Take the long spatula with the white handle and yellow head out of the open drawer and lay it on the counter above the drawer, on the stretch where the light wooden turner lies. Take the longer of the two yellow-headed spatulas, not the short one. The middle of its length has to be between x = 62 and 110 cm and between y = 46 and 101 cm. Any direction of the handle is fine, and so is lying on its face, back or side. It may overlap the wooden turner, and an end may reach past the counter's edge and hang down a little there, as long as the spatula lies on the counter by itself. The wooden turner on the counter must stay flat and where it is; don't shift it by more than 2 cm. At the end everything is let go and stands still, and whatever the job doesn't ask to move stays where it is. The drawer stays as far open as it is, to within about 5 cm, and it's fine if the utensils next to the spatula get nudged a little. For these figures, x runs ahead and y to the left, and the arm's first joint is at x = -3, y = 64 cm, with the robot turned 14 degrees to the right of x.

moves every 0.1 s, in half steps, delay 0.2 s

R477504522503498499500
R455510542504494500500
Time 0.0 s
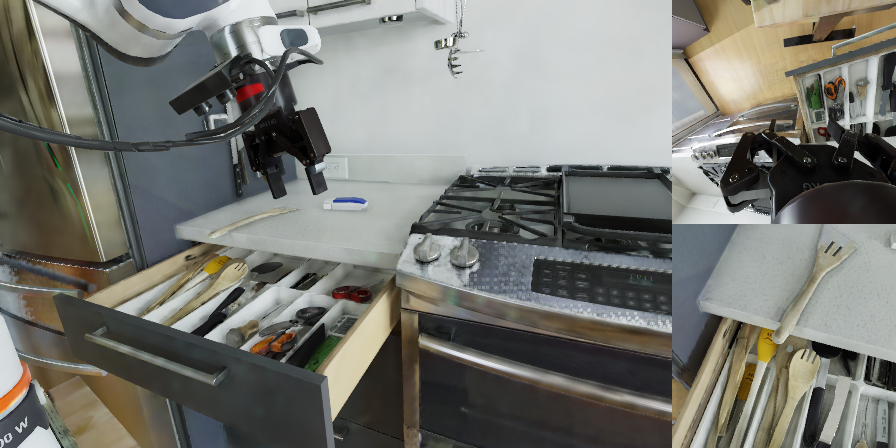C518 R489531380523597495433519571088e381438312

R421516571509492500500
R398520593513490500500
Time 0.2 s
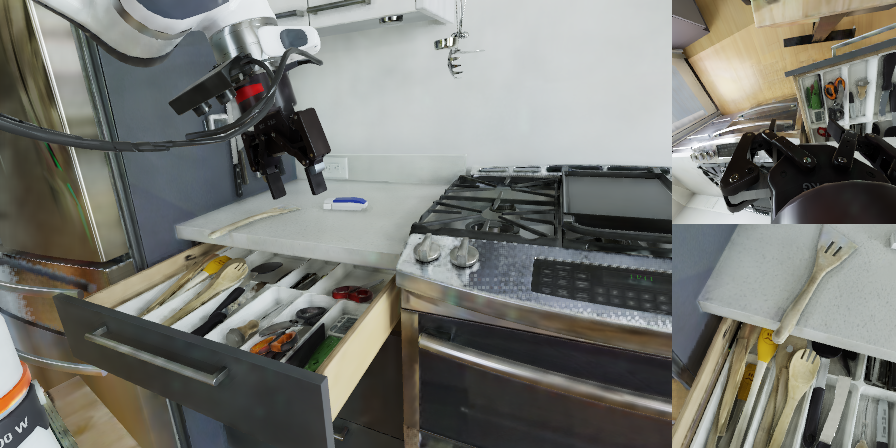C518 R487532382522597495432519570088e381438312

R379524607516488500500
R369524611517488498500
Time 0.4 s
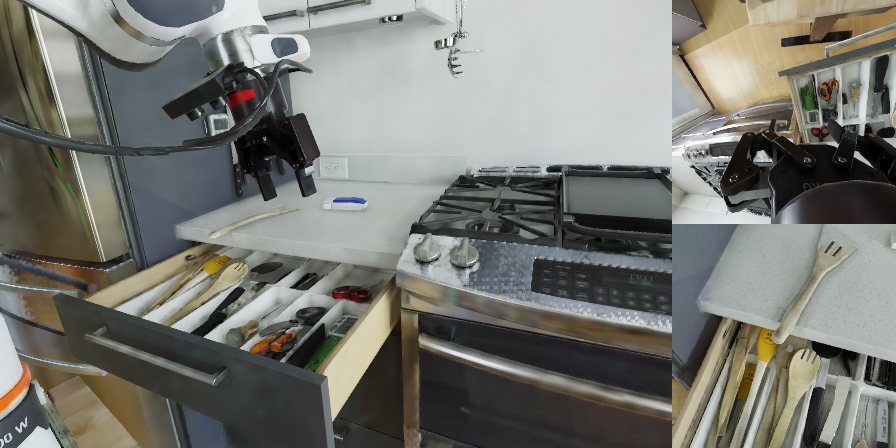C518 R483533386522598497430518569088e381438311

R368528613517488498486
R368530613517488498486
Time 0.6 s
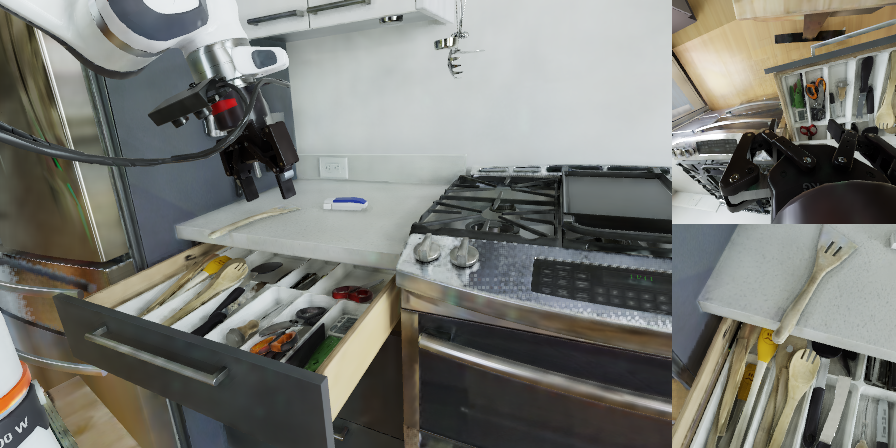C518 R472536397521598501426515566088e381439309

R370536614518488501479
R374540616518488501489
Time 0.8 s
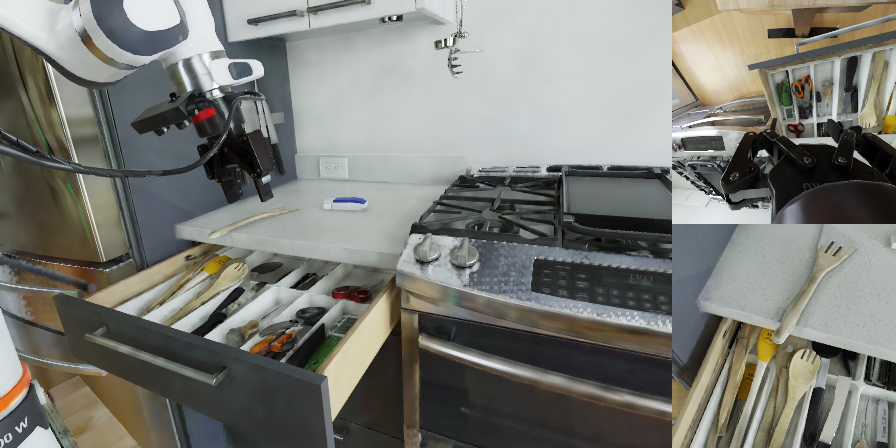C518 R464537404522597505425514564080e381439308

R377548618515488501479
R380556622514490503488
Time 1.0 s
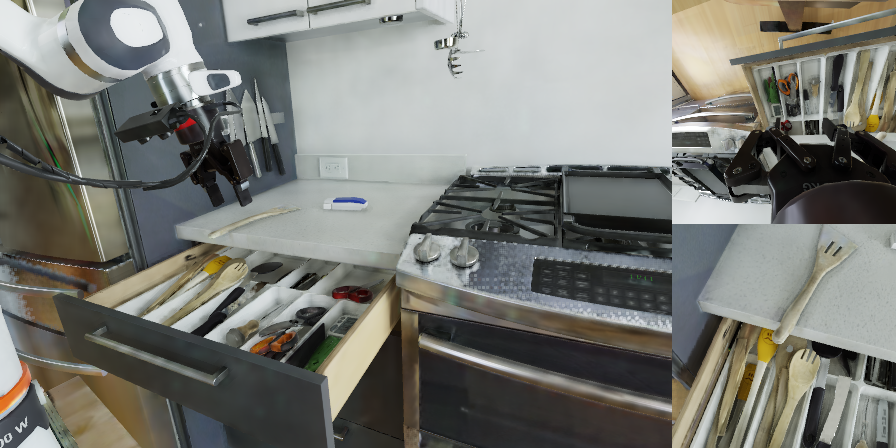C518 R452540415522597511421511561065e381439308

R383564623513490505478
R386570627513490505488
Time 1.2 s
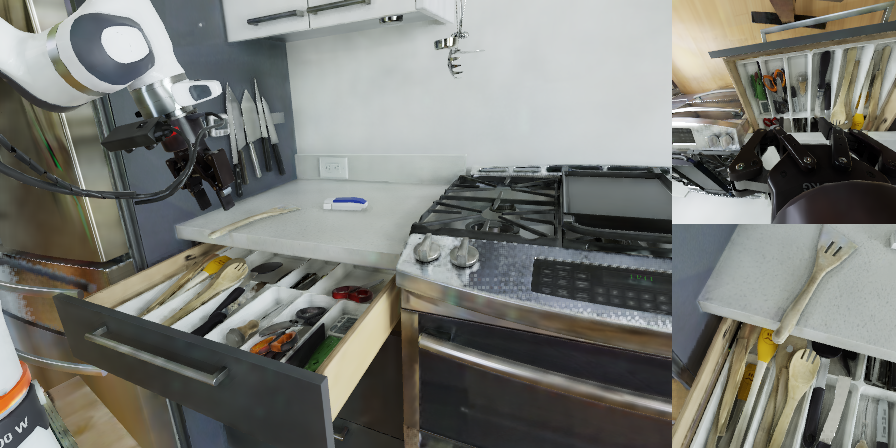C518 R445542421522596514420510559059e383438310

R388574632512490507479
R388578635511492506487
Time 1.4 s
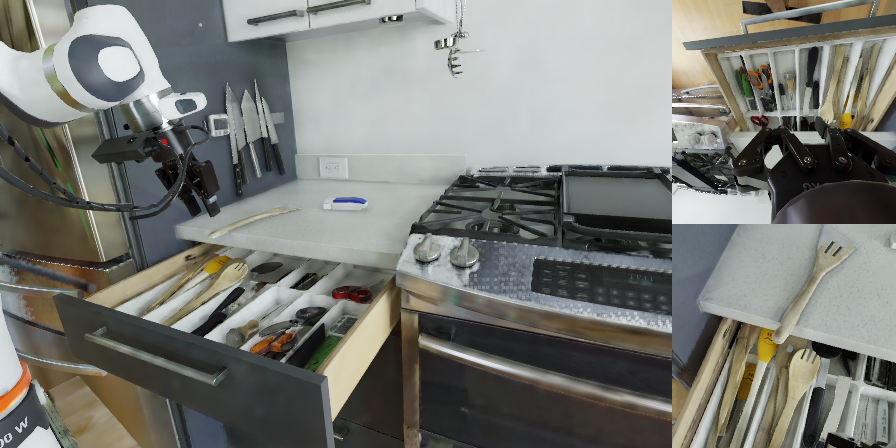C518 R436547429522596518418508556048e385437315

R392582637509492505487
R398586638509492505495
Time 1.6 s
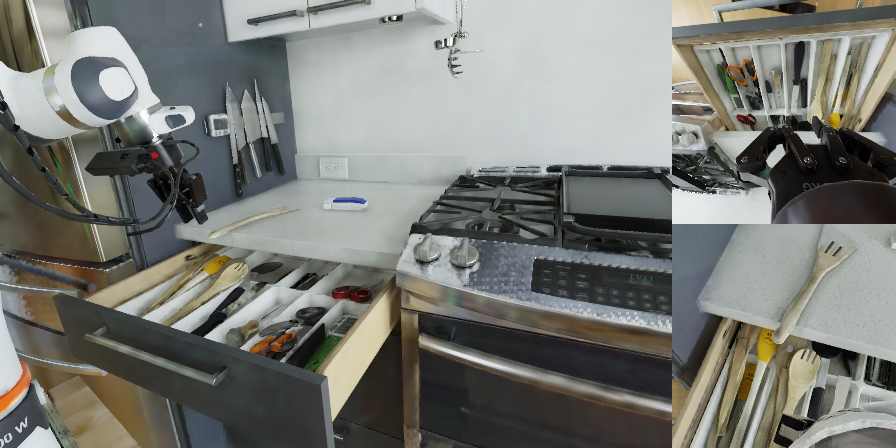C518 R427552437521595522416506554038e387436322

R408584632508492507500
R415580627509492509500
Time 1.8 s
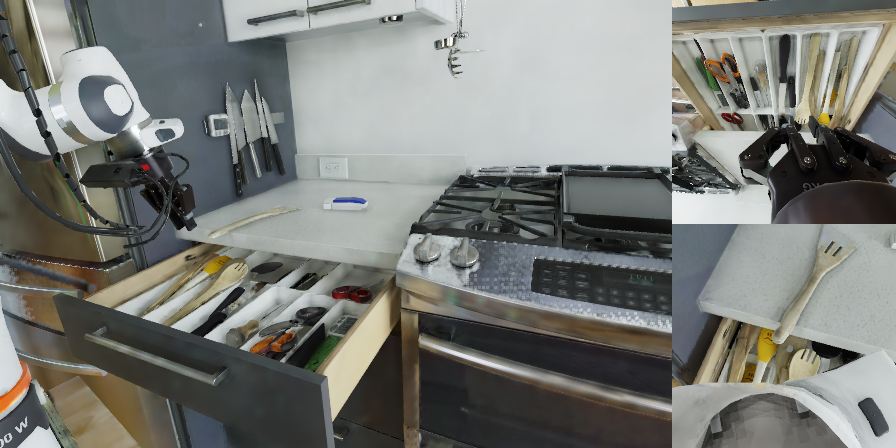C518 R419558445521594525415506552030e390435331

R431566611508494511500
R442556598508496511500
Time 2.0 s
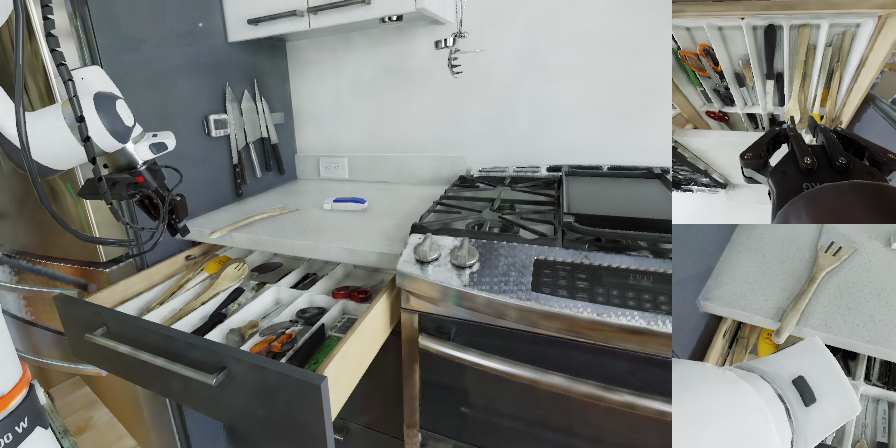C518 R412564453522594527413506549028e396435341

R464536571504500509500
R480520550503502506500
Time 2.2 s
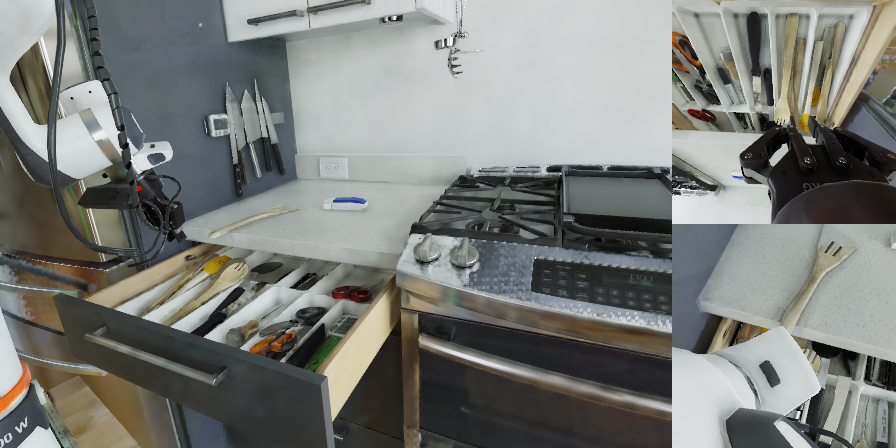C518 R406570461519594529412503547028e404437352

R490508531
R498498520
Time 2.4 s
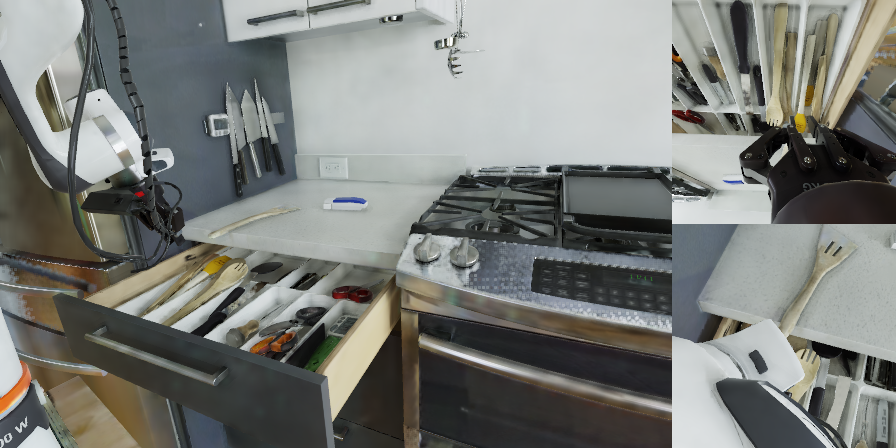C518 R404572464517594530412501547028e408439356

R501496514
R503494511
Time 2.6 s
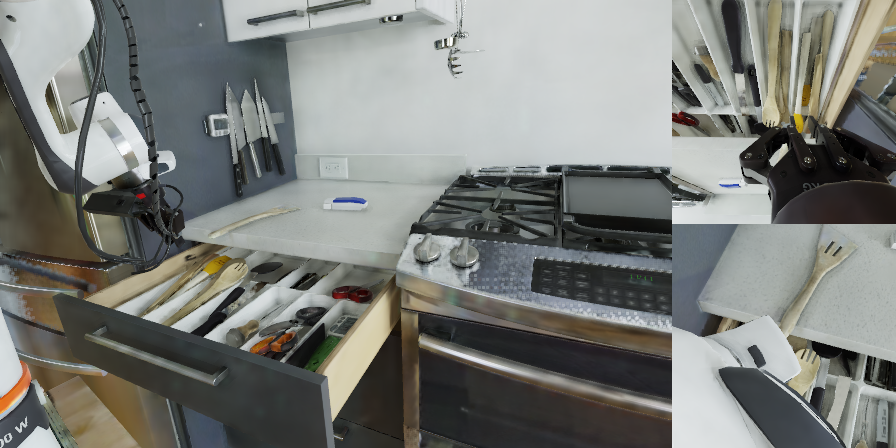C518 R403573466516594530412500547028e409440358

R502496508
R503500504
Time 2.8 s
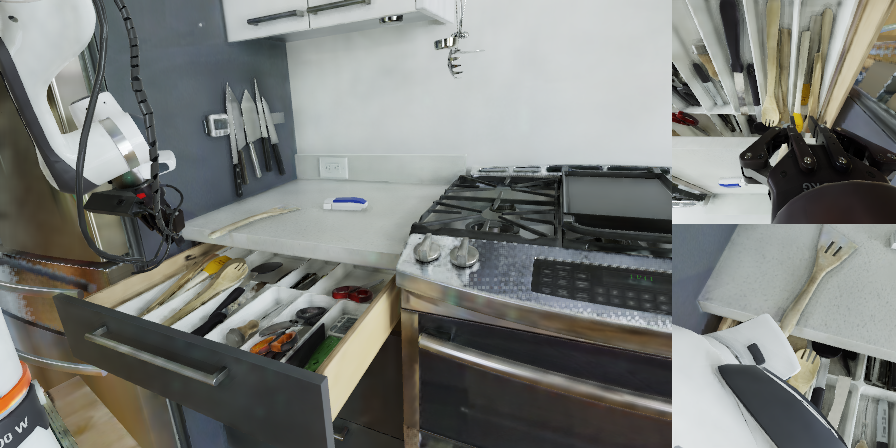C518 R403572466516594531412499547028e410440358

hold
hold
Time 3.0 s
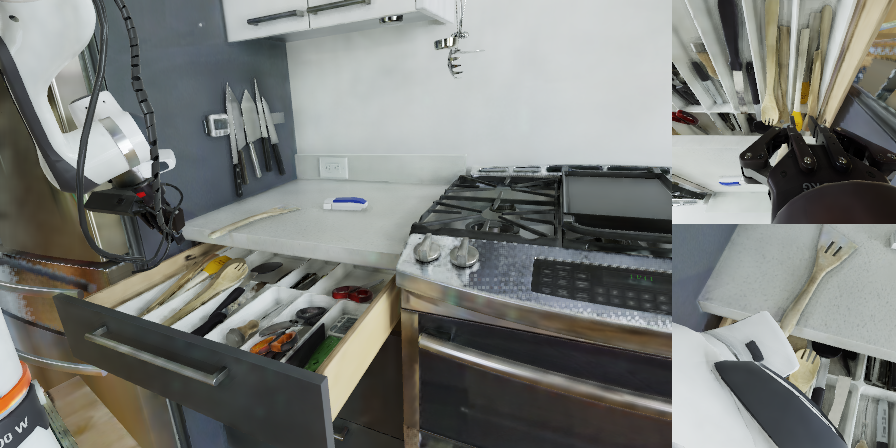C518 R403572467516594531412500547028e410440358

hold
hold
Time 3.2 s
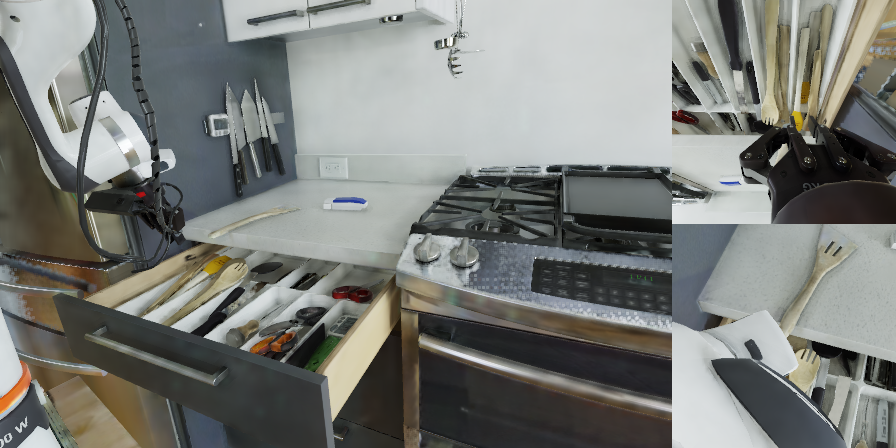C518 R403572467517594531412500548028e410440359

hold
hold
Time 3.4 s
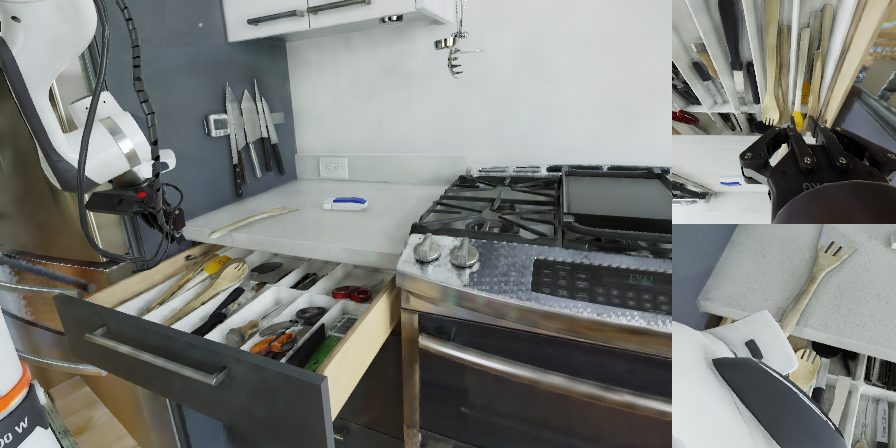C518 R403572467517594531412500548028e410440359

hold
R499518511
R498536524
R498562538
R497580548
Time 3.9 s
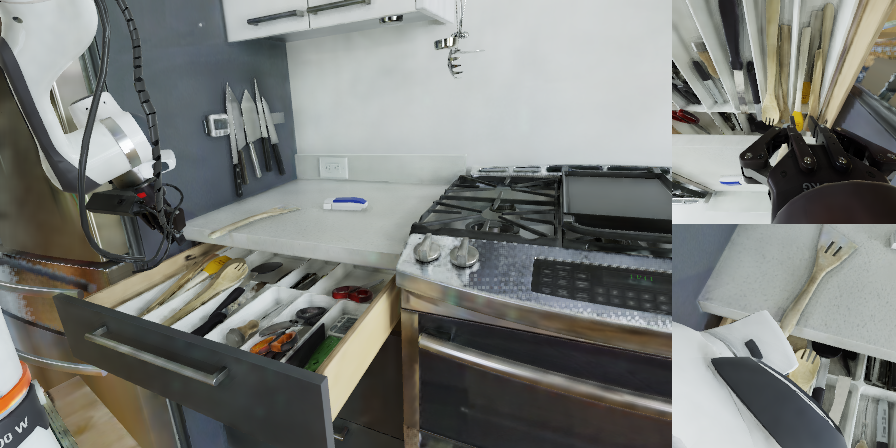C518 R403573467518593531412501548028e411440360

R497594553
R497600555
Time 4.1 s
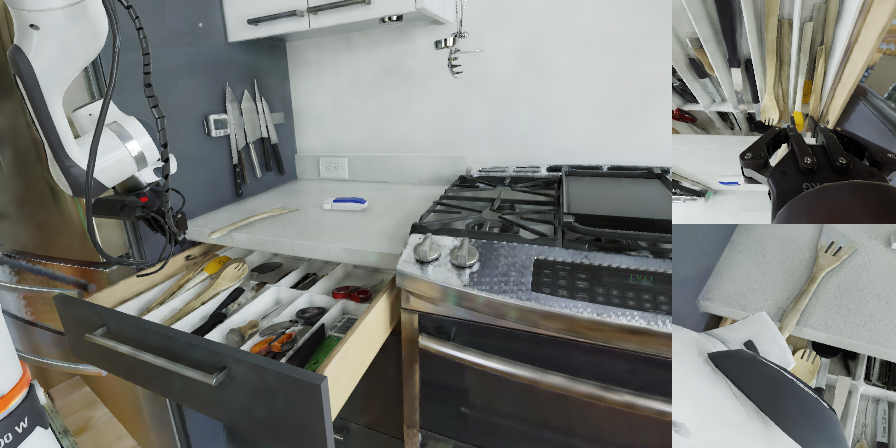C518 R404576469519593531412502547028e413442363

R496582546
R499578540
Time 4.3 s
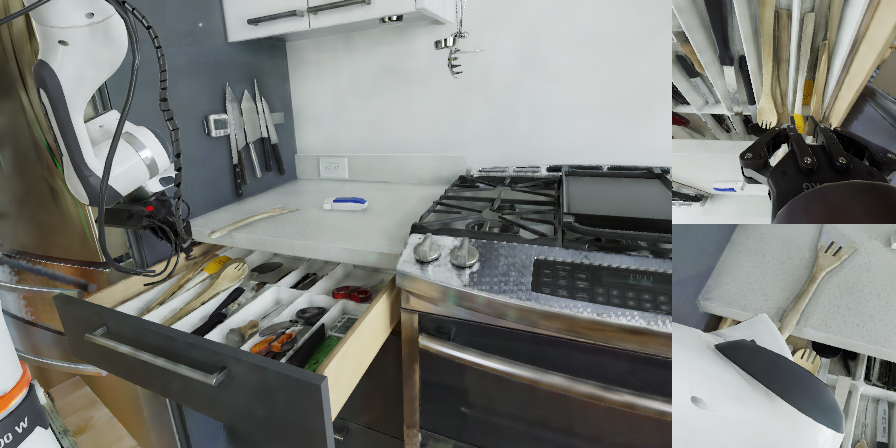C518 R404584473518593531412502548028e417447371

R501568537
R500552530
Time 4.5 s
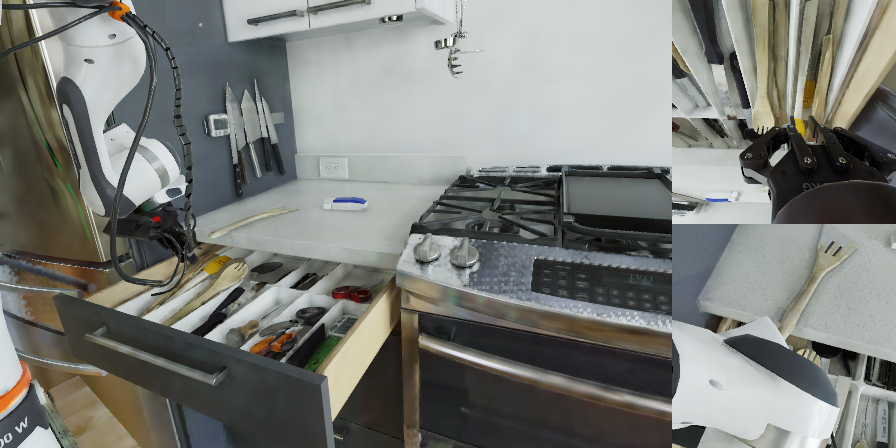C518 R404591476518594530412501548028e419452377

R499546527
R498538521
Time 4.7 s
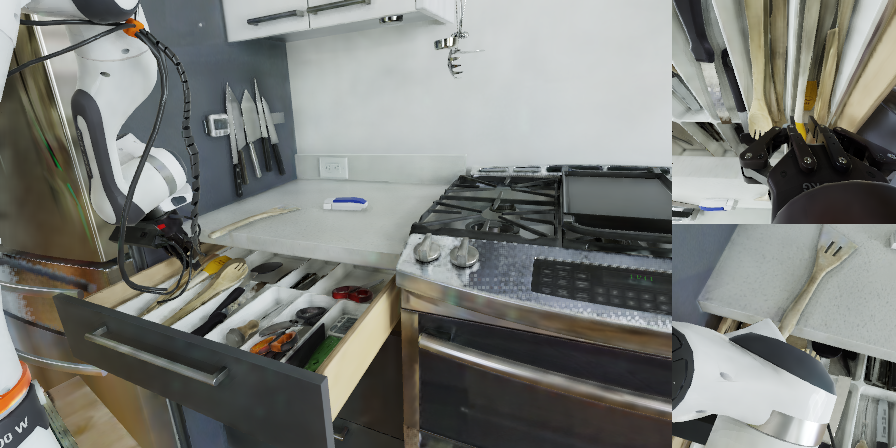C518 R405594477518594530412502548028e420454380

R497534519
R494522515
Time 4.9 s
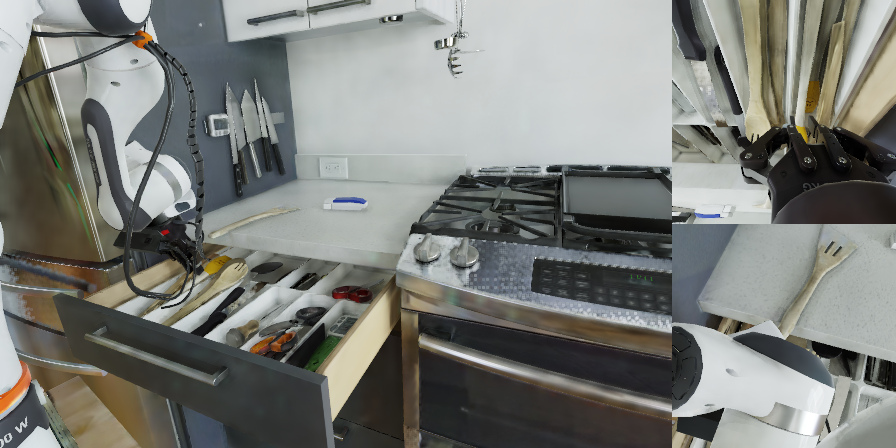C518 R406598478518594530412502548028e421457382

R495518513
R493514512
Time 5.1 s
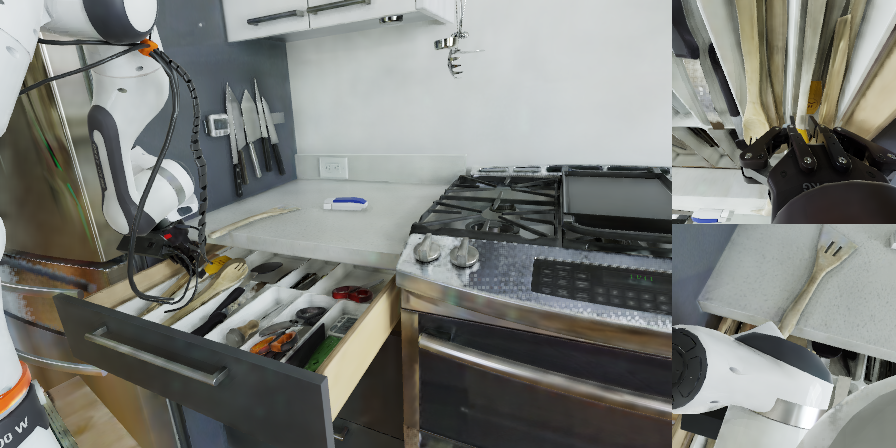C518 R406601480518594530412502548028e422459385

R493514512
R493510510
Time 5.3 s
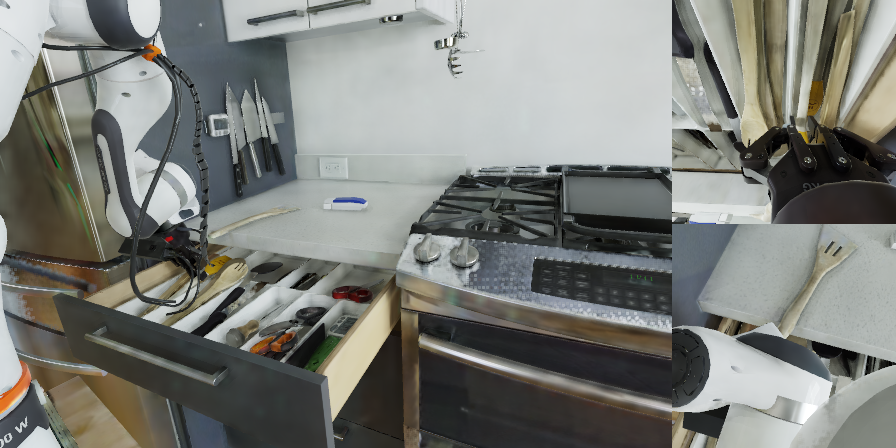C518 R407603480518594530412502548028e422461386

R491514509
R491518509
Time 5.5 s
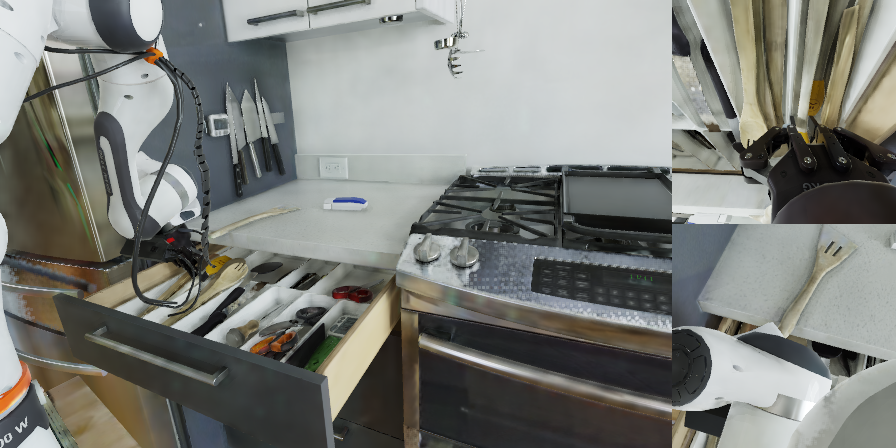C518 R407603481519594530412502548028e422461386

R489522508
R490522506499498506500
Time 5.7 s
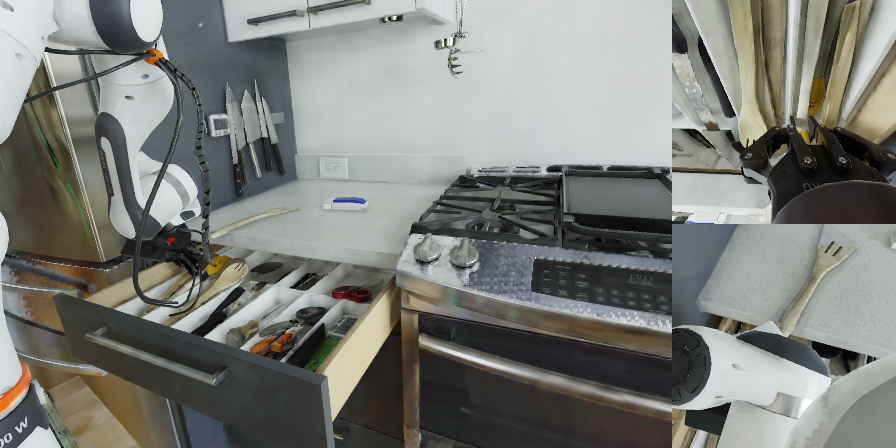C518 R407603482519593530412502548028e422461386

R500500500500500500500
hold
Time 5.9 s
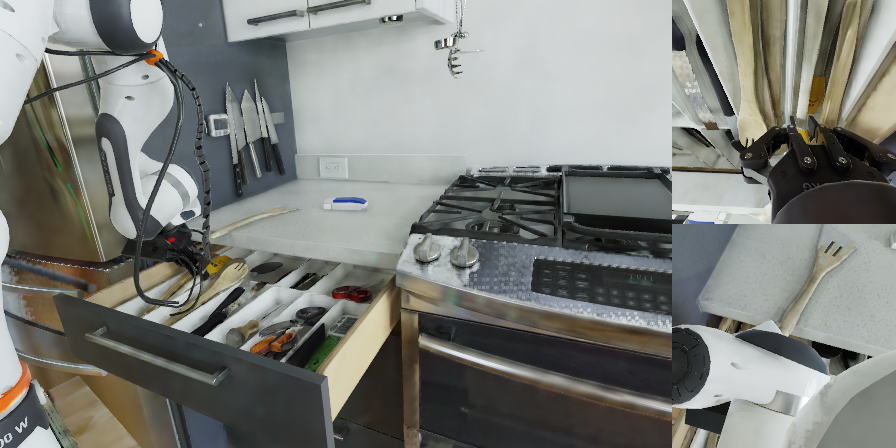C518 R407603482519593531412502548028e422462387

R499498497
hold
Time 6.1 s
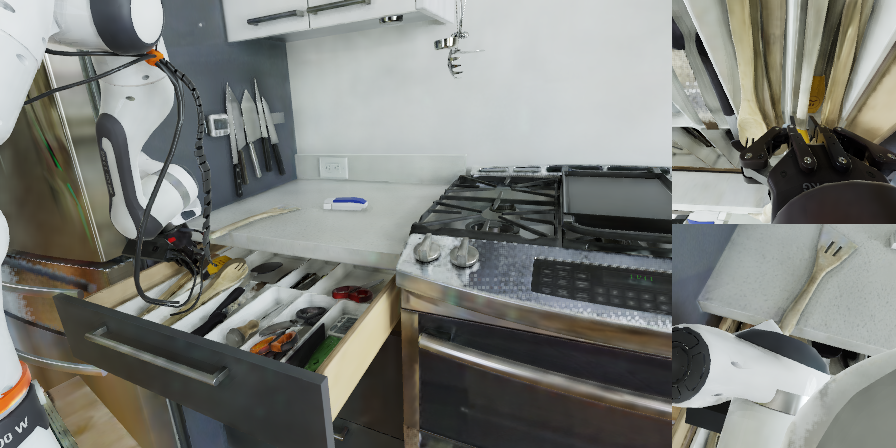C518 R407603482520593531412503548028e422462387

hold
R491498500500498504500
R486498501500498509500
R486502501500498509500
R484508500500498509500
R482512499500498509500
R479518500500498509500
R479520500500498509500
R479520500500498509500
R480520498500498509500
R480520498500498509500
R480520498500498509500
R480520498500498509500
R480520498500498509500
R480520498500498509500
R480520498500498509500
R485506499500498509494
R489492499500498509494
R490494497500498509500
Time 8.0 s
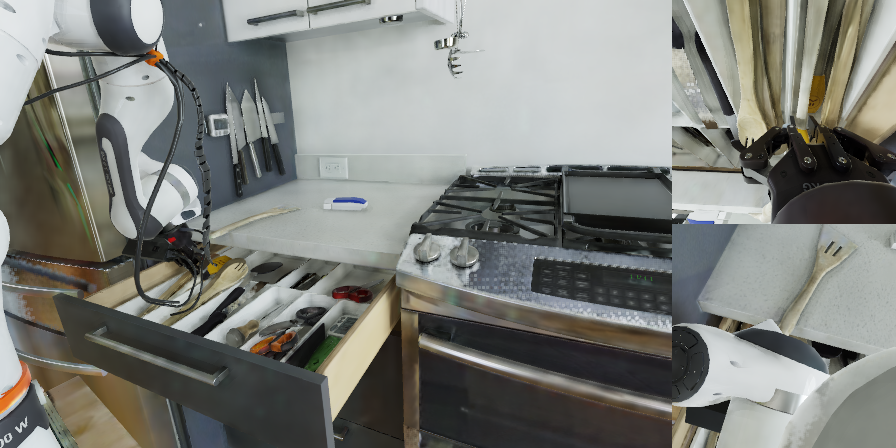C518 R407603483520593531412503548027e422462387

R488492496500498509500
R488498496500498509500
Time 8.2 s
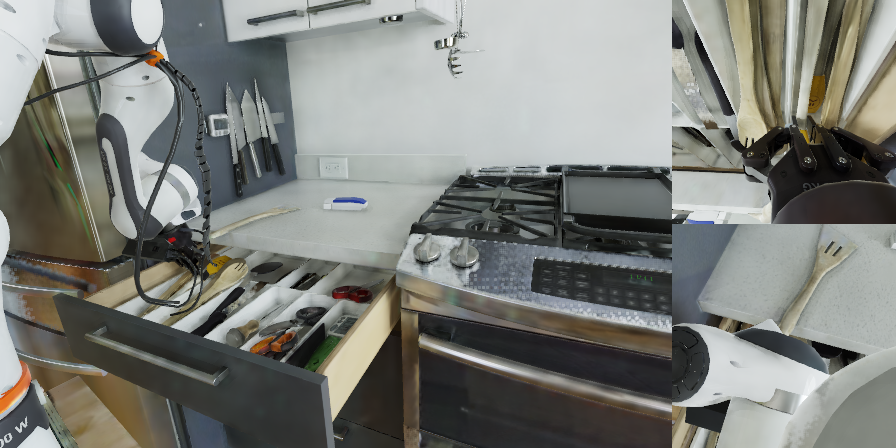C518 R407603483520593531412503548022e422462387

R486504497500498509500
R486510497500498509500
R486516497500498509500
R488514498500498509500
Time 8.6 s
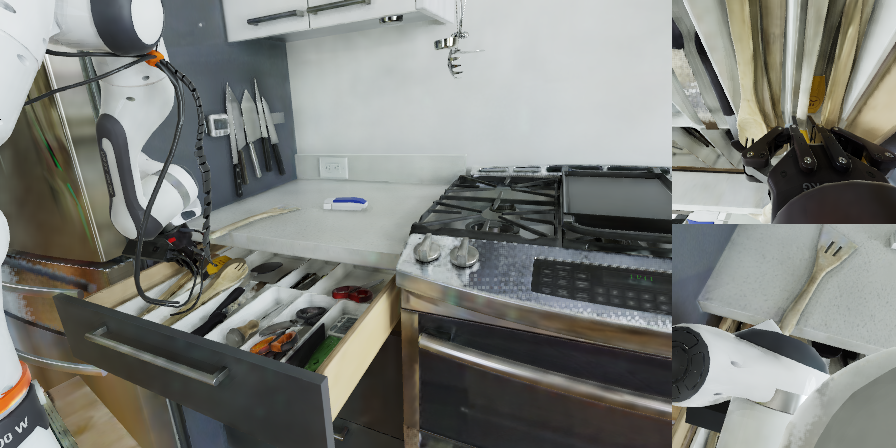C518 R407603482519593531412503548022e422462387

R489512499501498507500
R492510498499498506500
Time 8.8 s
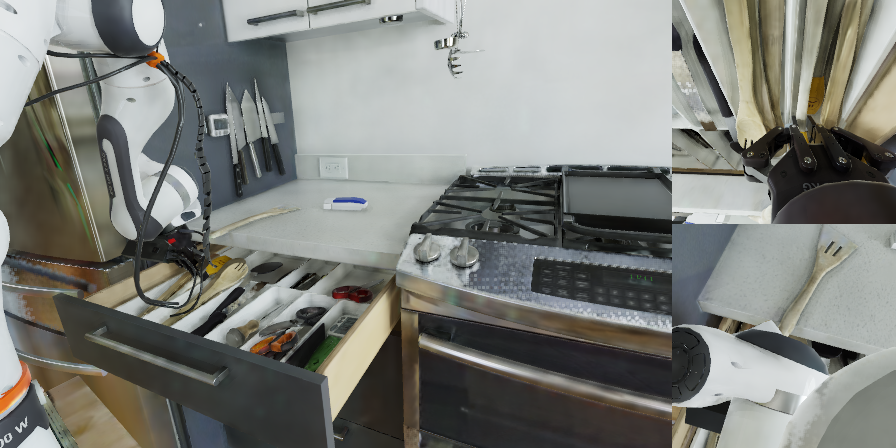C518 R407604482519593530412502548022e422462387

R492508498499498506500
R493508496
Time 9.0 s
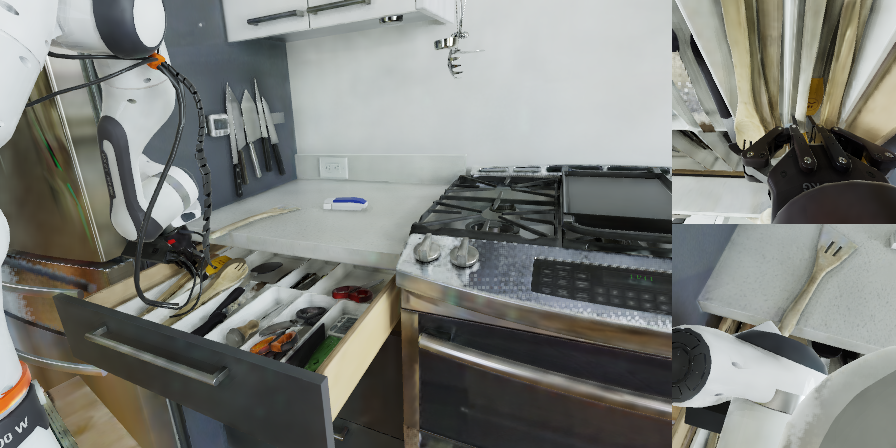C518 R406604482518593530412502548022e422463388

R493508496
R493506496
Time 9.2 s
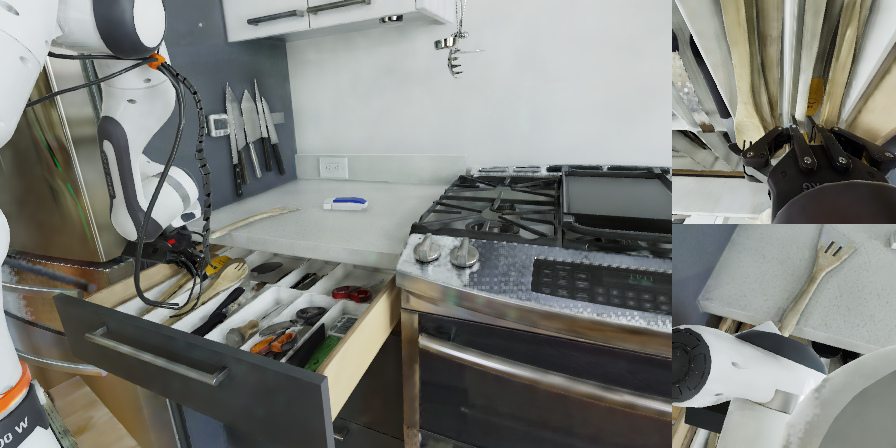C518 R406604482518593530412502548022e422463388

R495506497
R495502497
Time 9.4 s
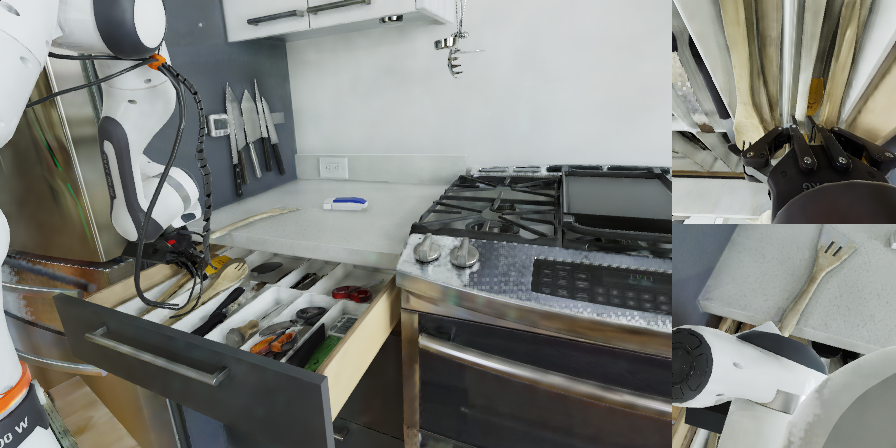C518 R406605482518594531412501548022e422463388

R496502498
R496502498
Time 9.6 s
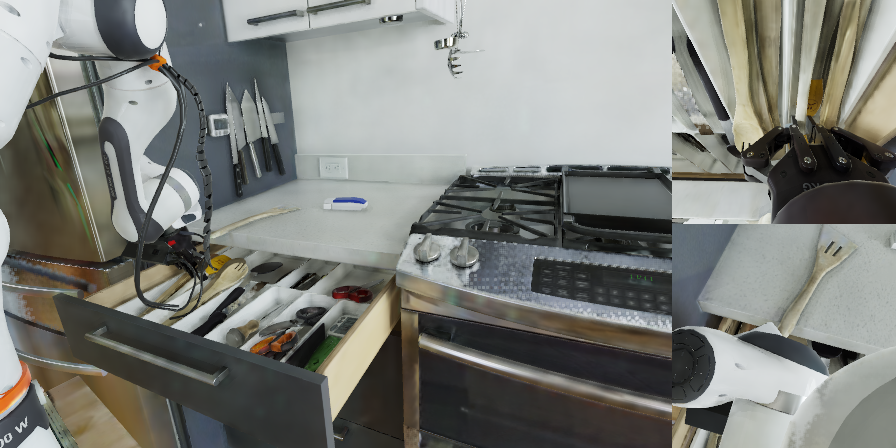C518 R406605482517594531412501548022e422463388

R496500498
R496500498
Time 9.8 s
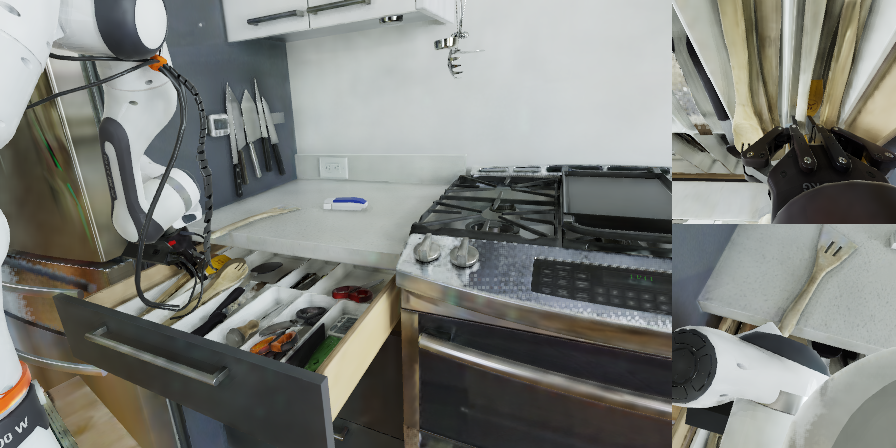C518 R406605482516594530412500547022e422463388

hold
hold
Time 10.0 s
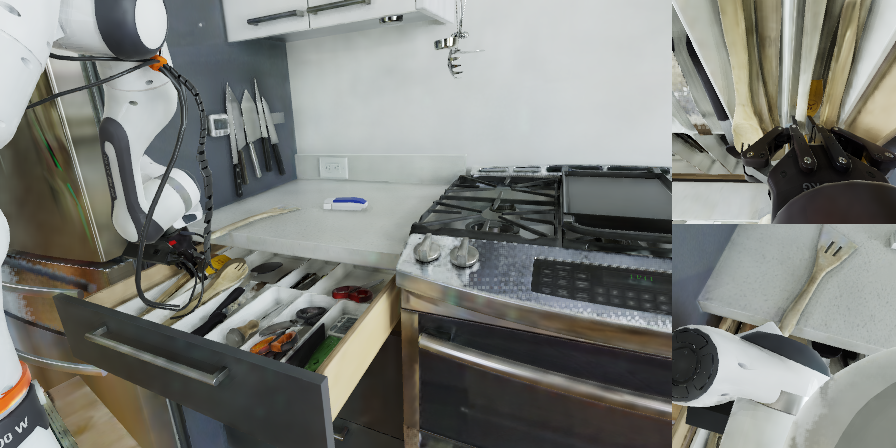C518 R406605482516594530412500547022e423463388

hold
R496500498500500500478
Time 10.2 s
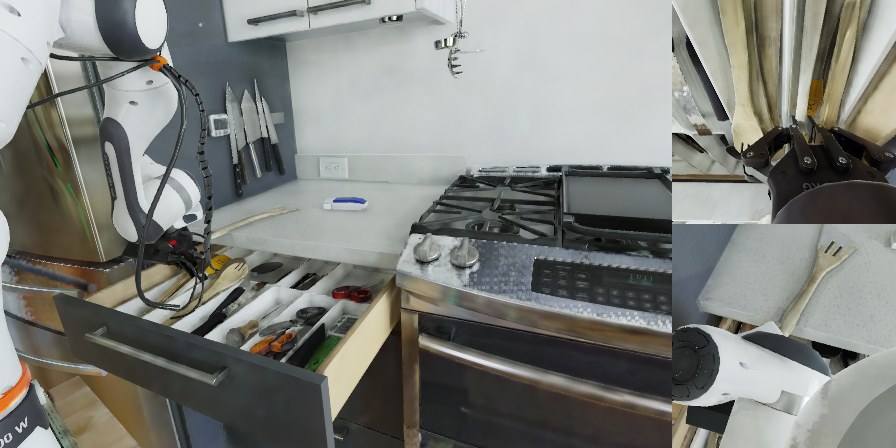C518 R406605482516594530412500547022e423463388

R496500498500500500478
R496500498500500500482
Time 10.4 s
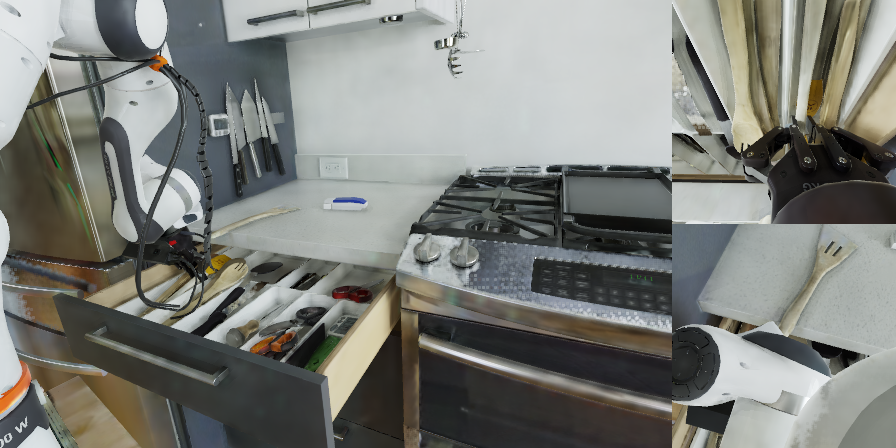C518 R406605482516594530412500547019e423463388

R496500498500500500484
R496498498500500500484
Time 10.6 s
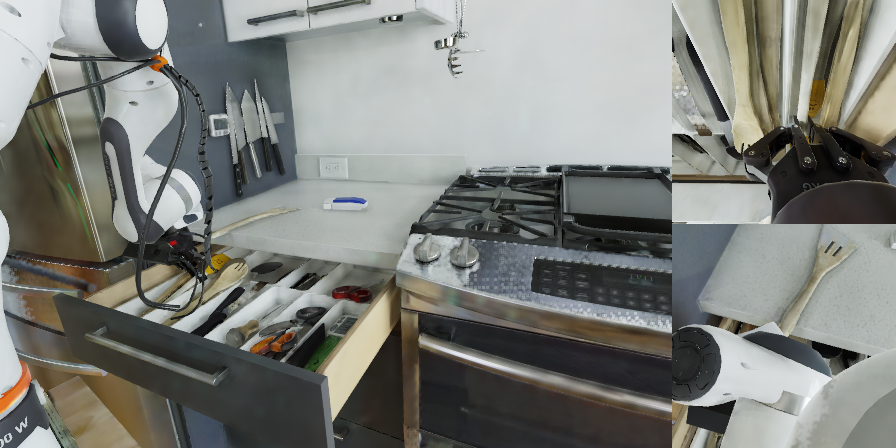C518 R406605482516594530412500547017e423463388

R496500498500500500484
R496500498
R496500498
R496500498
R496500498
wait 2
R496488495494500503490
R495478493487500507490
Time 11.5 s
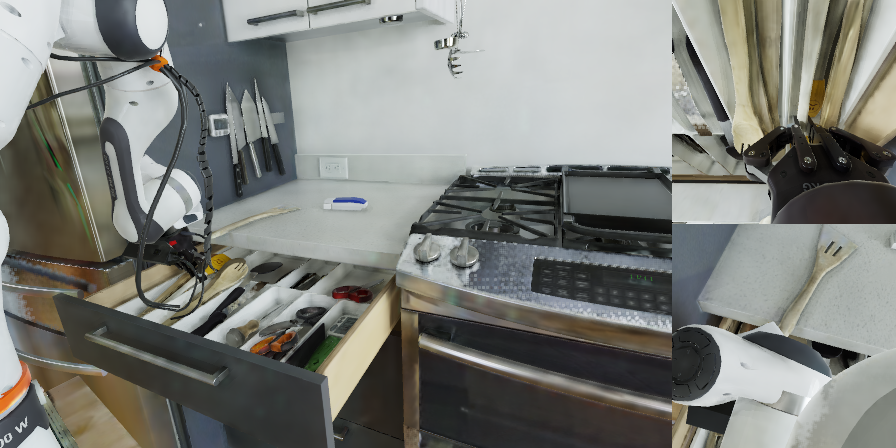C518 R406605482516594530412500547017e423463388

R492460489475500512490
R496444486467500514490
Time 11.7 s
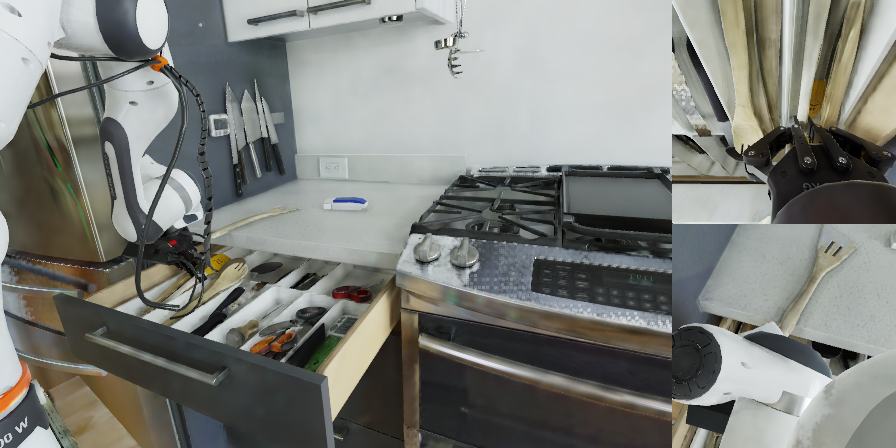C518 R405605482513595528412498547016e424463387

R497428476462500516490
R498418470458498518490
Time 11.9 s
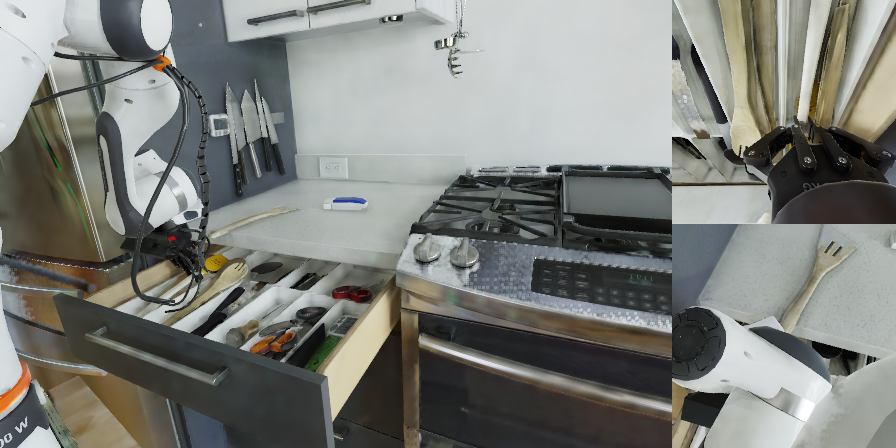C518 R403603481510597523412498548016e425463386

R482412445457498516490
R468410421457498516490
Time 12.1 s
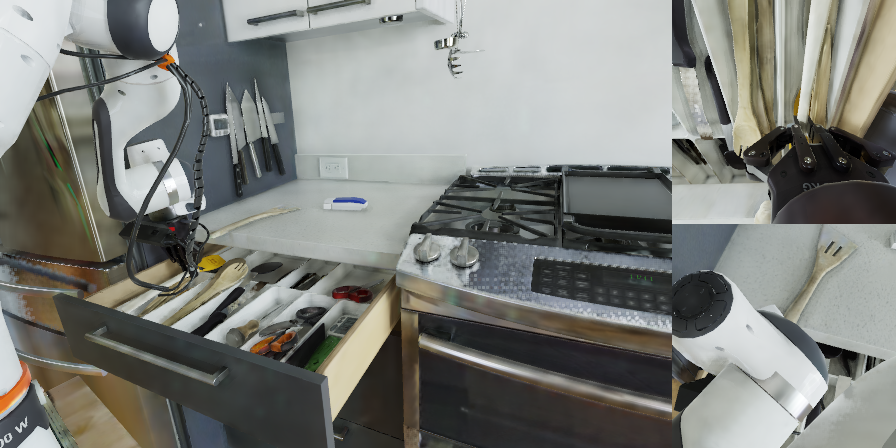C518 R401600479504599513412497548016e428462384

R451408401471498507490
R444406388484498500490
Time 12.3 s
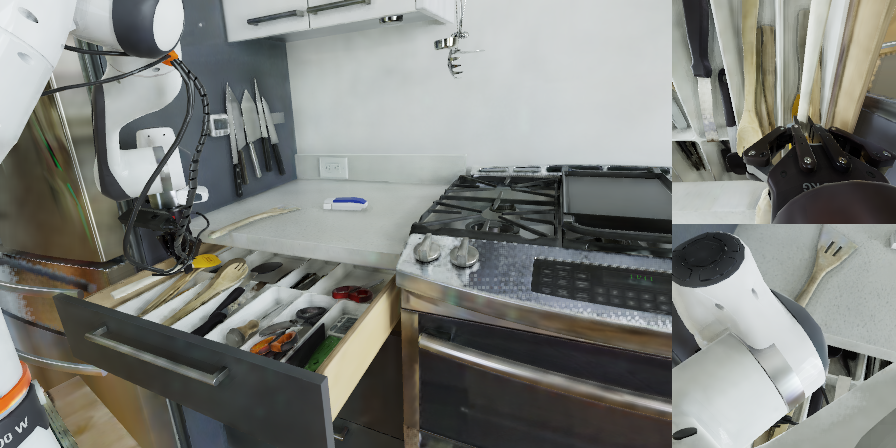C518 R397593474496600499413496548016e431460381

R452400383506498485490
R464394381521500473490
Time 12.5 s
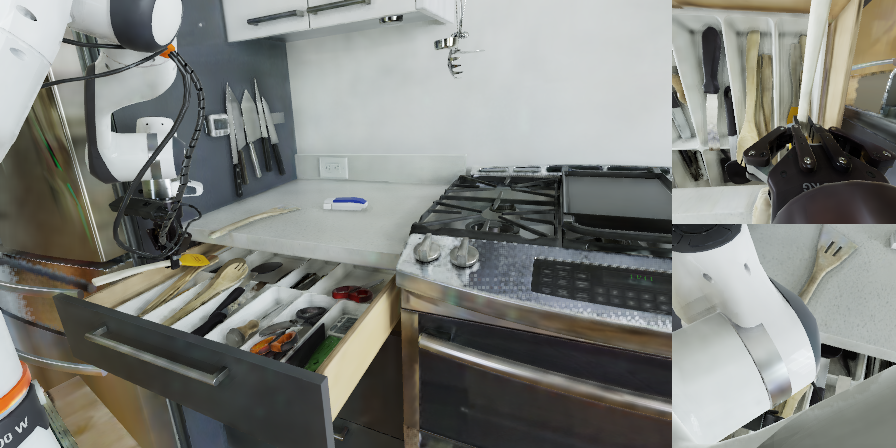C518 R392589470491599495413495548016e431458379

R493386408536502463490
R520384429544504456490
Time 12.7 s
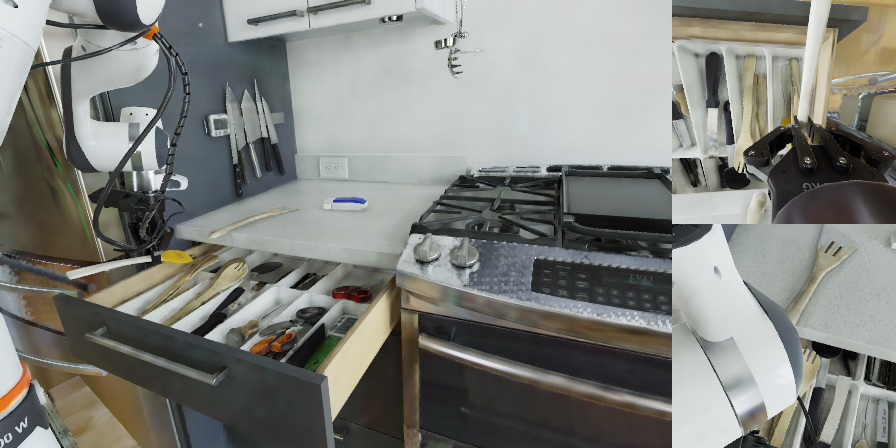C518 R384582463489599495412493547016e427452373

R562382479546504452490
R595374526548506449490
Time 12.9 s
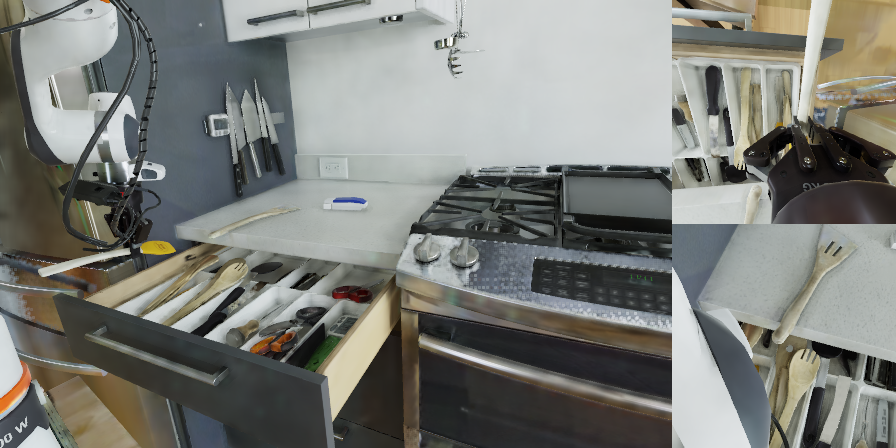C518 R378575458490599502412490547016e417444364

R616370576544506451490
R610378600536504463490
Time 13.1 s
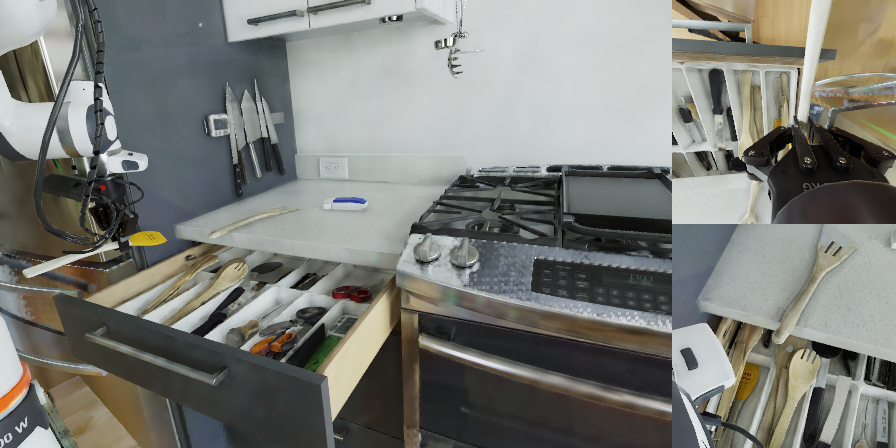C518 R378568456496599512412491546016e403438353

R604402620525504475490
R591426626515502485490
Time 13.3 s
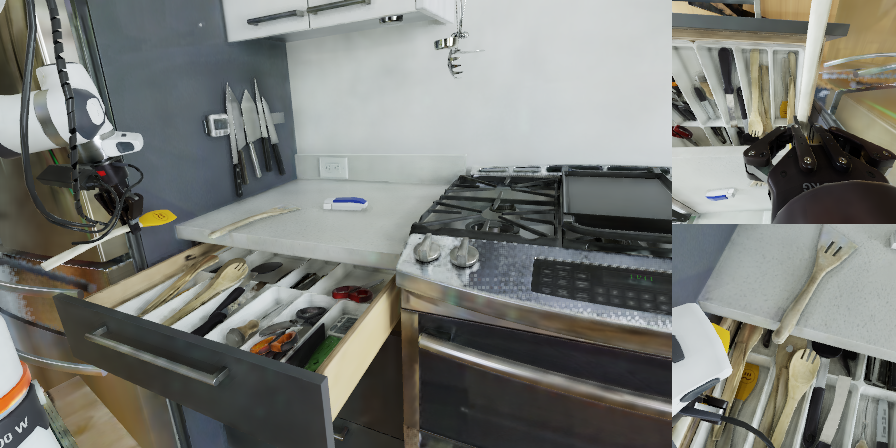C518 R384559461508597523411496546016e393436346

R568448605510504494490
R559466614504504505490
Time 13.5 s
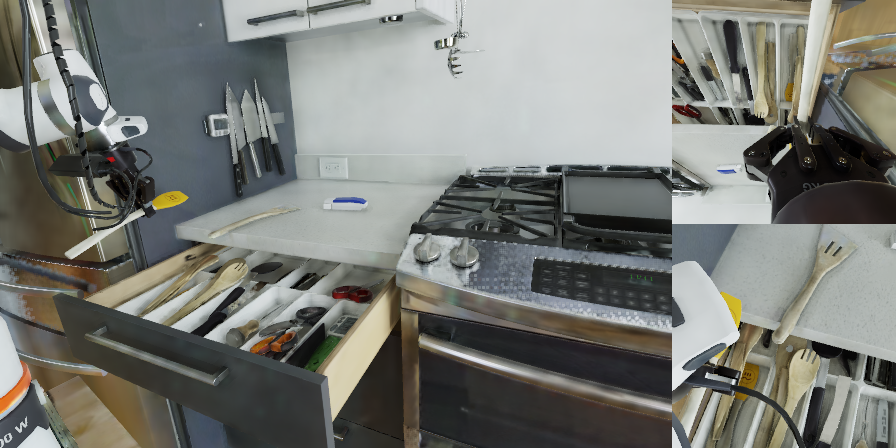C518 R394551470518594530411502545016e394436347

R563476627501504507490
R568488639496506507490
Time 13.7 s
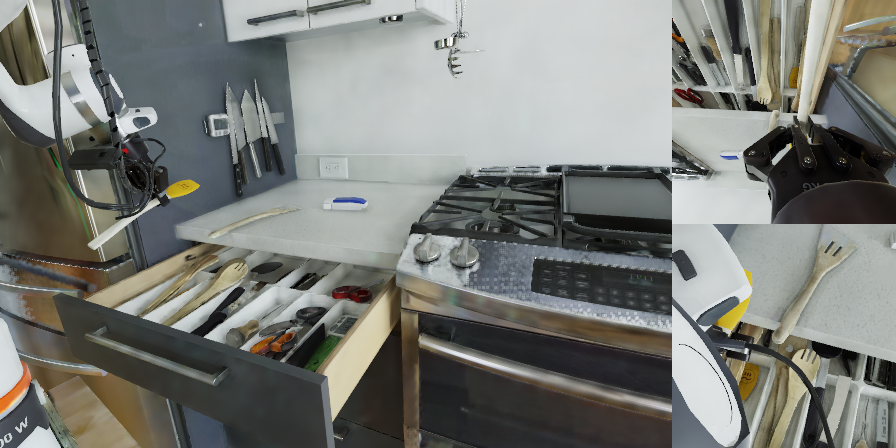C518 R397549476519593532411502545016e400437350

R570504644493506508490
R563516632492506507490
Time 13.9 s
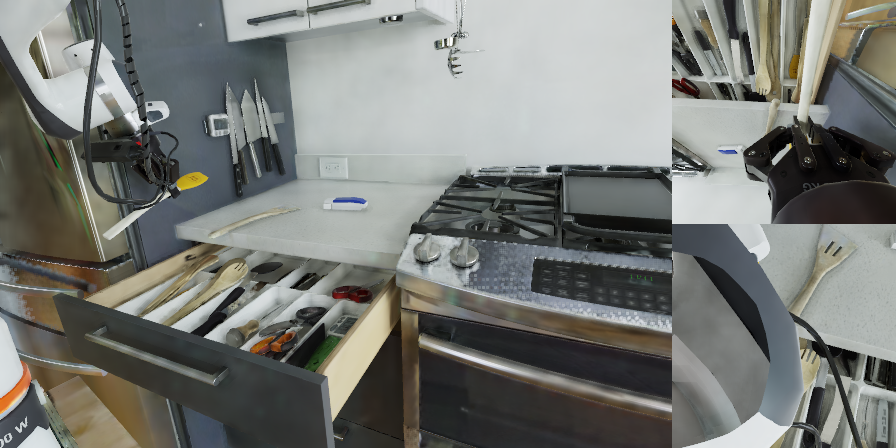C518 R403546486517593534411500545016e415440358

R556518619491506504490
R539512584493504501490
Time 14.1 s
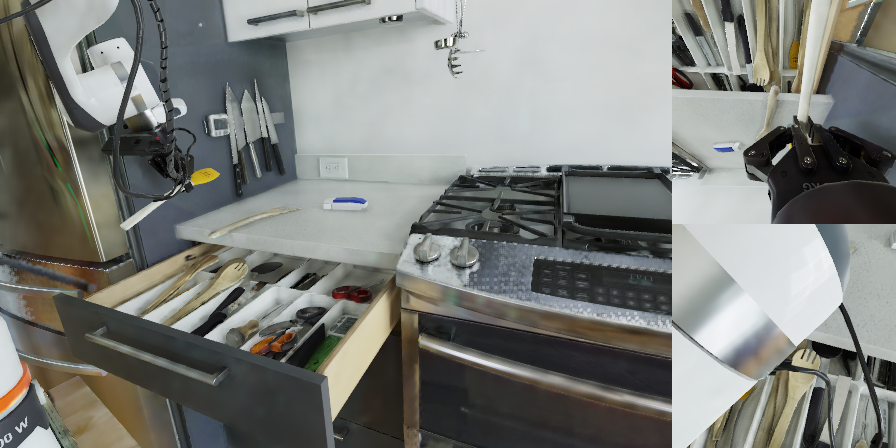C518 R406547493515593533411499545016e422444363

R527502555
R520492531497502494490
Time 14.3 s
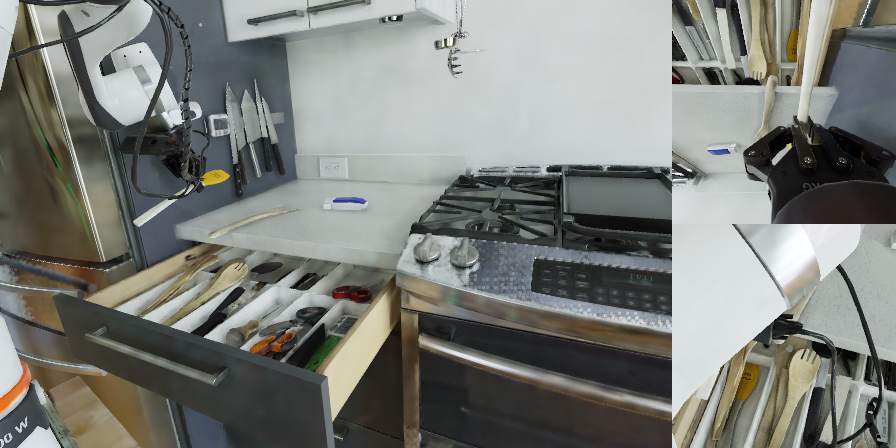C518 R410550501512595530412497547016e428451371

R517486518499502490490
R520482513499502488490
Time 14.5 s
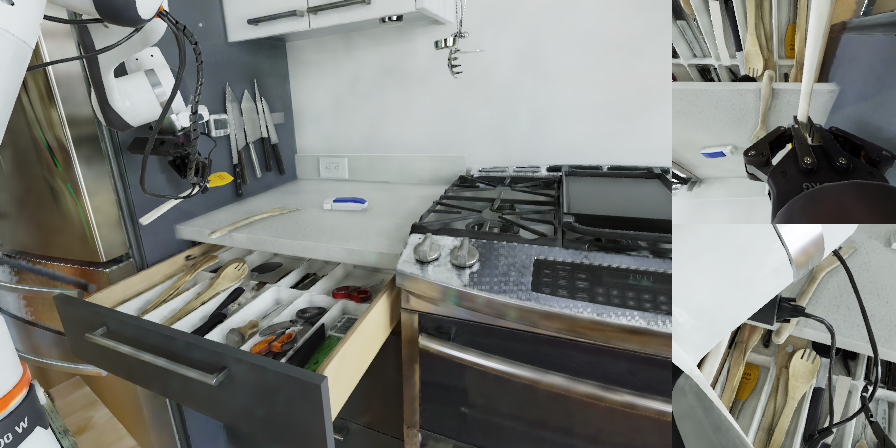C518 R410551504510595529412495547016e430453374

R516484509500502491490
R513490505501502494490
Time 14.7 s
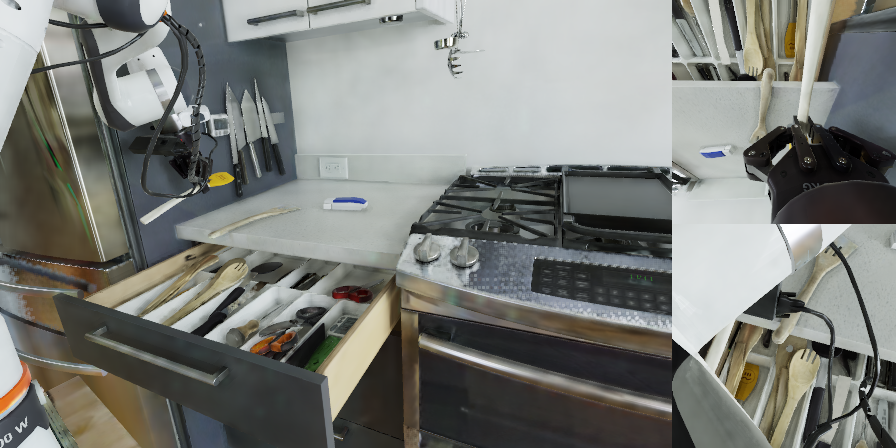C518 R411550504512595529412497547016e430454374

R509496500
R506500497
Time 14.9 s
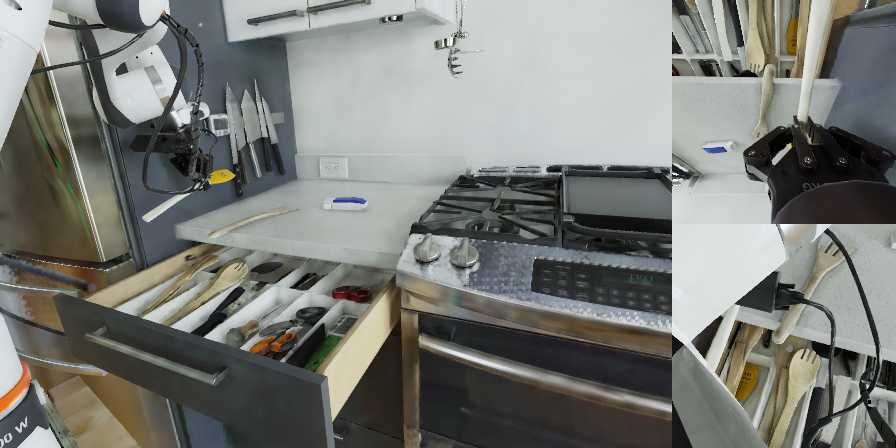C518 R412549506514595529412499547016e430454375

R503500495
R500500496
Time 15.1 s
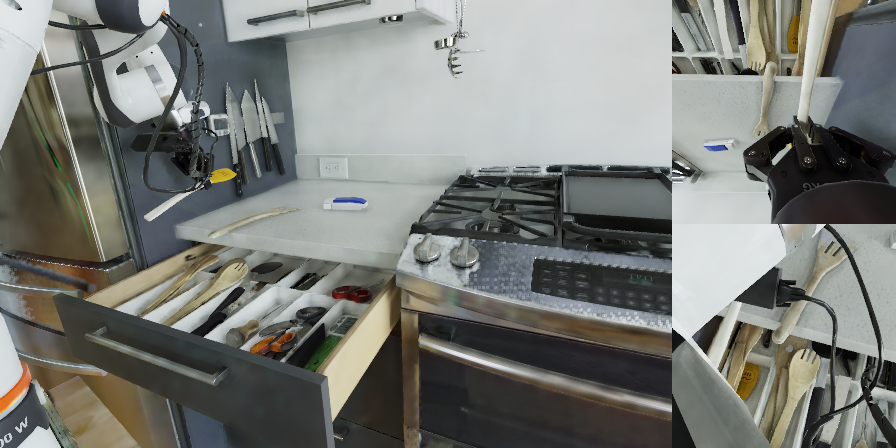C518 R412549506515595529412499547016e429454375

R500498496
R500498496
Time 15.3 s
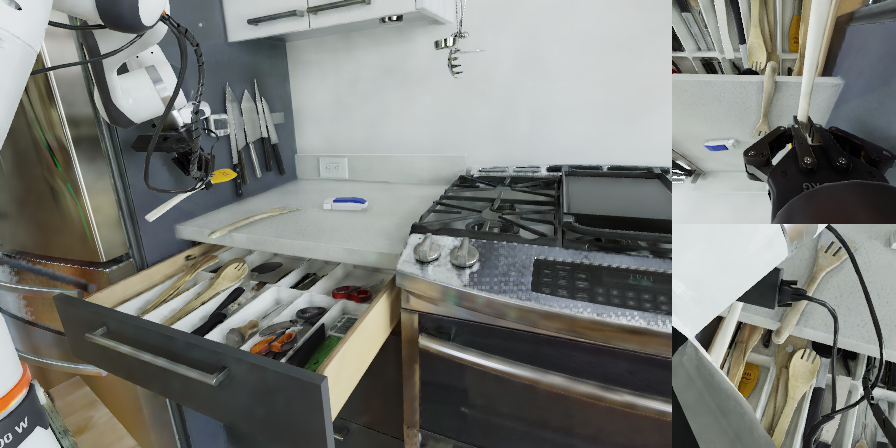C518 R413549506515595529412499547016e429454375

R500498496
R500500496
R500500496
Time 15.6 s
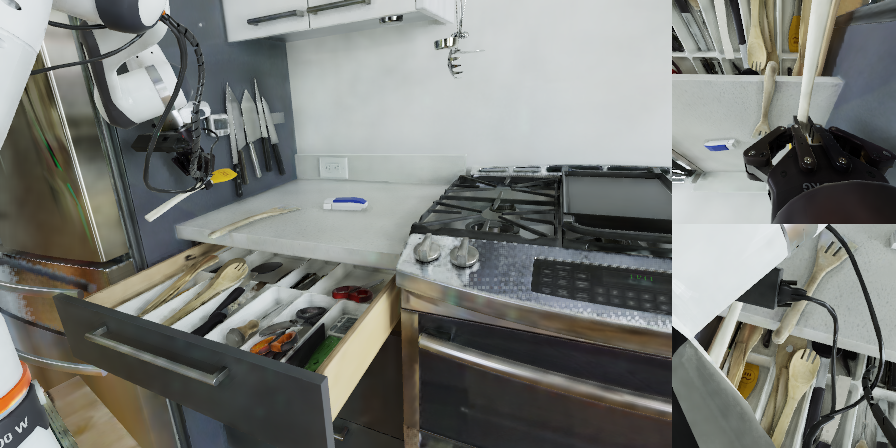C518 R413549506515595529412499547016e429454375

R498502495
R500502496
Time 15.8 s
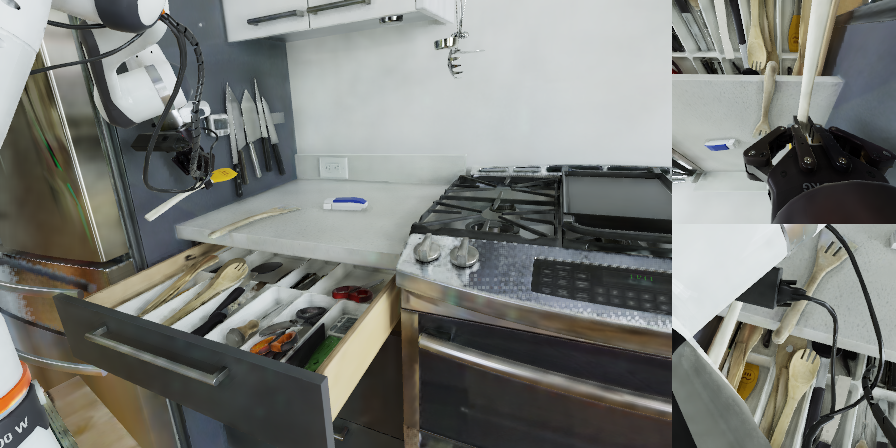C518 R413548506515594529412500548016e429454375

hold
hold
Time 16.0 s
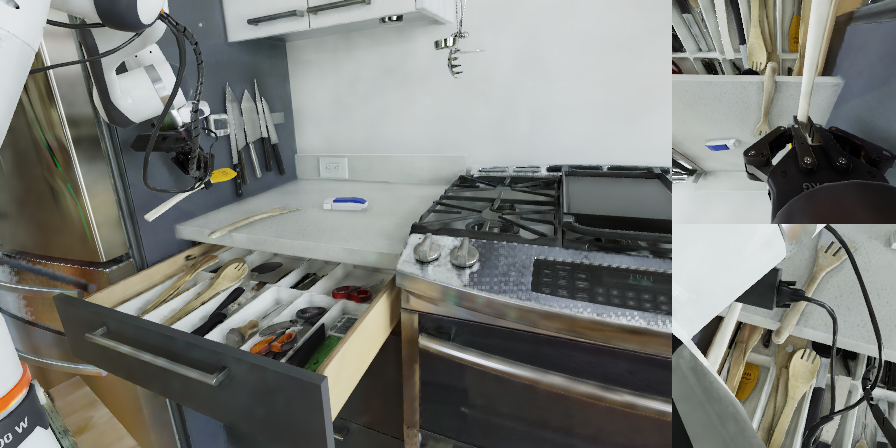C518 R412548505515594529412500548016e429454375

hold
hold
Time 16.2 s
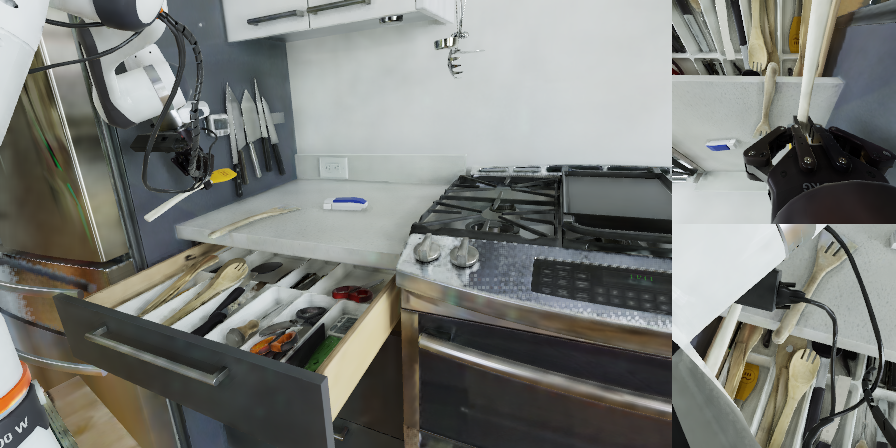C518 R413549505516594529412500548016e429453375

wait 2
R507510520496500503490
R518520539493500505490
R530534566489498508490
R535550587484498512490
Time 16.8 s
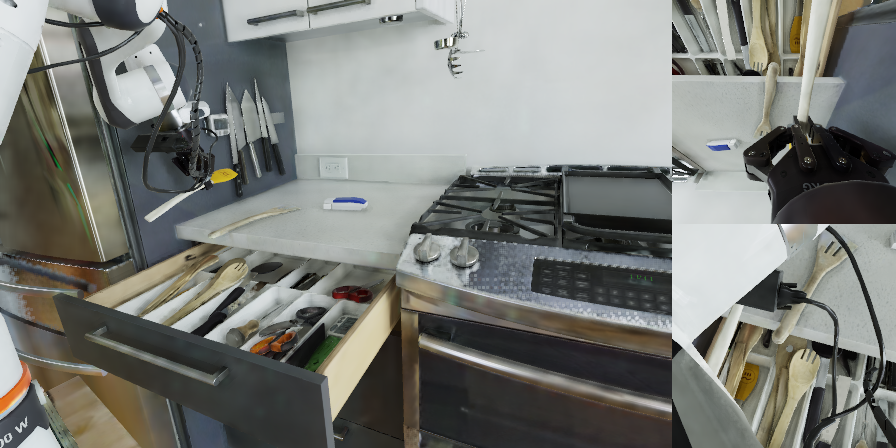C518 R414549505516594529412500548016e429454375

R535572603481496515490
R535592612477496517490
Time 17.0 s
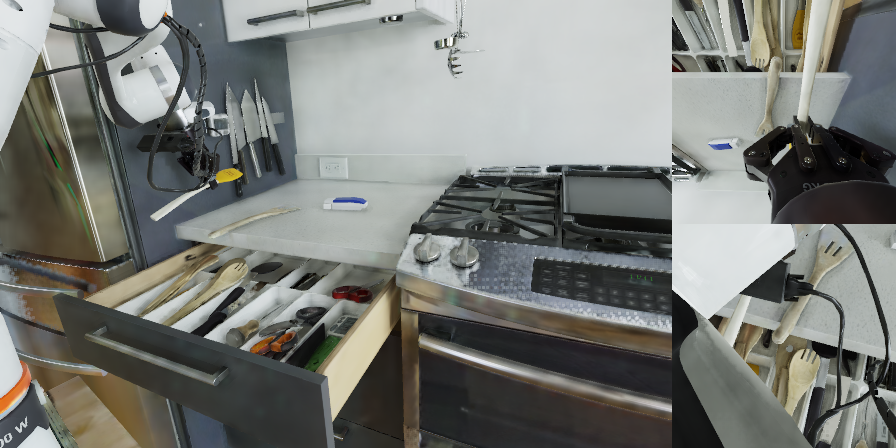C518 R418550509517595527413501549016e430457379

R529604607480496516490
R523612596482496517490
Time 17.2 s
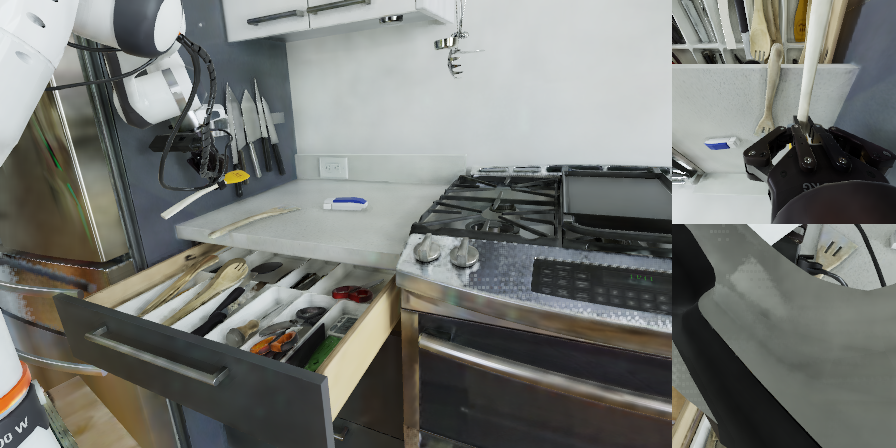C518 R421553516516596524413502549016e431464385

R514608576485496515490
R510600558487496511490
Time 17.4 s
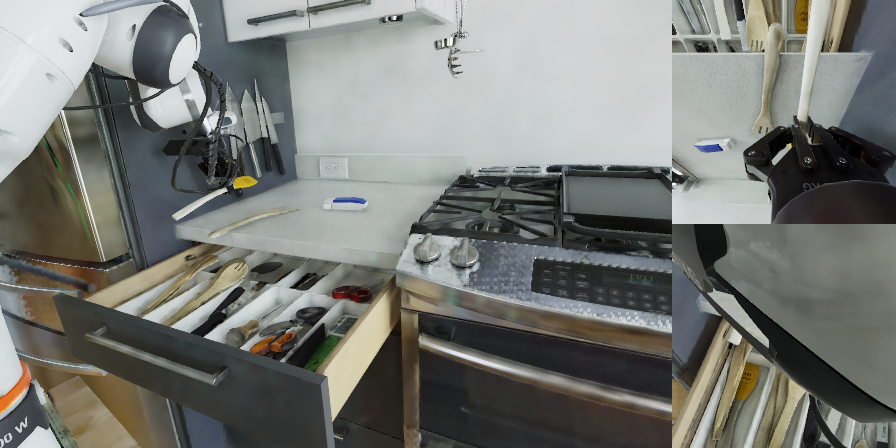C518 R424558521514597521413502549016e431470390

R505584541491496509490
R503568529492498507490
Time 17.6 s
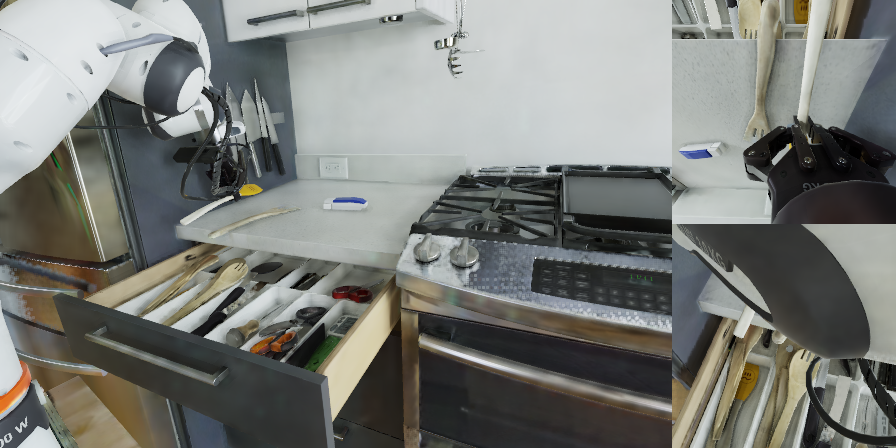C518 R425565525512597519413501549016e431478395

R501548519493498505490
R501534512493498505490
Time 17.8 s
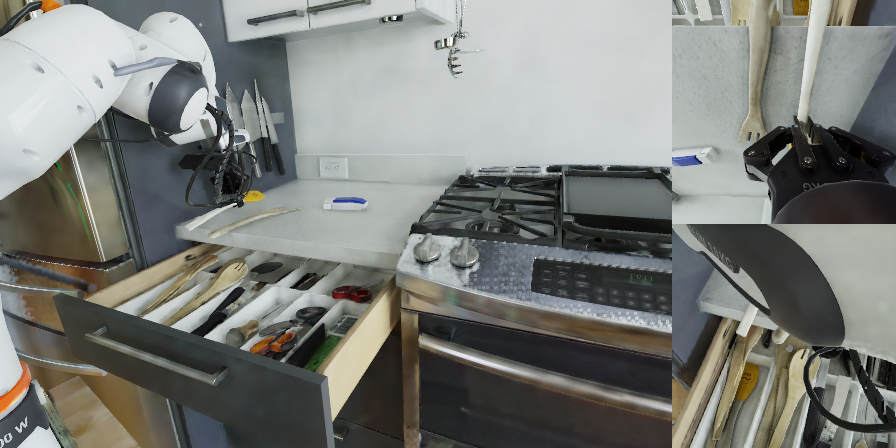C518 R426570528510598518412500548016e430483398

R499526506494496503490
R498524504494496503490
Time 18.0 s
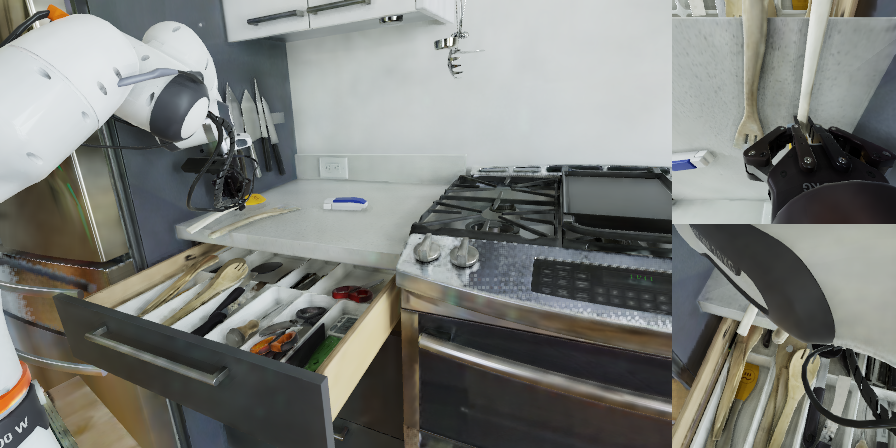C518 R426572530510598518413500549016e429486400

R497524501494496503490
R498526499494496503490
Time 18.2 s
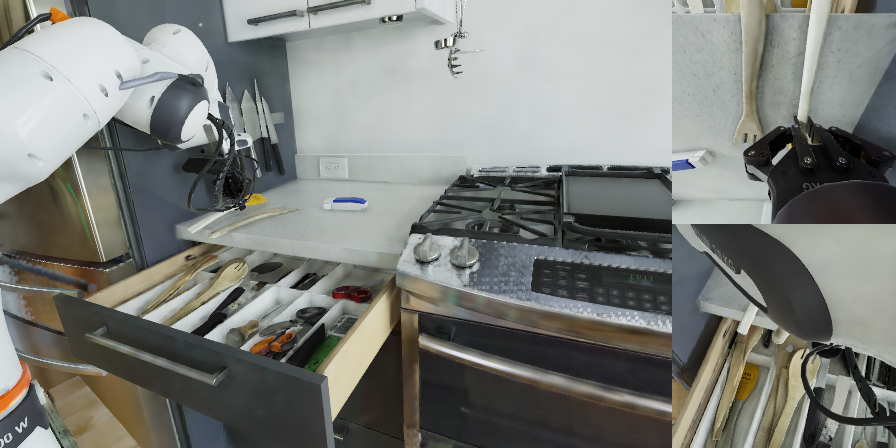C518 R426572530510598518413500549016e429486400

R497522501494498503490
R498514504
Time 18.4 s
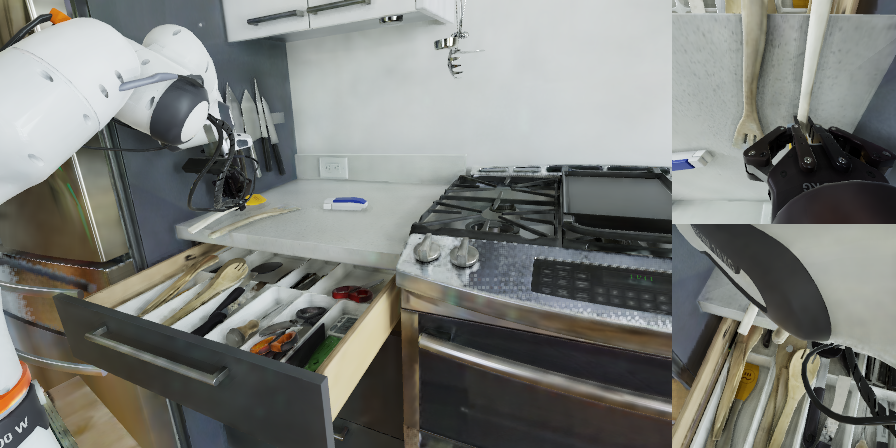C518 R426573530510598517412500548016e429487400

R500506504
hold
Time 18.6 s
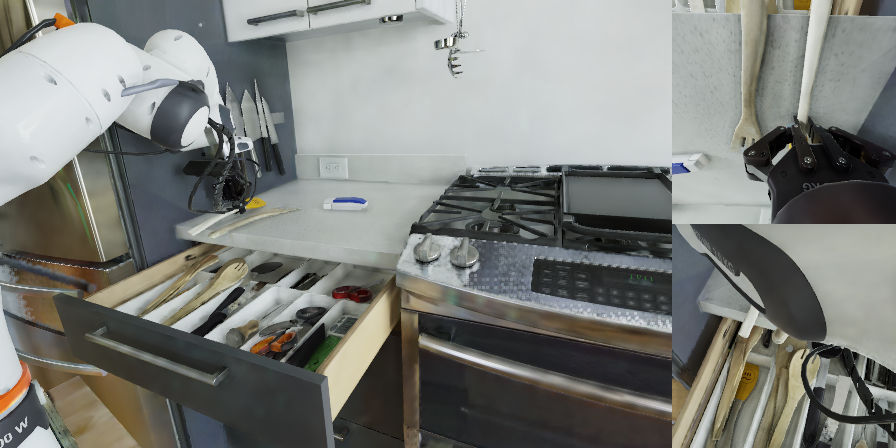C518 R426575530509598516412501547016e428489401

hold
hold
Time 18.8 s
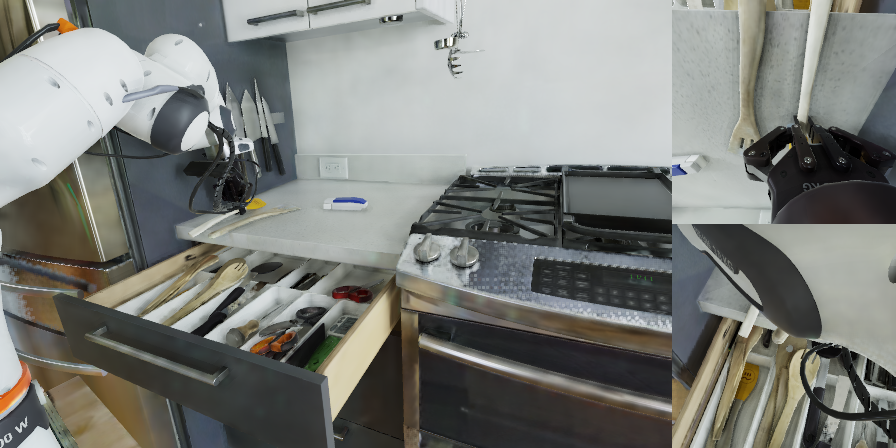C518 R426575530508598515412500547016e428490402

hold
hold
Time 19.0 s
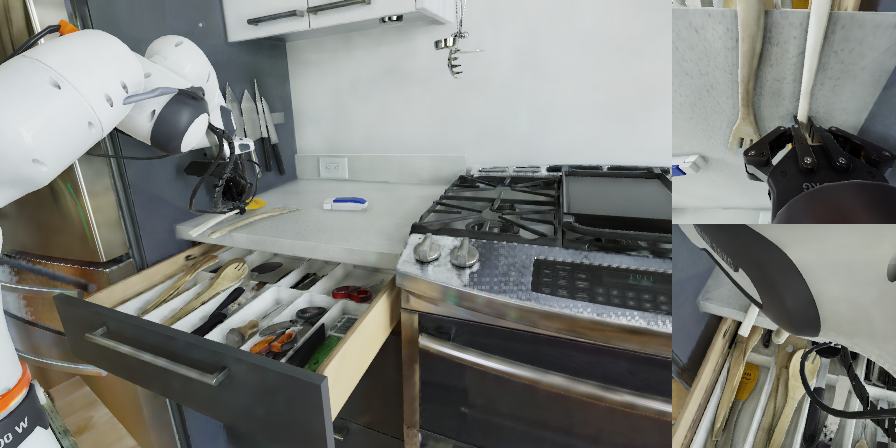C518 R426575530508598515412500547016e428490402

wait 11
R499498497500500500522
R499498497500500500522
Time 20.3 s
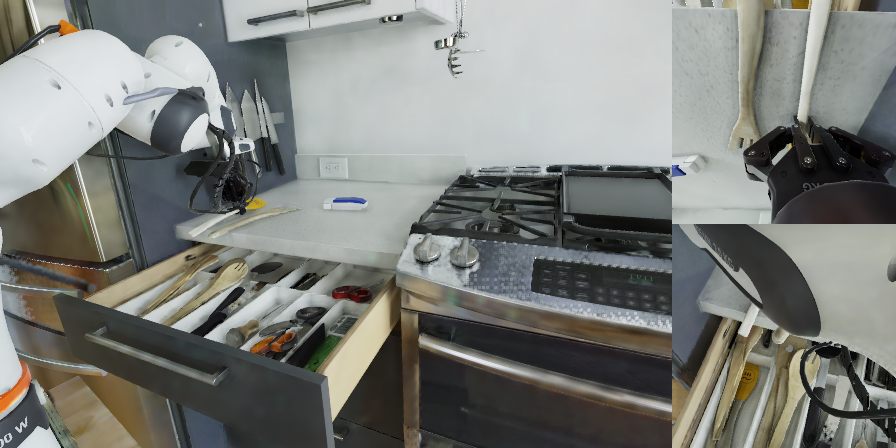C518 R426575530508599515412500547016e428490402

R499498497500500500522
R501498498500500500512
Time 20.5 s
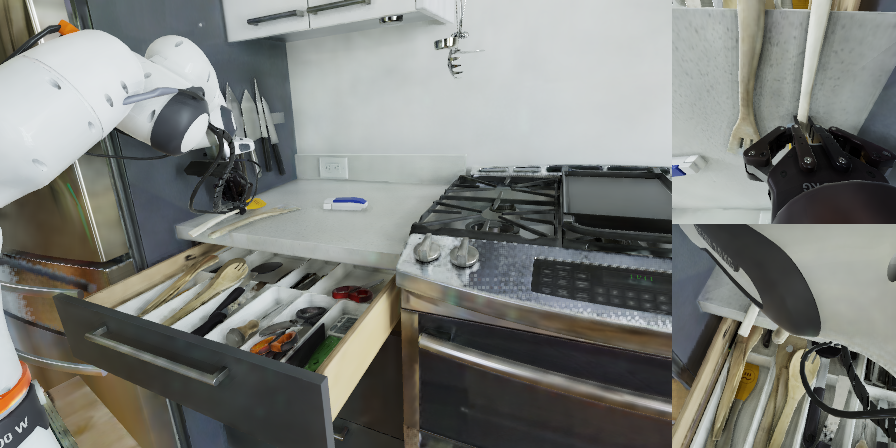C518 R426575530508599515412500547026e428490402

R501496498
R501496498
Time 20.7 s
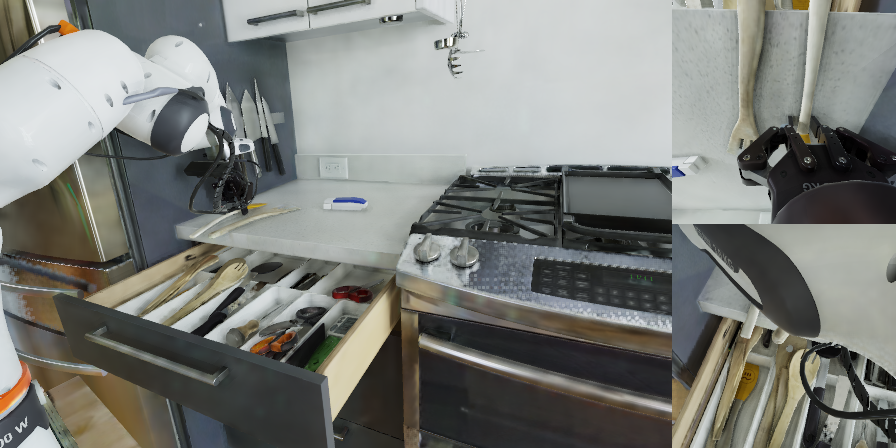C518 R425575530508599515412500547037e428490402

R501496498
hold
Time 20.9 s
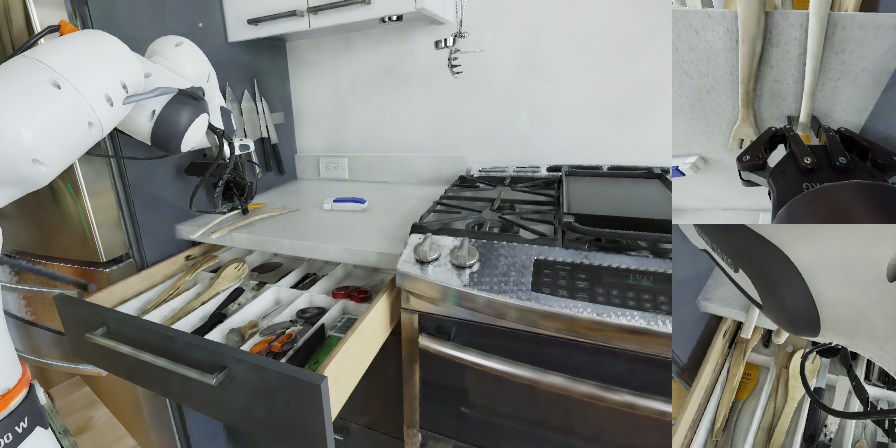C518 R425575530508599515412500547038e428490402

hold
hold
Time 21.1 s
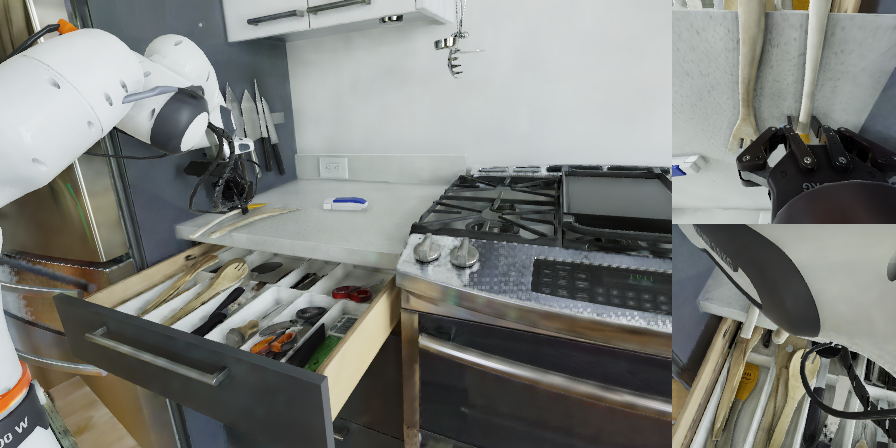C518 R425575530508599515412500547038e428490402

hold
hold
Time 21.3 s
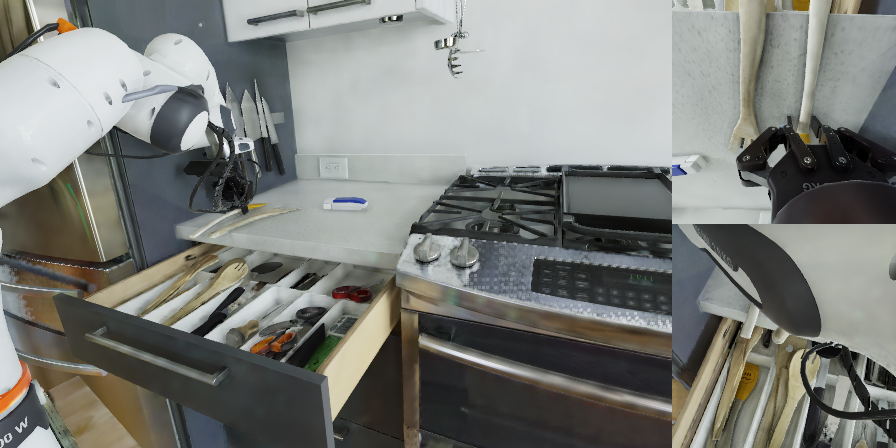C518 R426575530508599515412500547038e428490402

R496476500
R495452497
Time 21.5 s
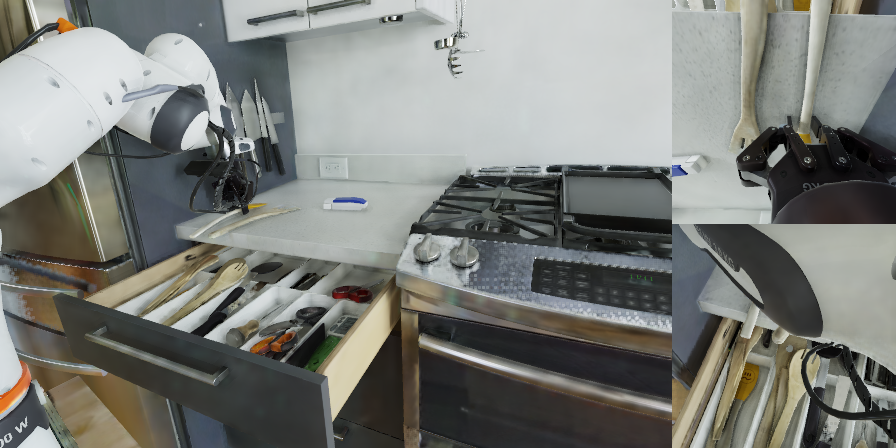C518 R426575530508599515412500547038e428489401

R491418486503500499500
R489392474505500496500
R487382452511500492500
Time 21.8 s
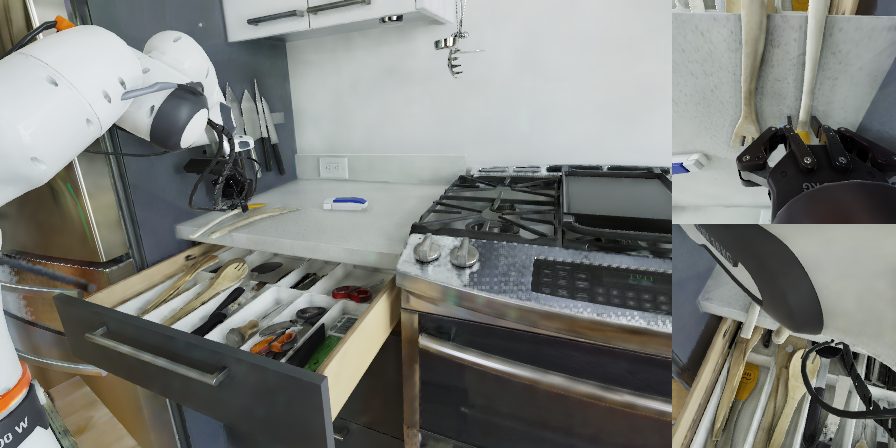C518 R426572530508598516412499547038e428488401

R486380433517500489500
R487396427521500486500
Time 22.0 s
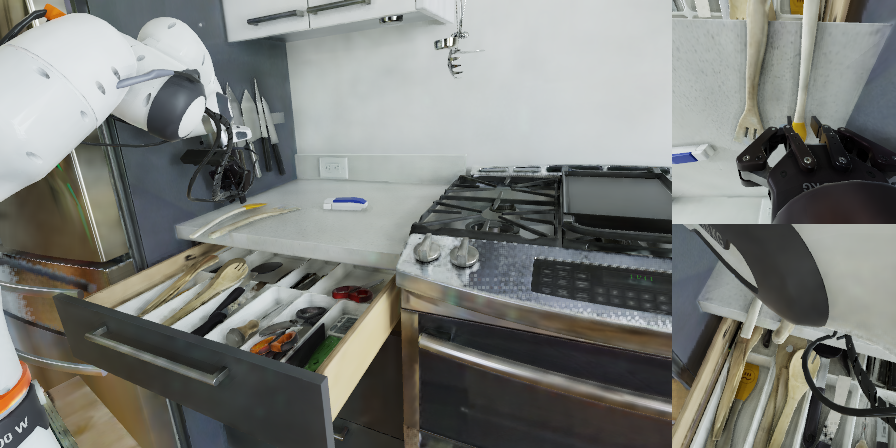C518 R425564530508598518412499547038e428483399

R488412421524500486500
R492446439516500488500
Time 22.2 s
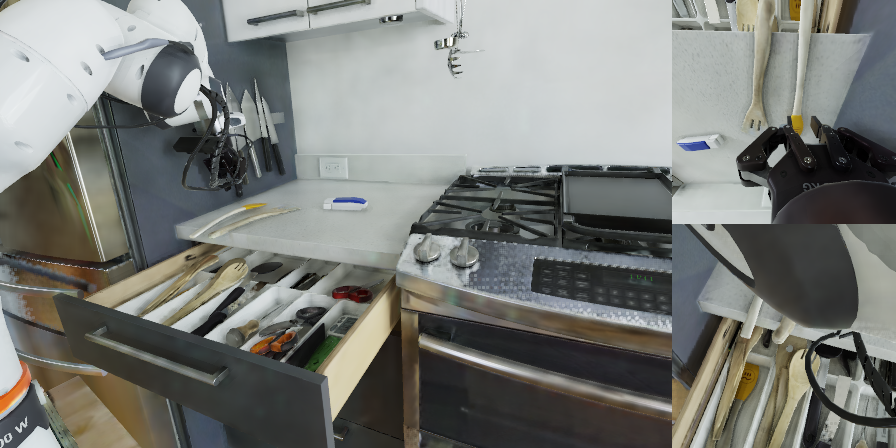C518 R424553526511597524412499547038e430472392

R493472458511500492500
R494488478506500497500
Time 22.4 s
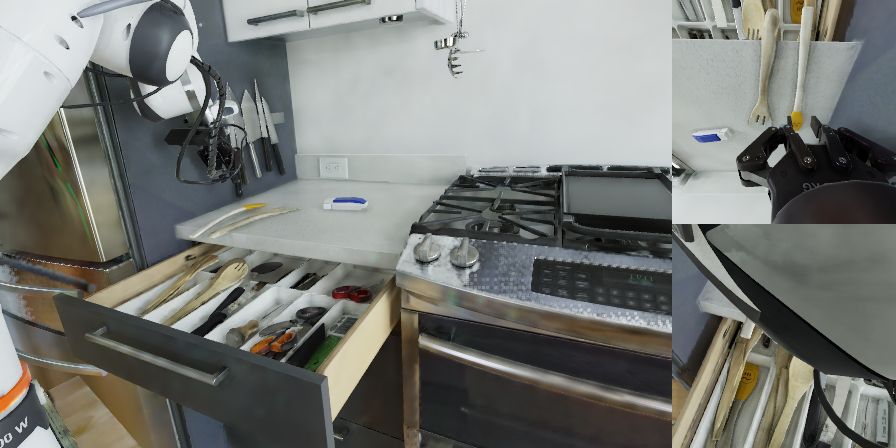C518 R424547521514595528412499548038e430464386

R488494496
R489494508506498501500
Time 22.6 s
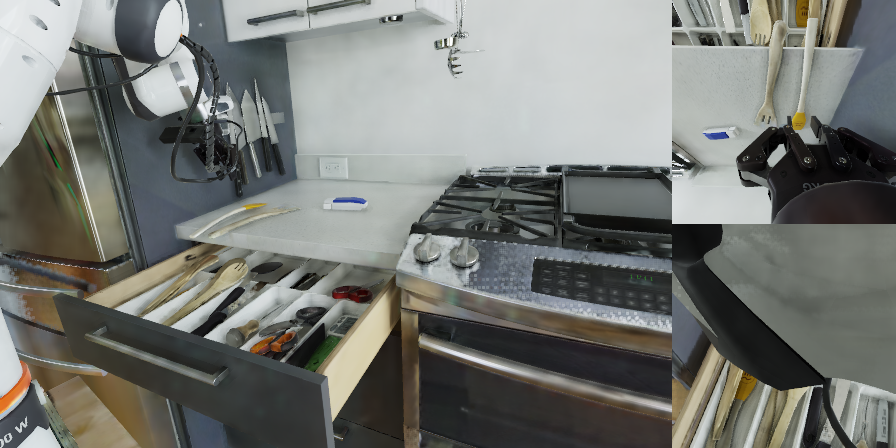C518 R424546518516595528412501548038e429461383

R488490514506498501500
R489490512
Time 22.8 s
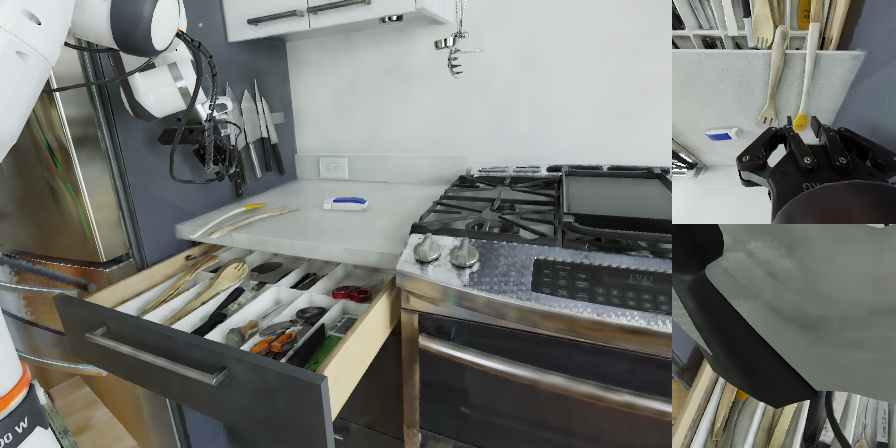C518 R424547517516595528412501548038e429460382

R493490510
R496492507
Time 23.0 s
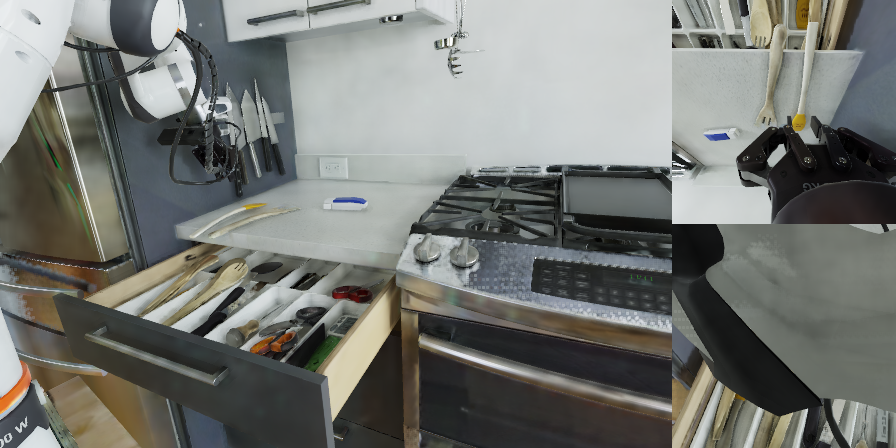C518 R423547517516594529412500548038e429460382

R502496505
R504498505
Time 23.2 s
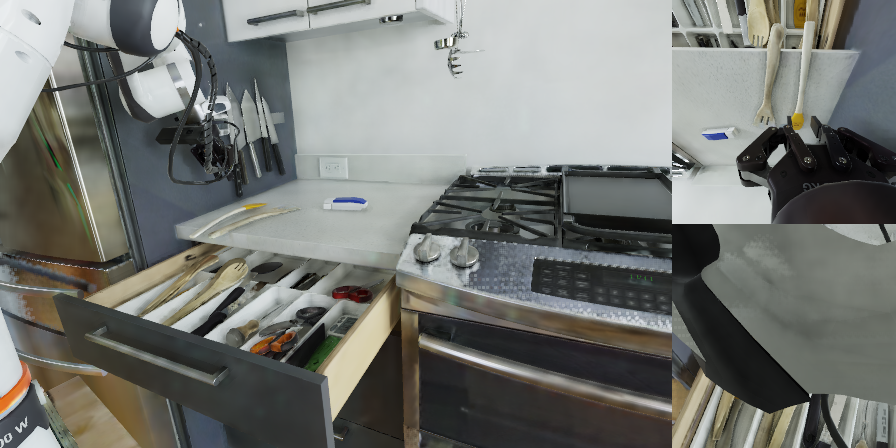C518 R422546518515594530412499547038e429460382

R505500503
R504500502
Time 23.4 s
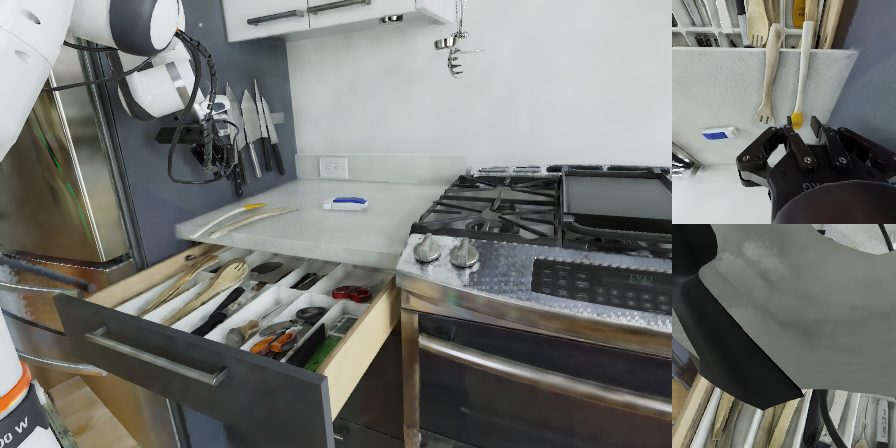C518 R422546518516594530412499547038e429460382

hold
hold
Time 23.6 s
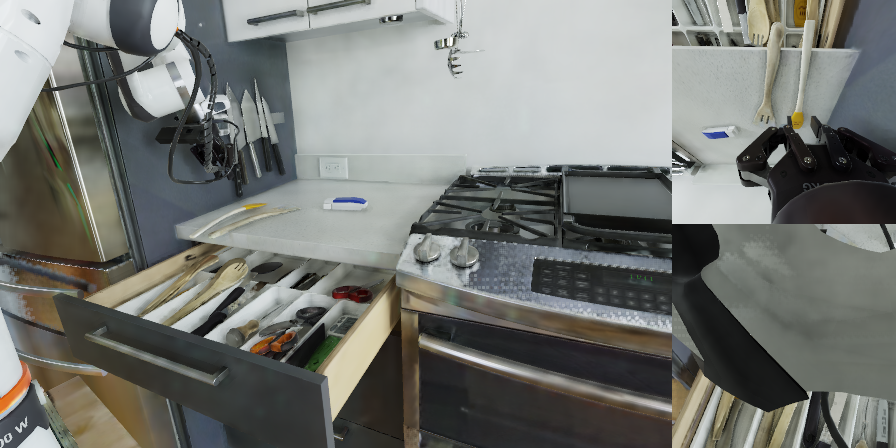C518 R423545518516594530412500547038e429460382

hold
hold
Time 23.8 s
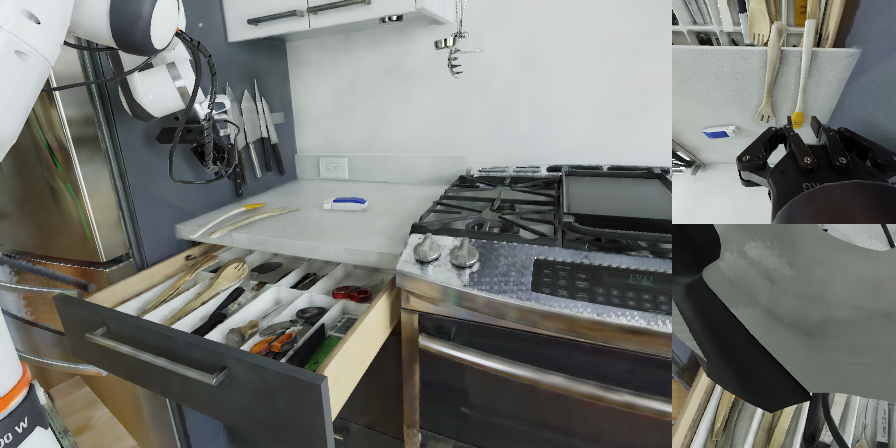C518 R423545518516594530412500547038e429460382

hold
hold
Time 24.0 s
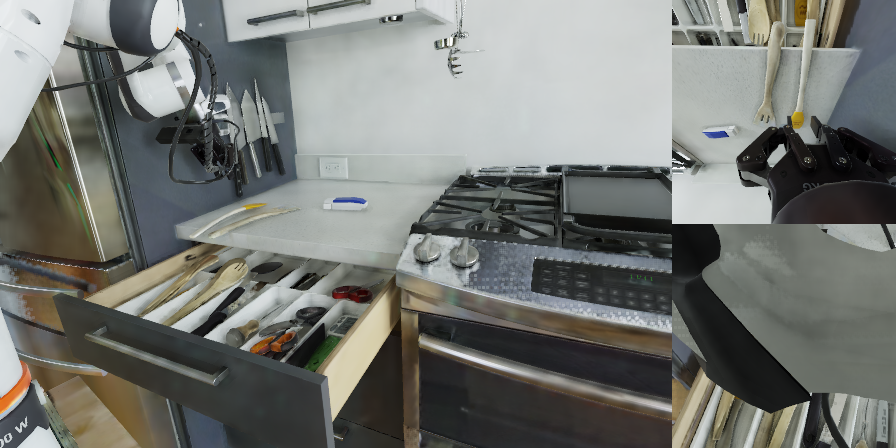C518 R423545518516594531412500547038e429460382

hold
hold
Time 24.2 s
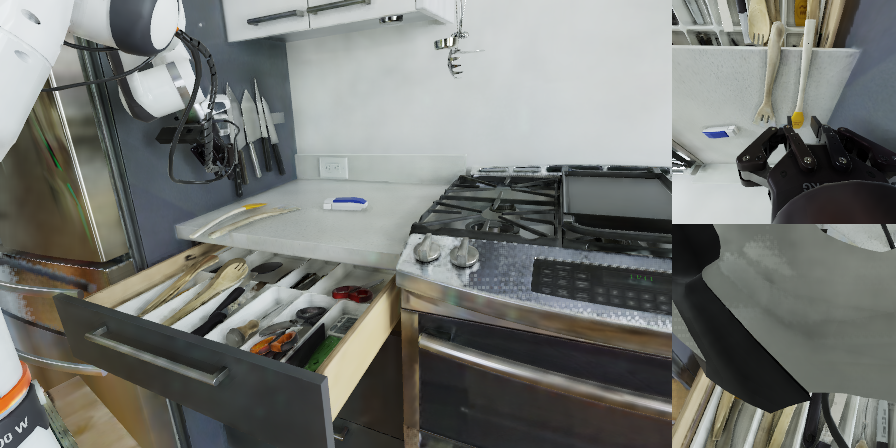C518 R423545518516594531412500547038e429460382

hold
hold
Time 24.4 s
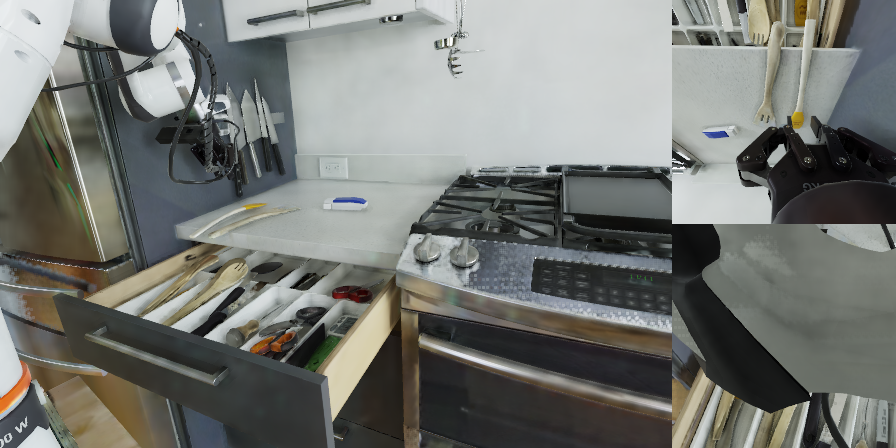C518 R423545518516594531412500547038e429460382

hold
hold
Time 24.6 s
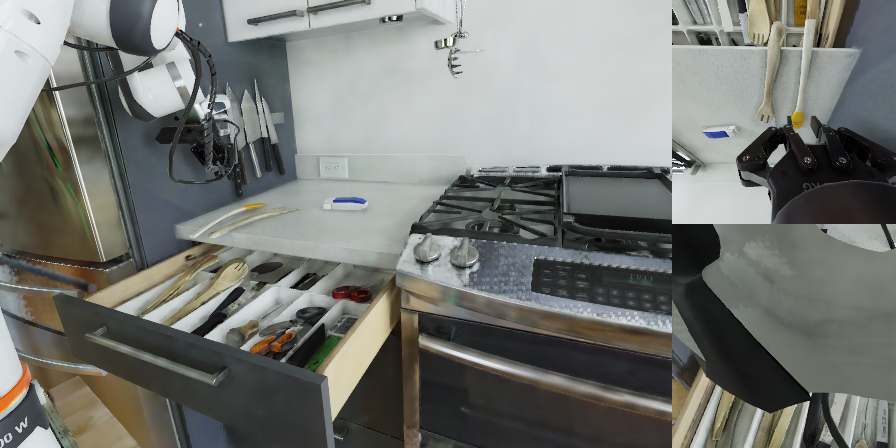C518 R423545518516594531412500547038e429460382

hold
hold
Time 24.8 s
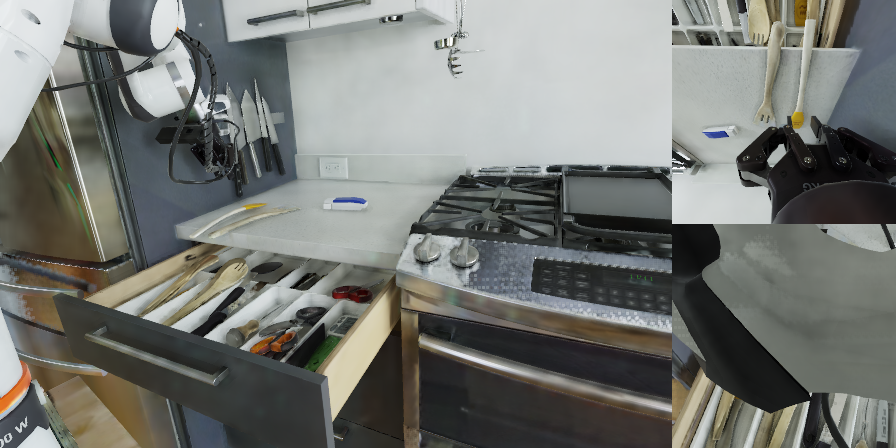C518 R423545518516594531412500547038e429460382

done
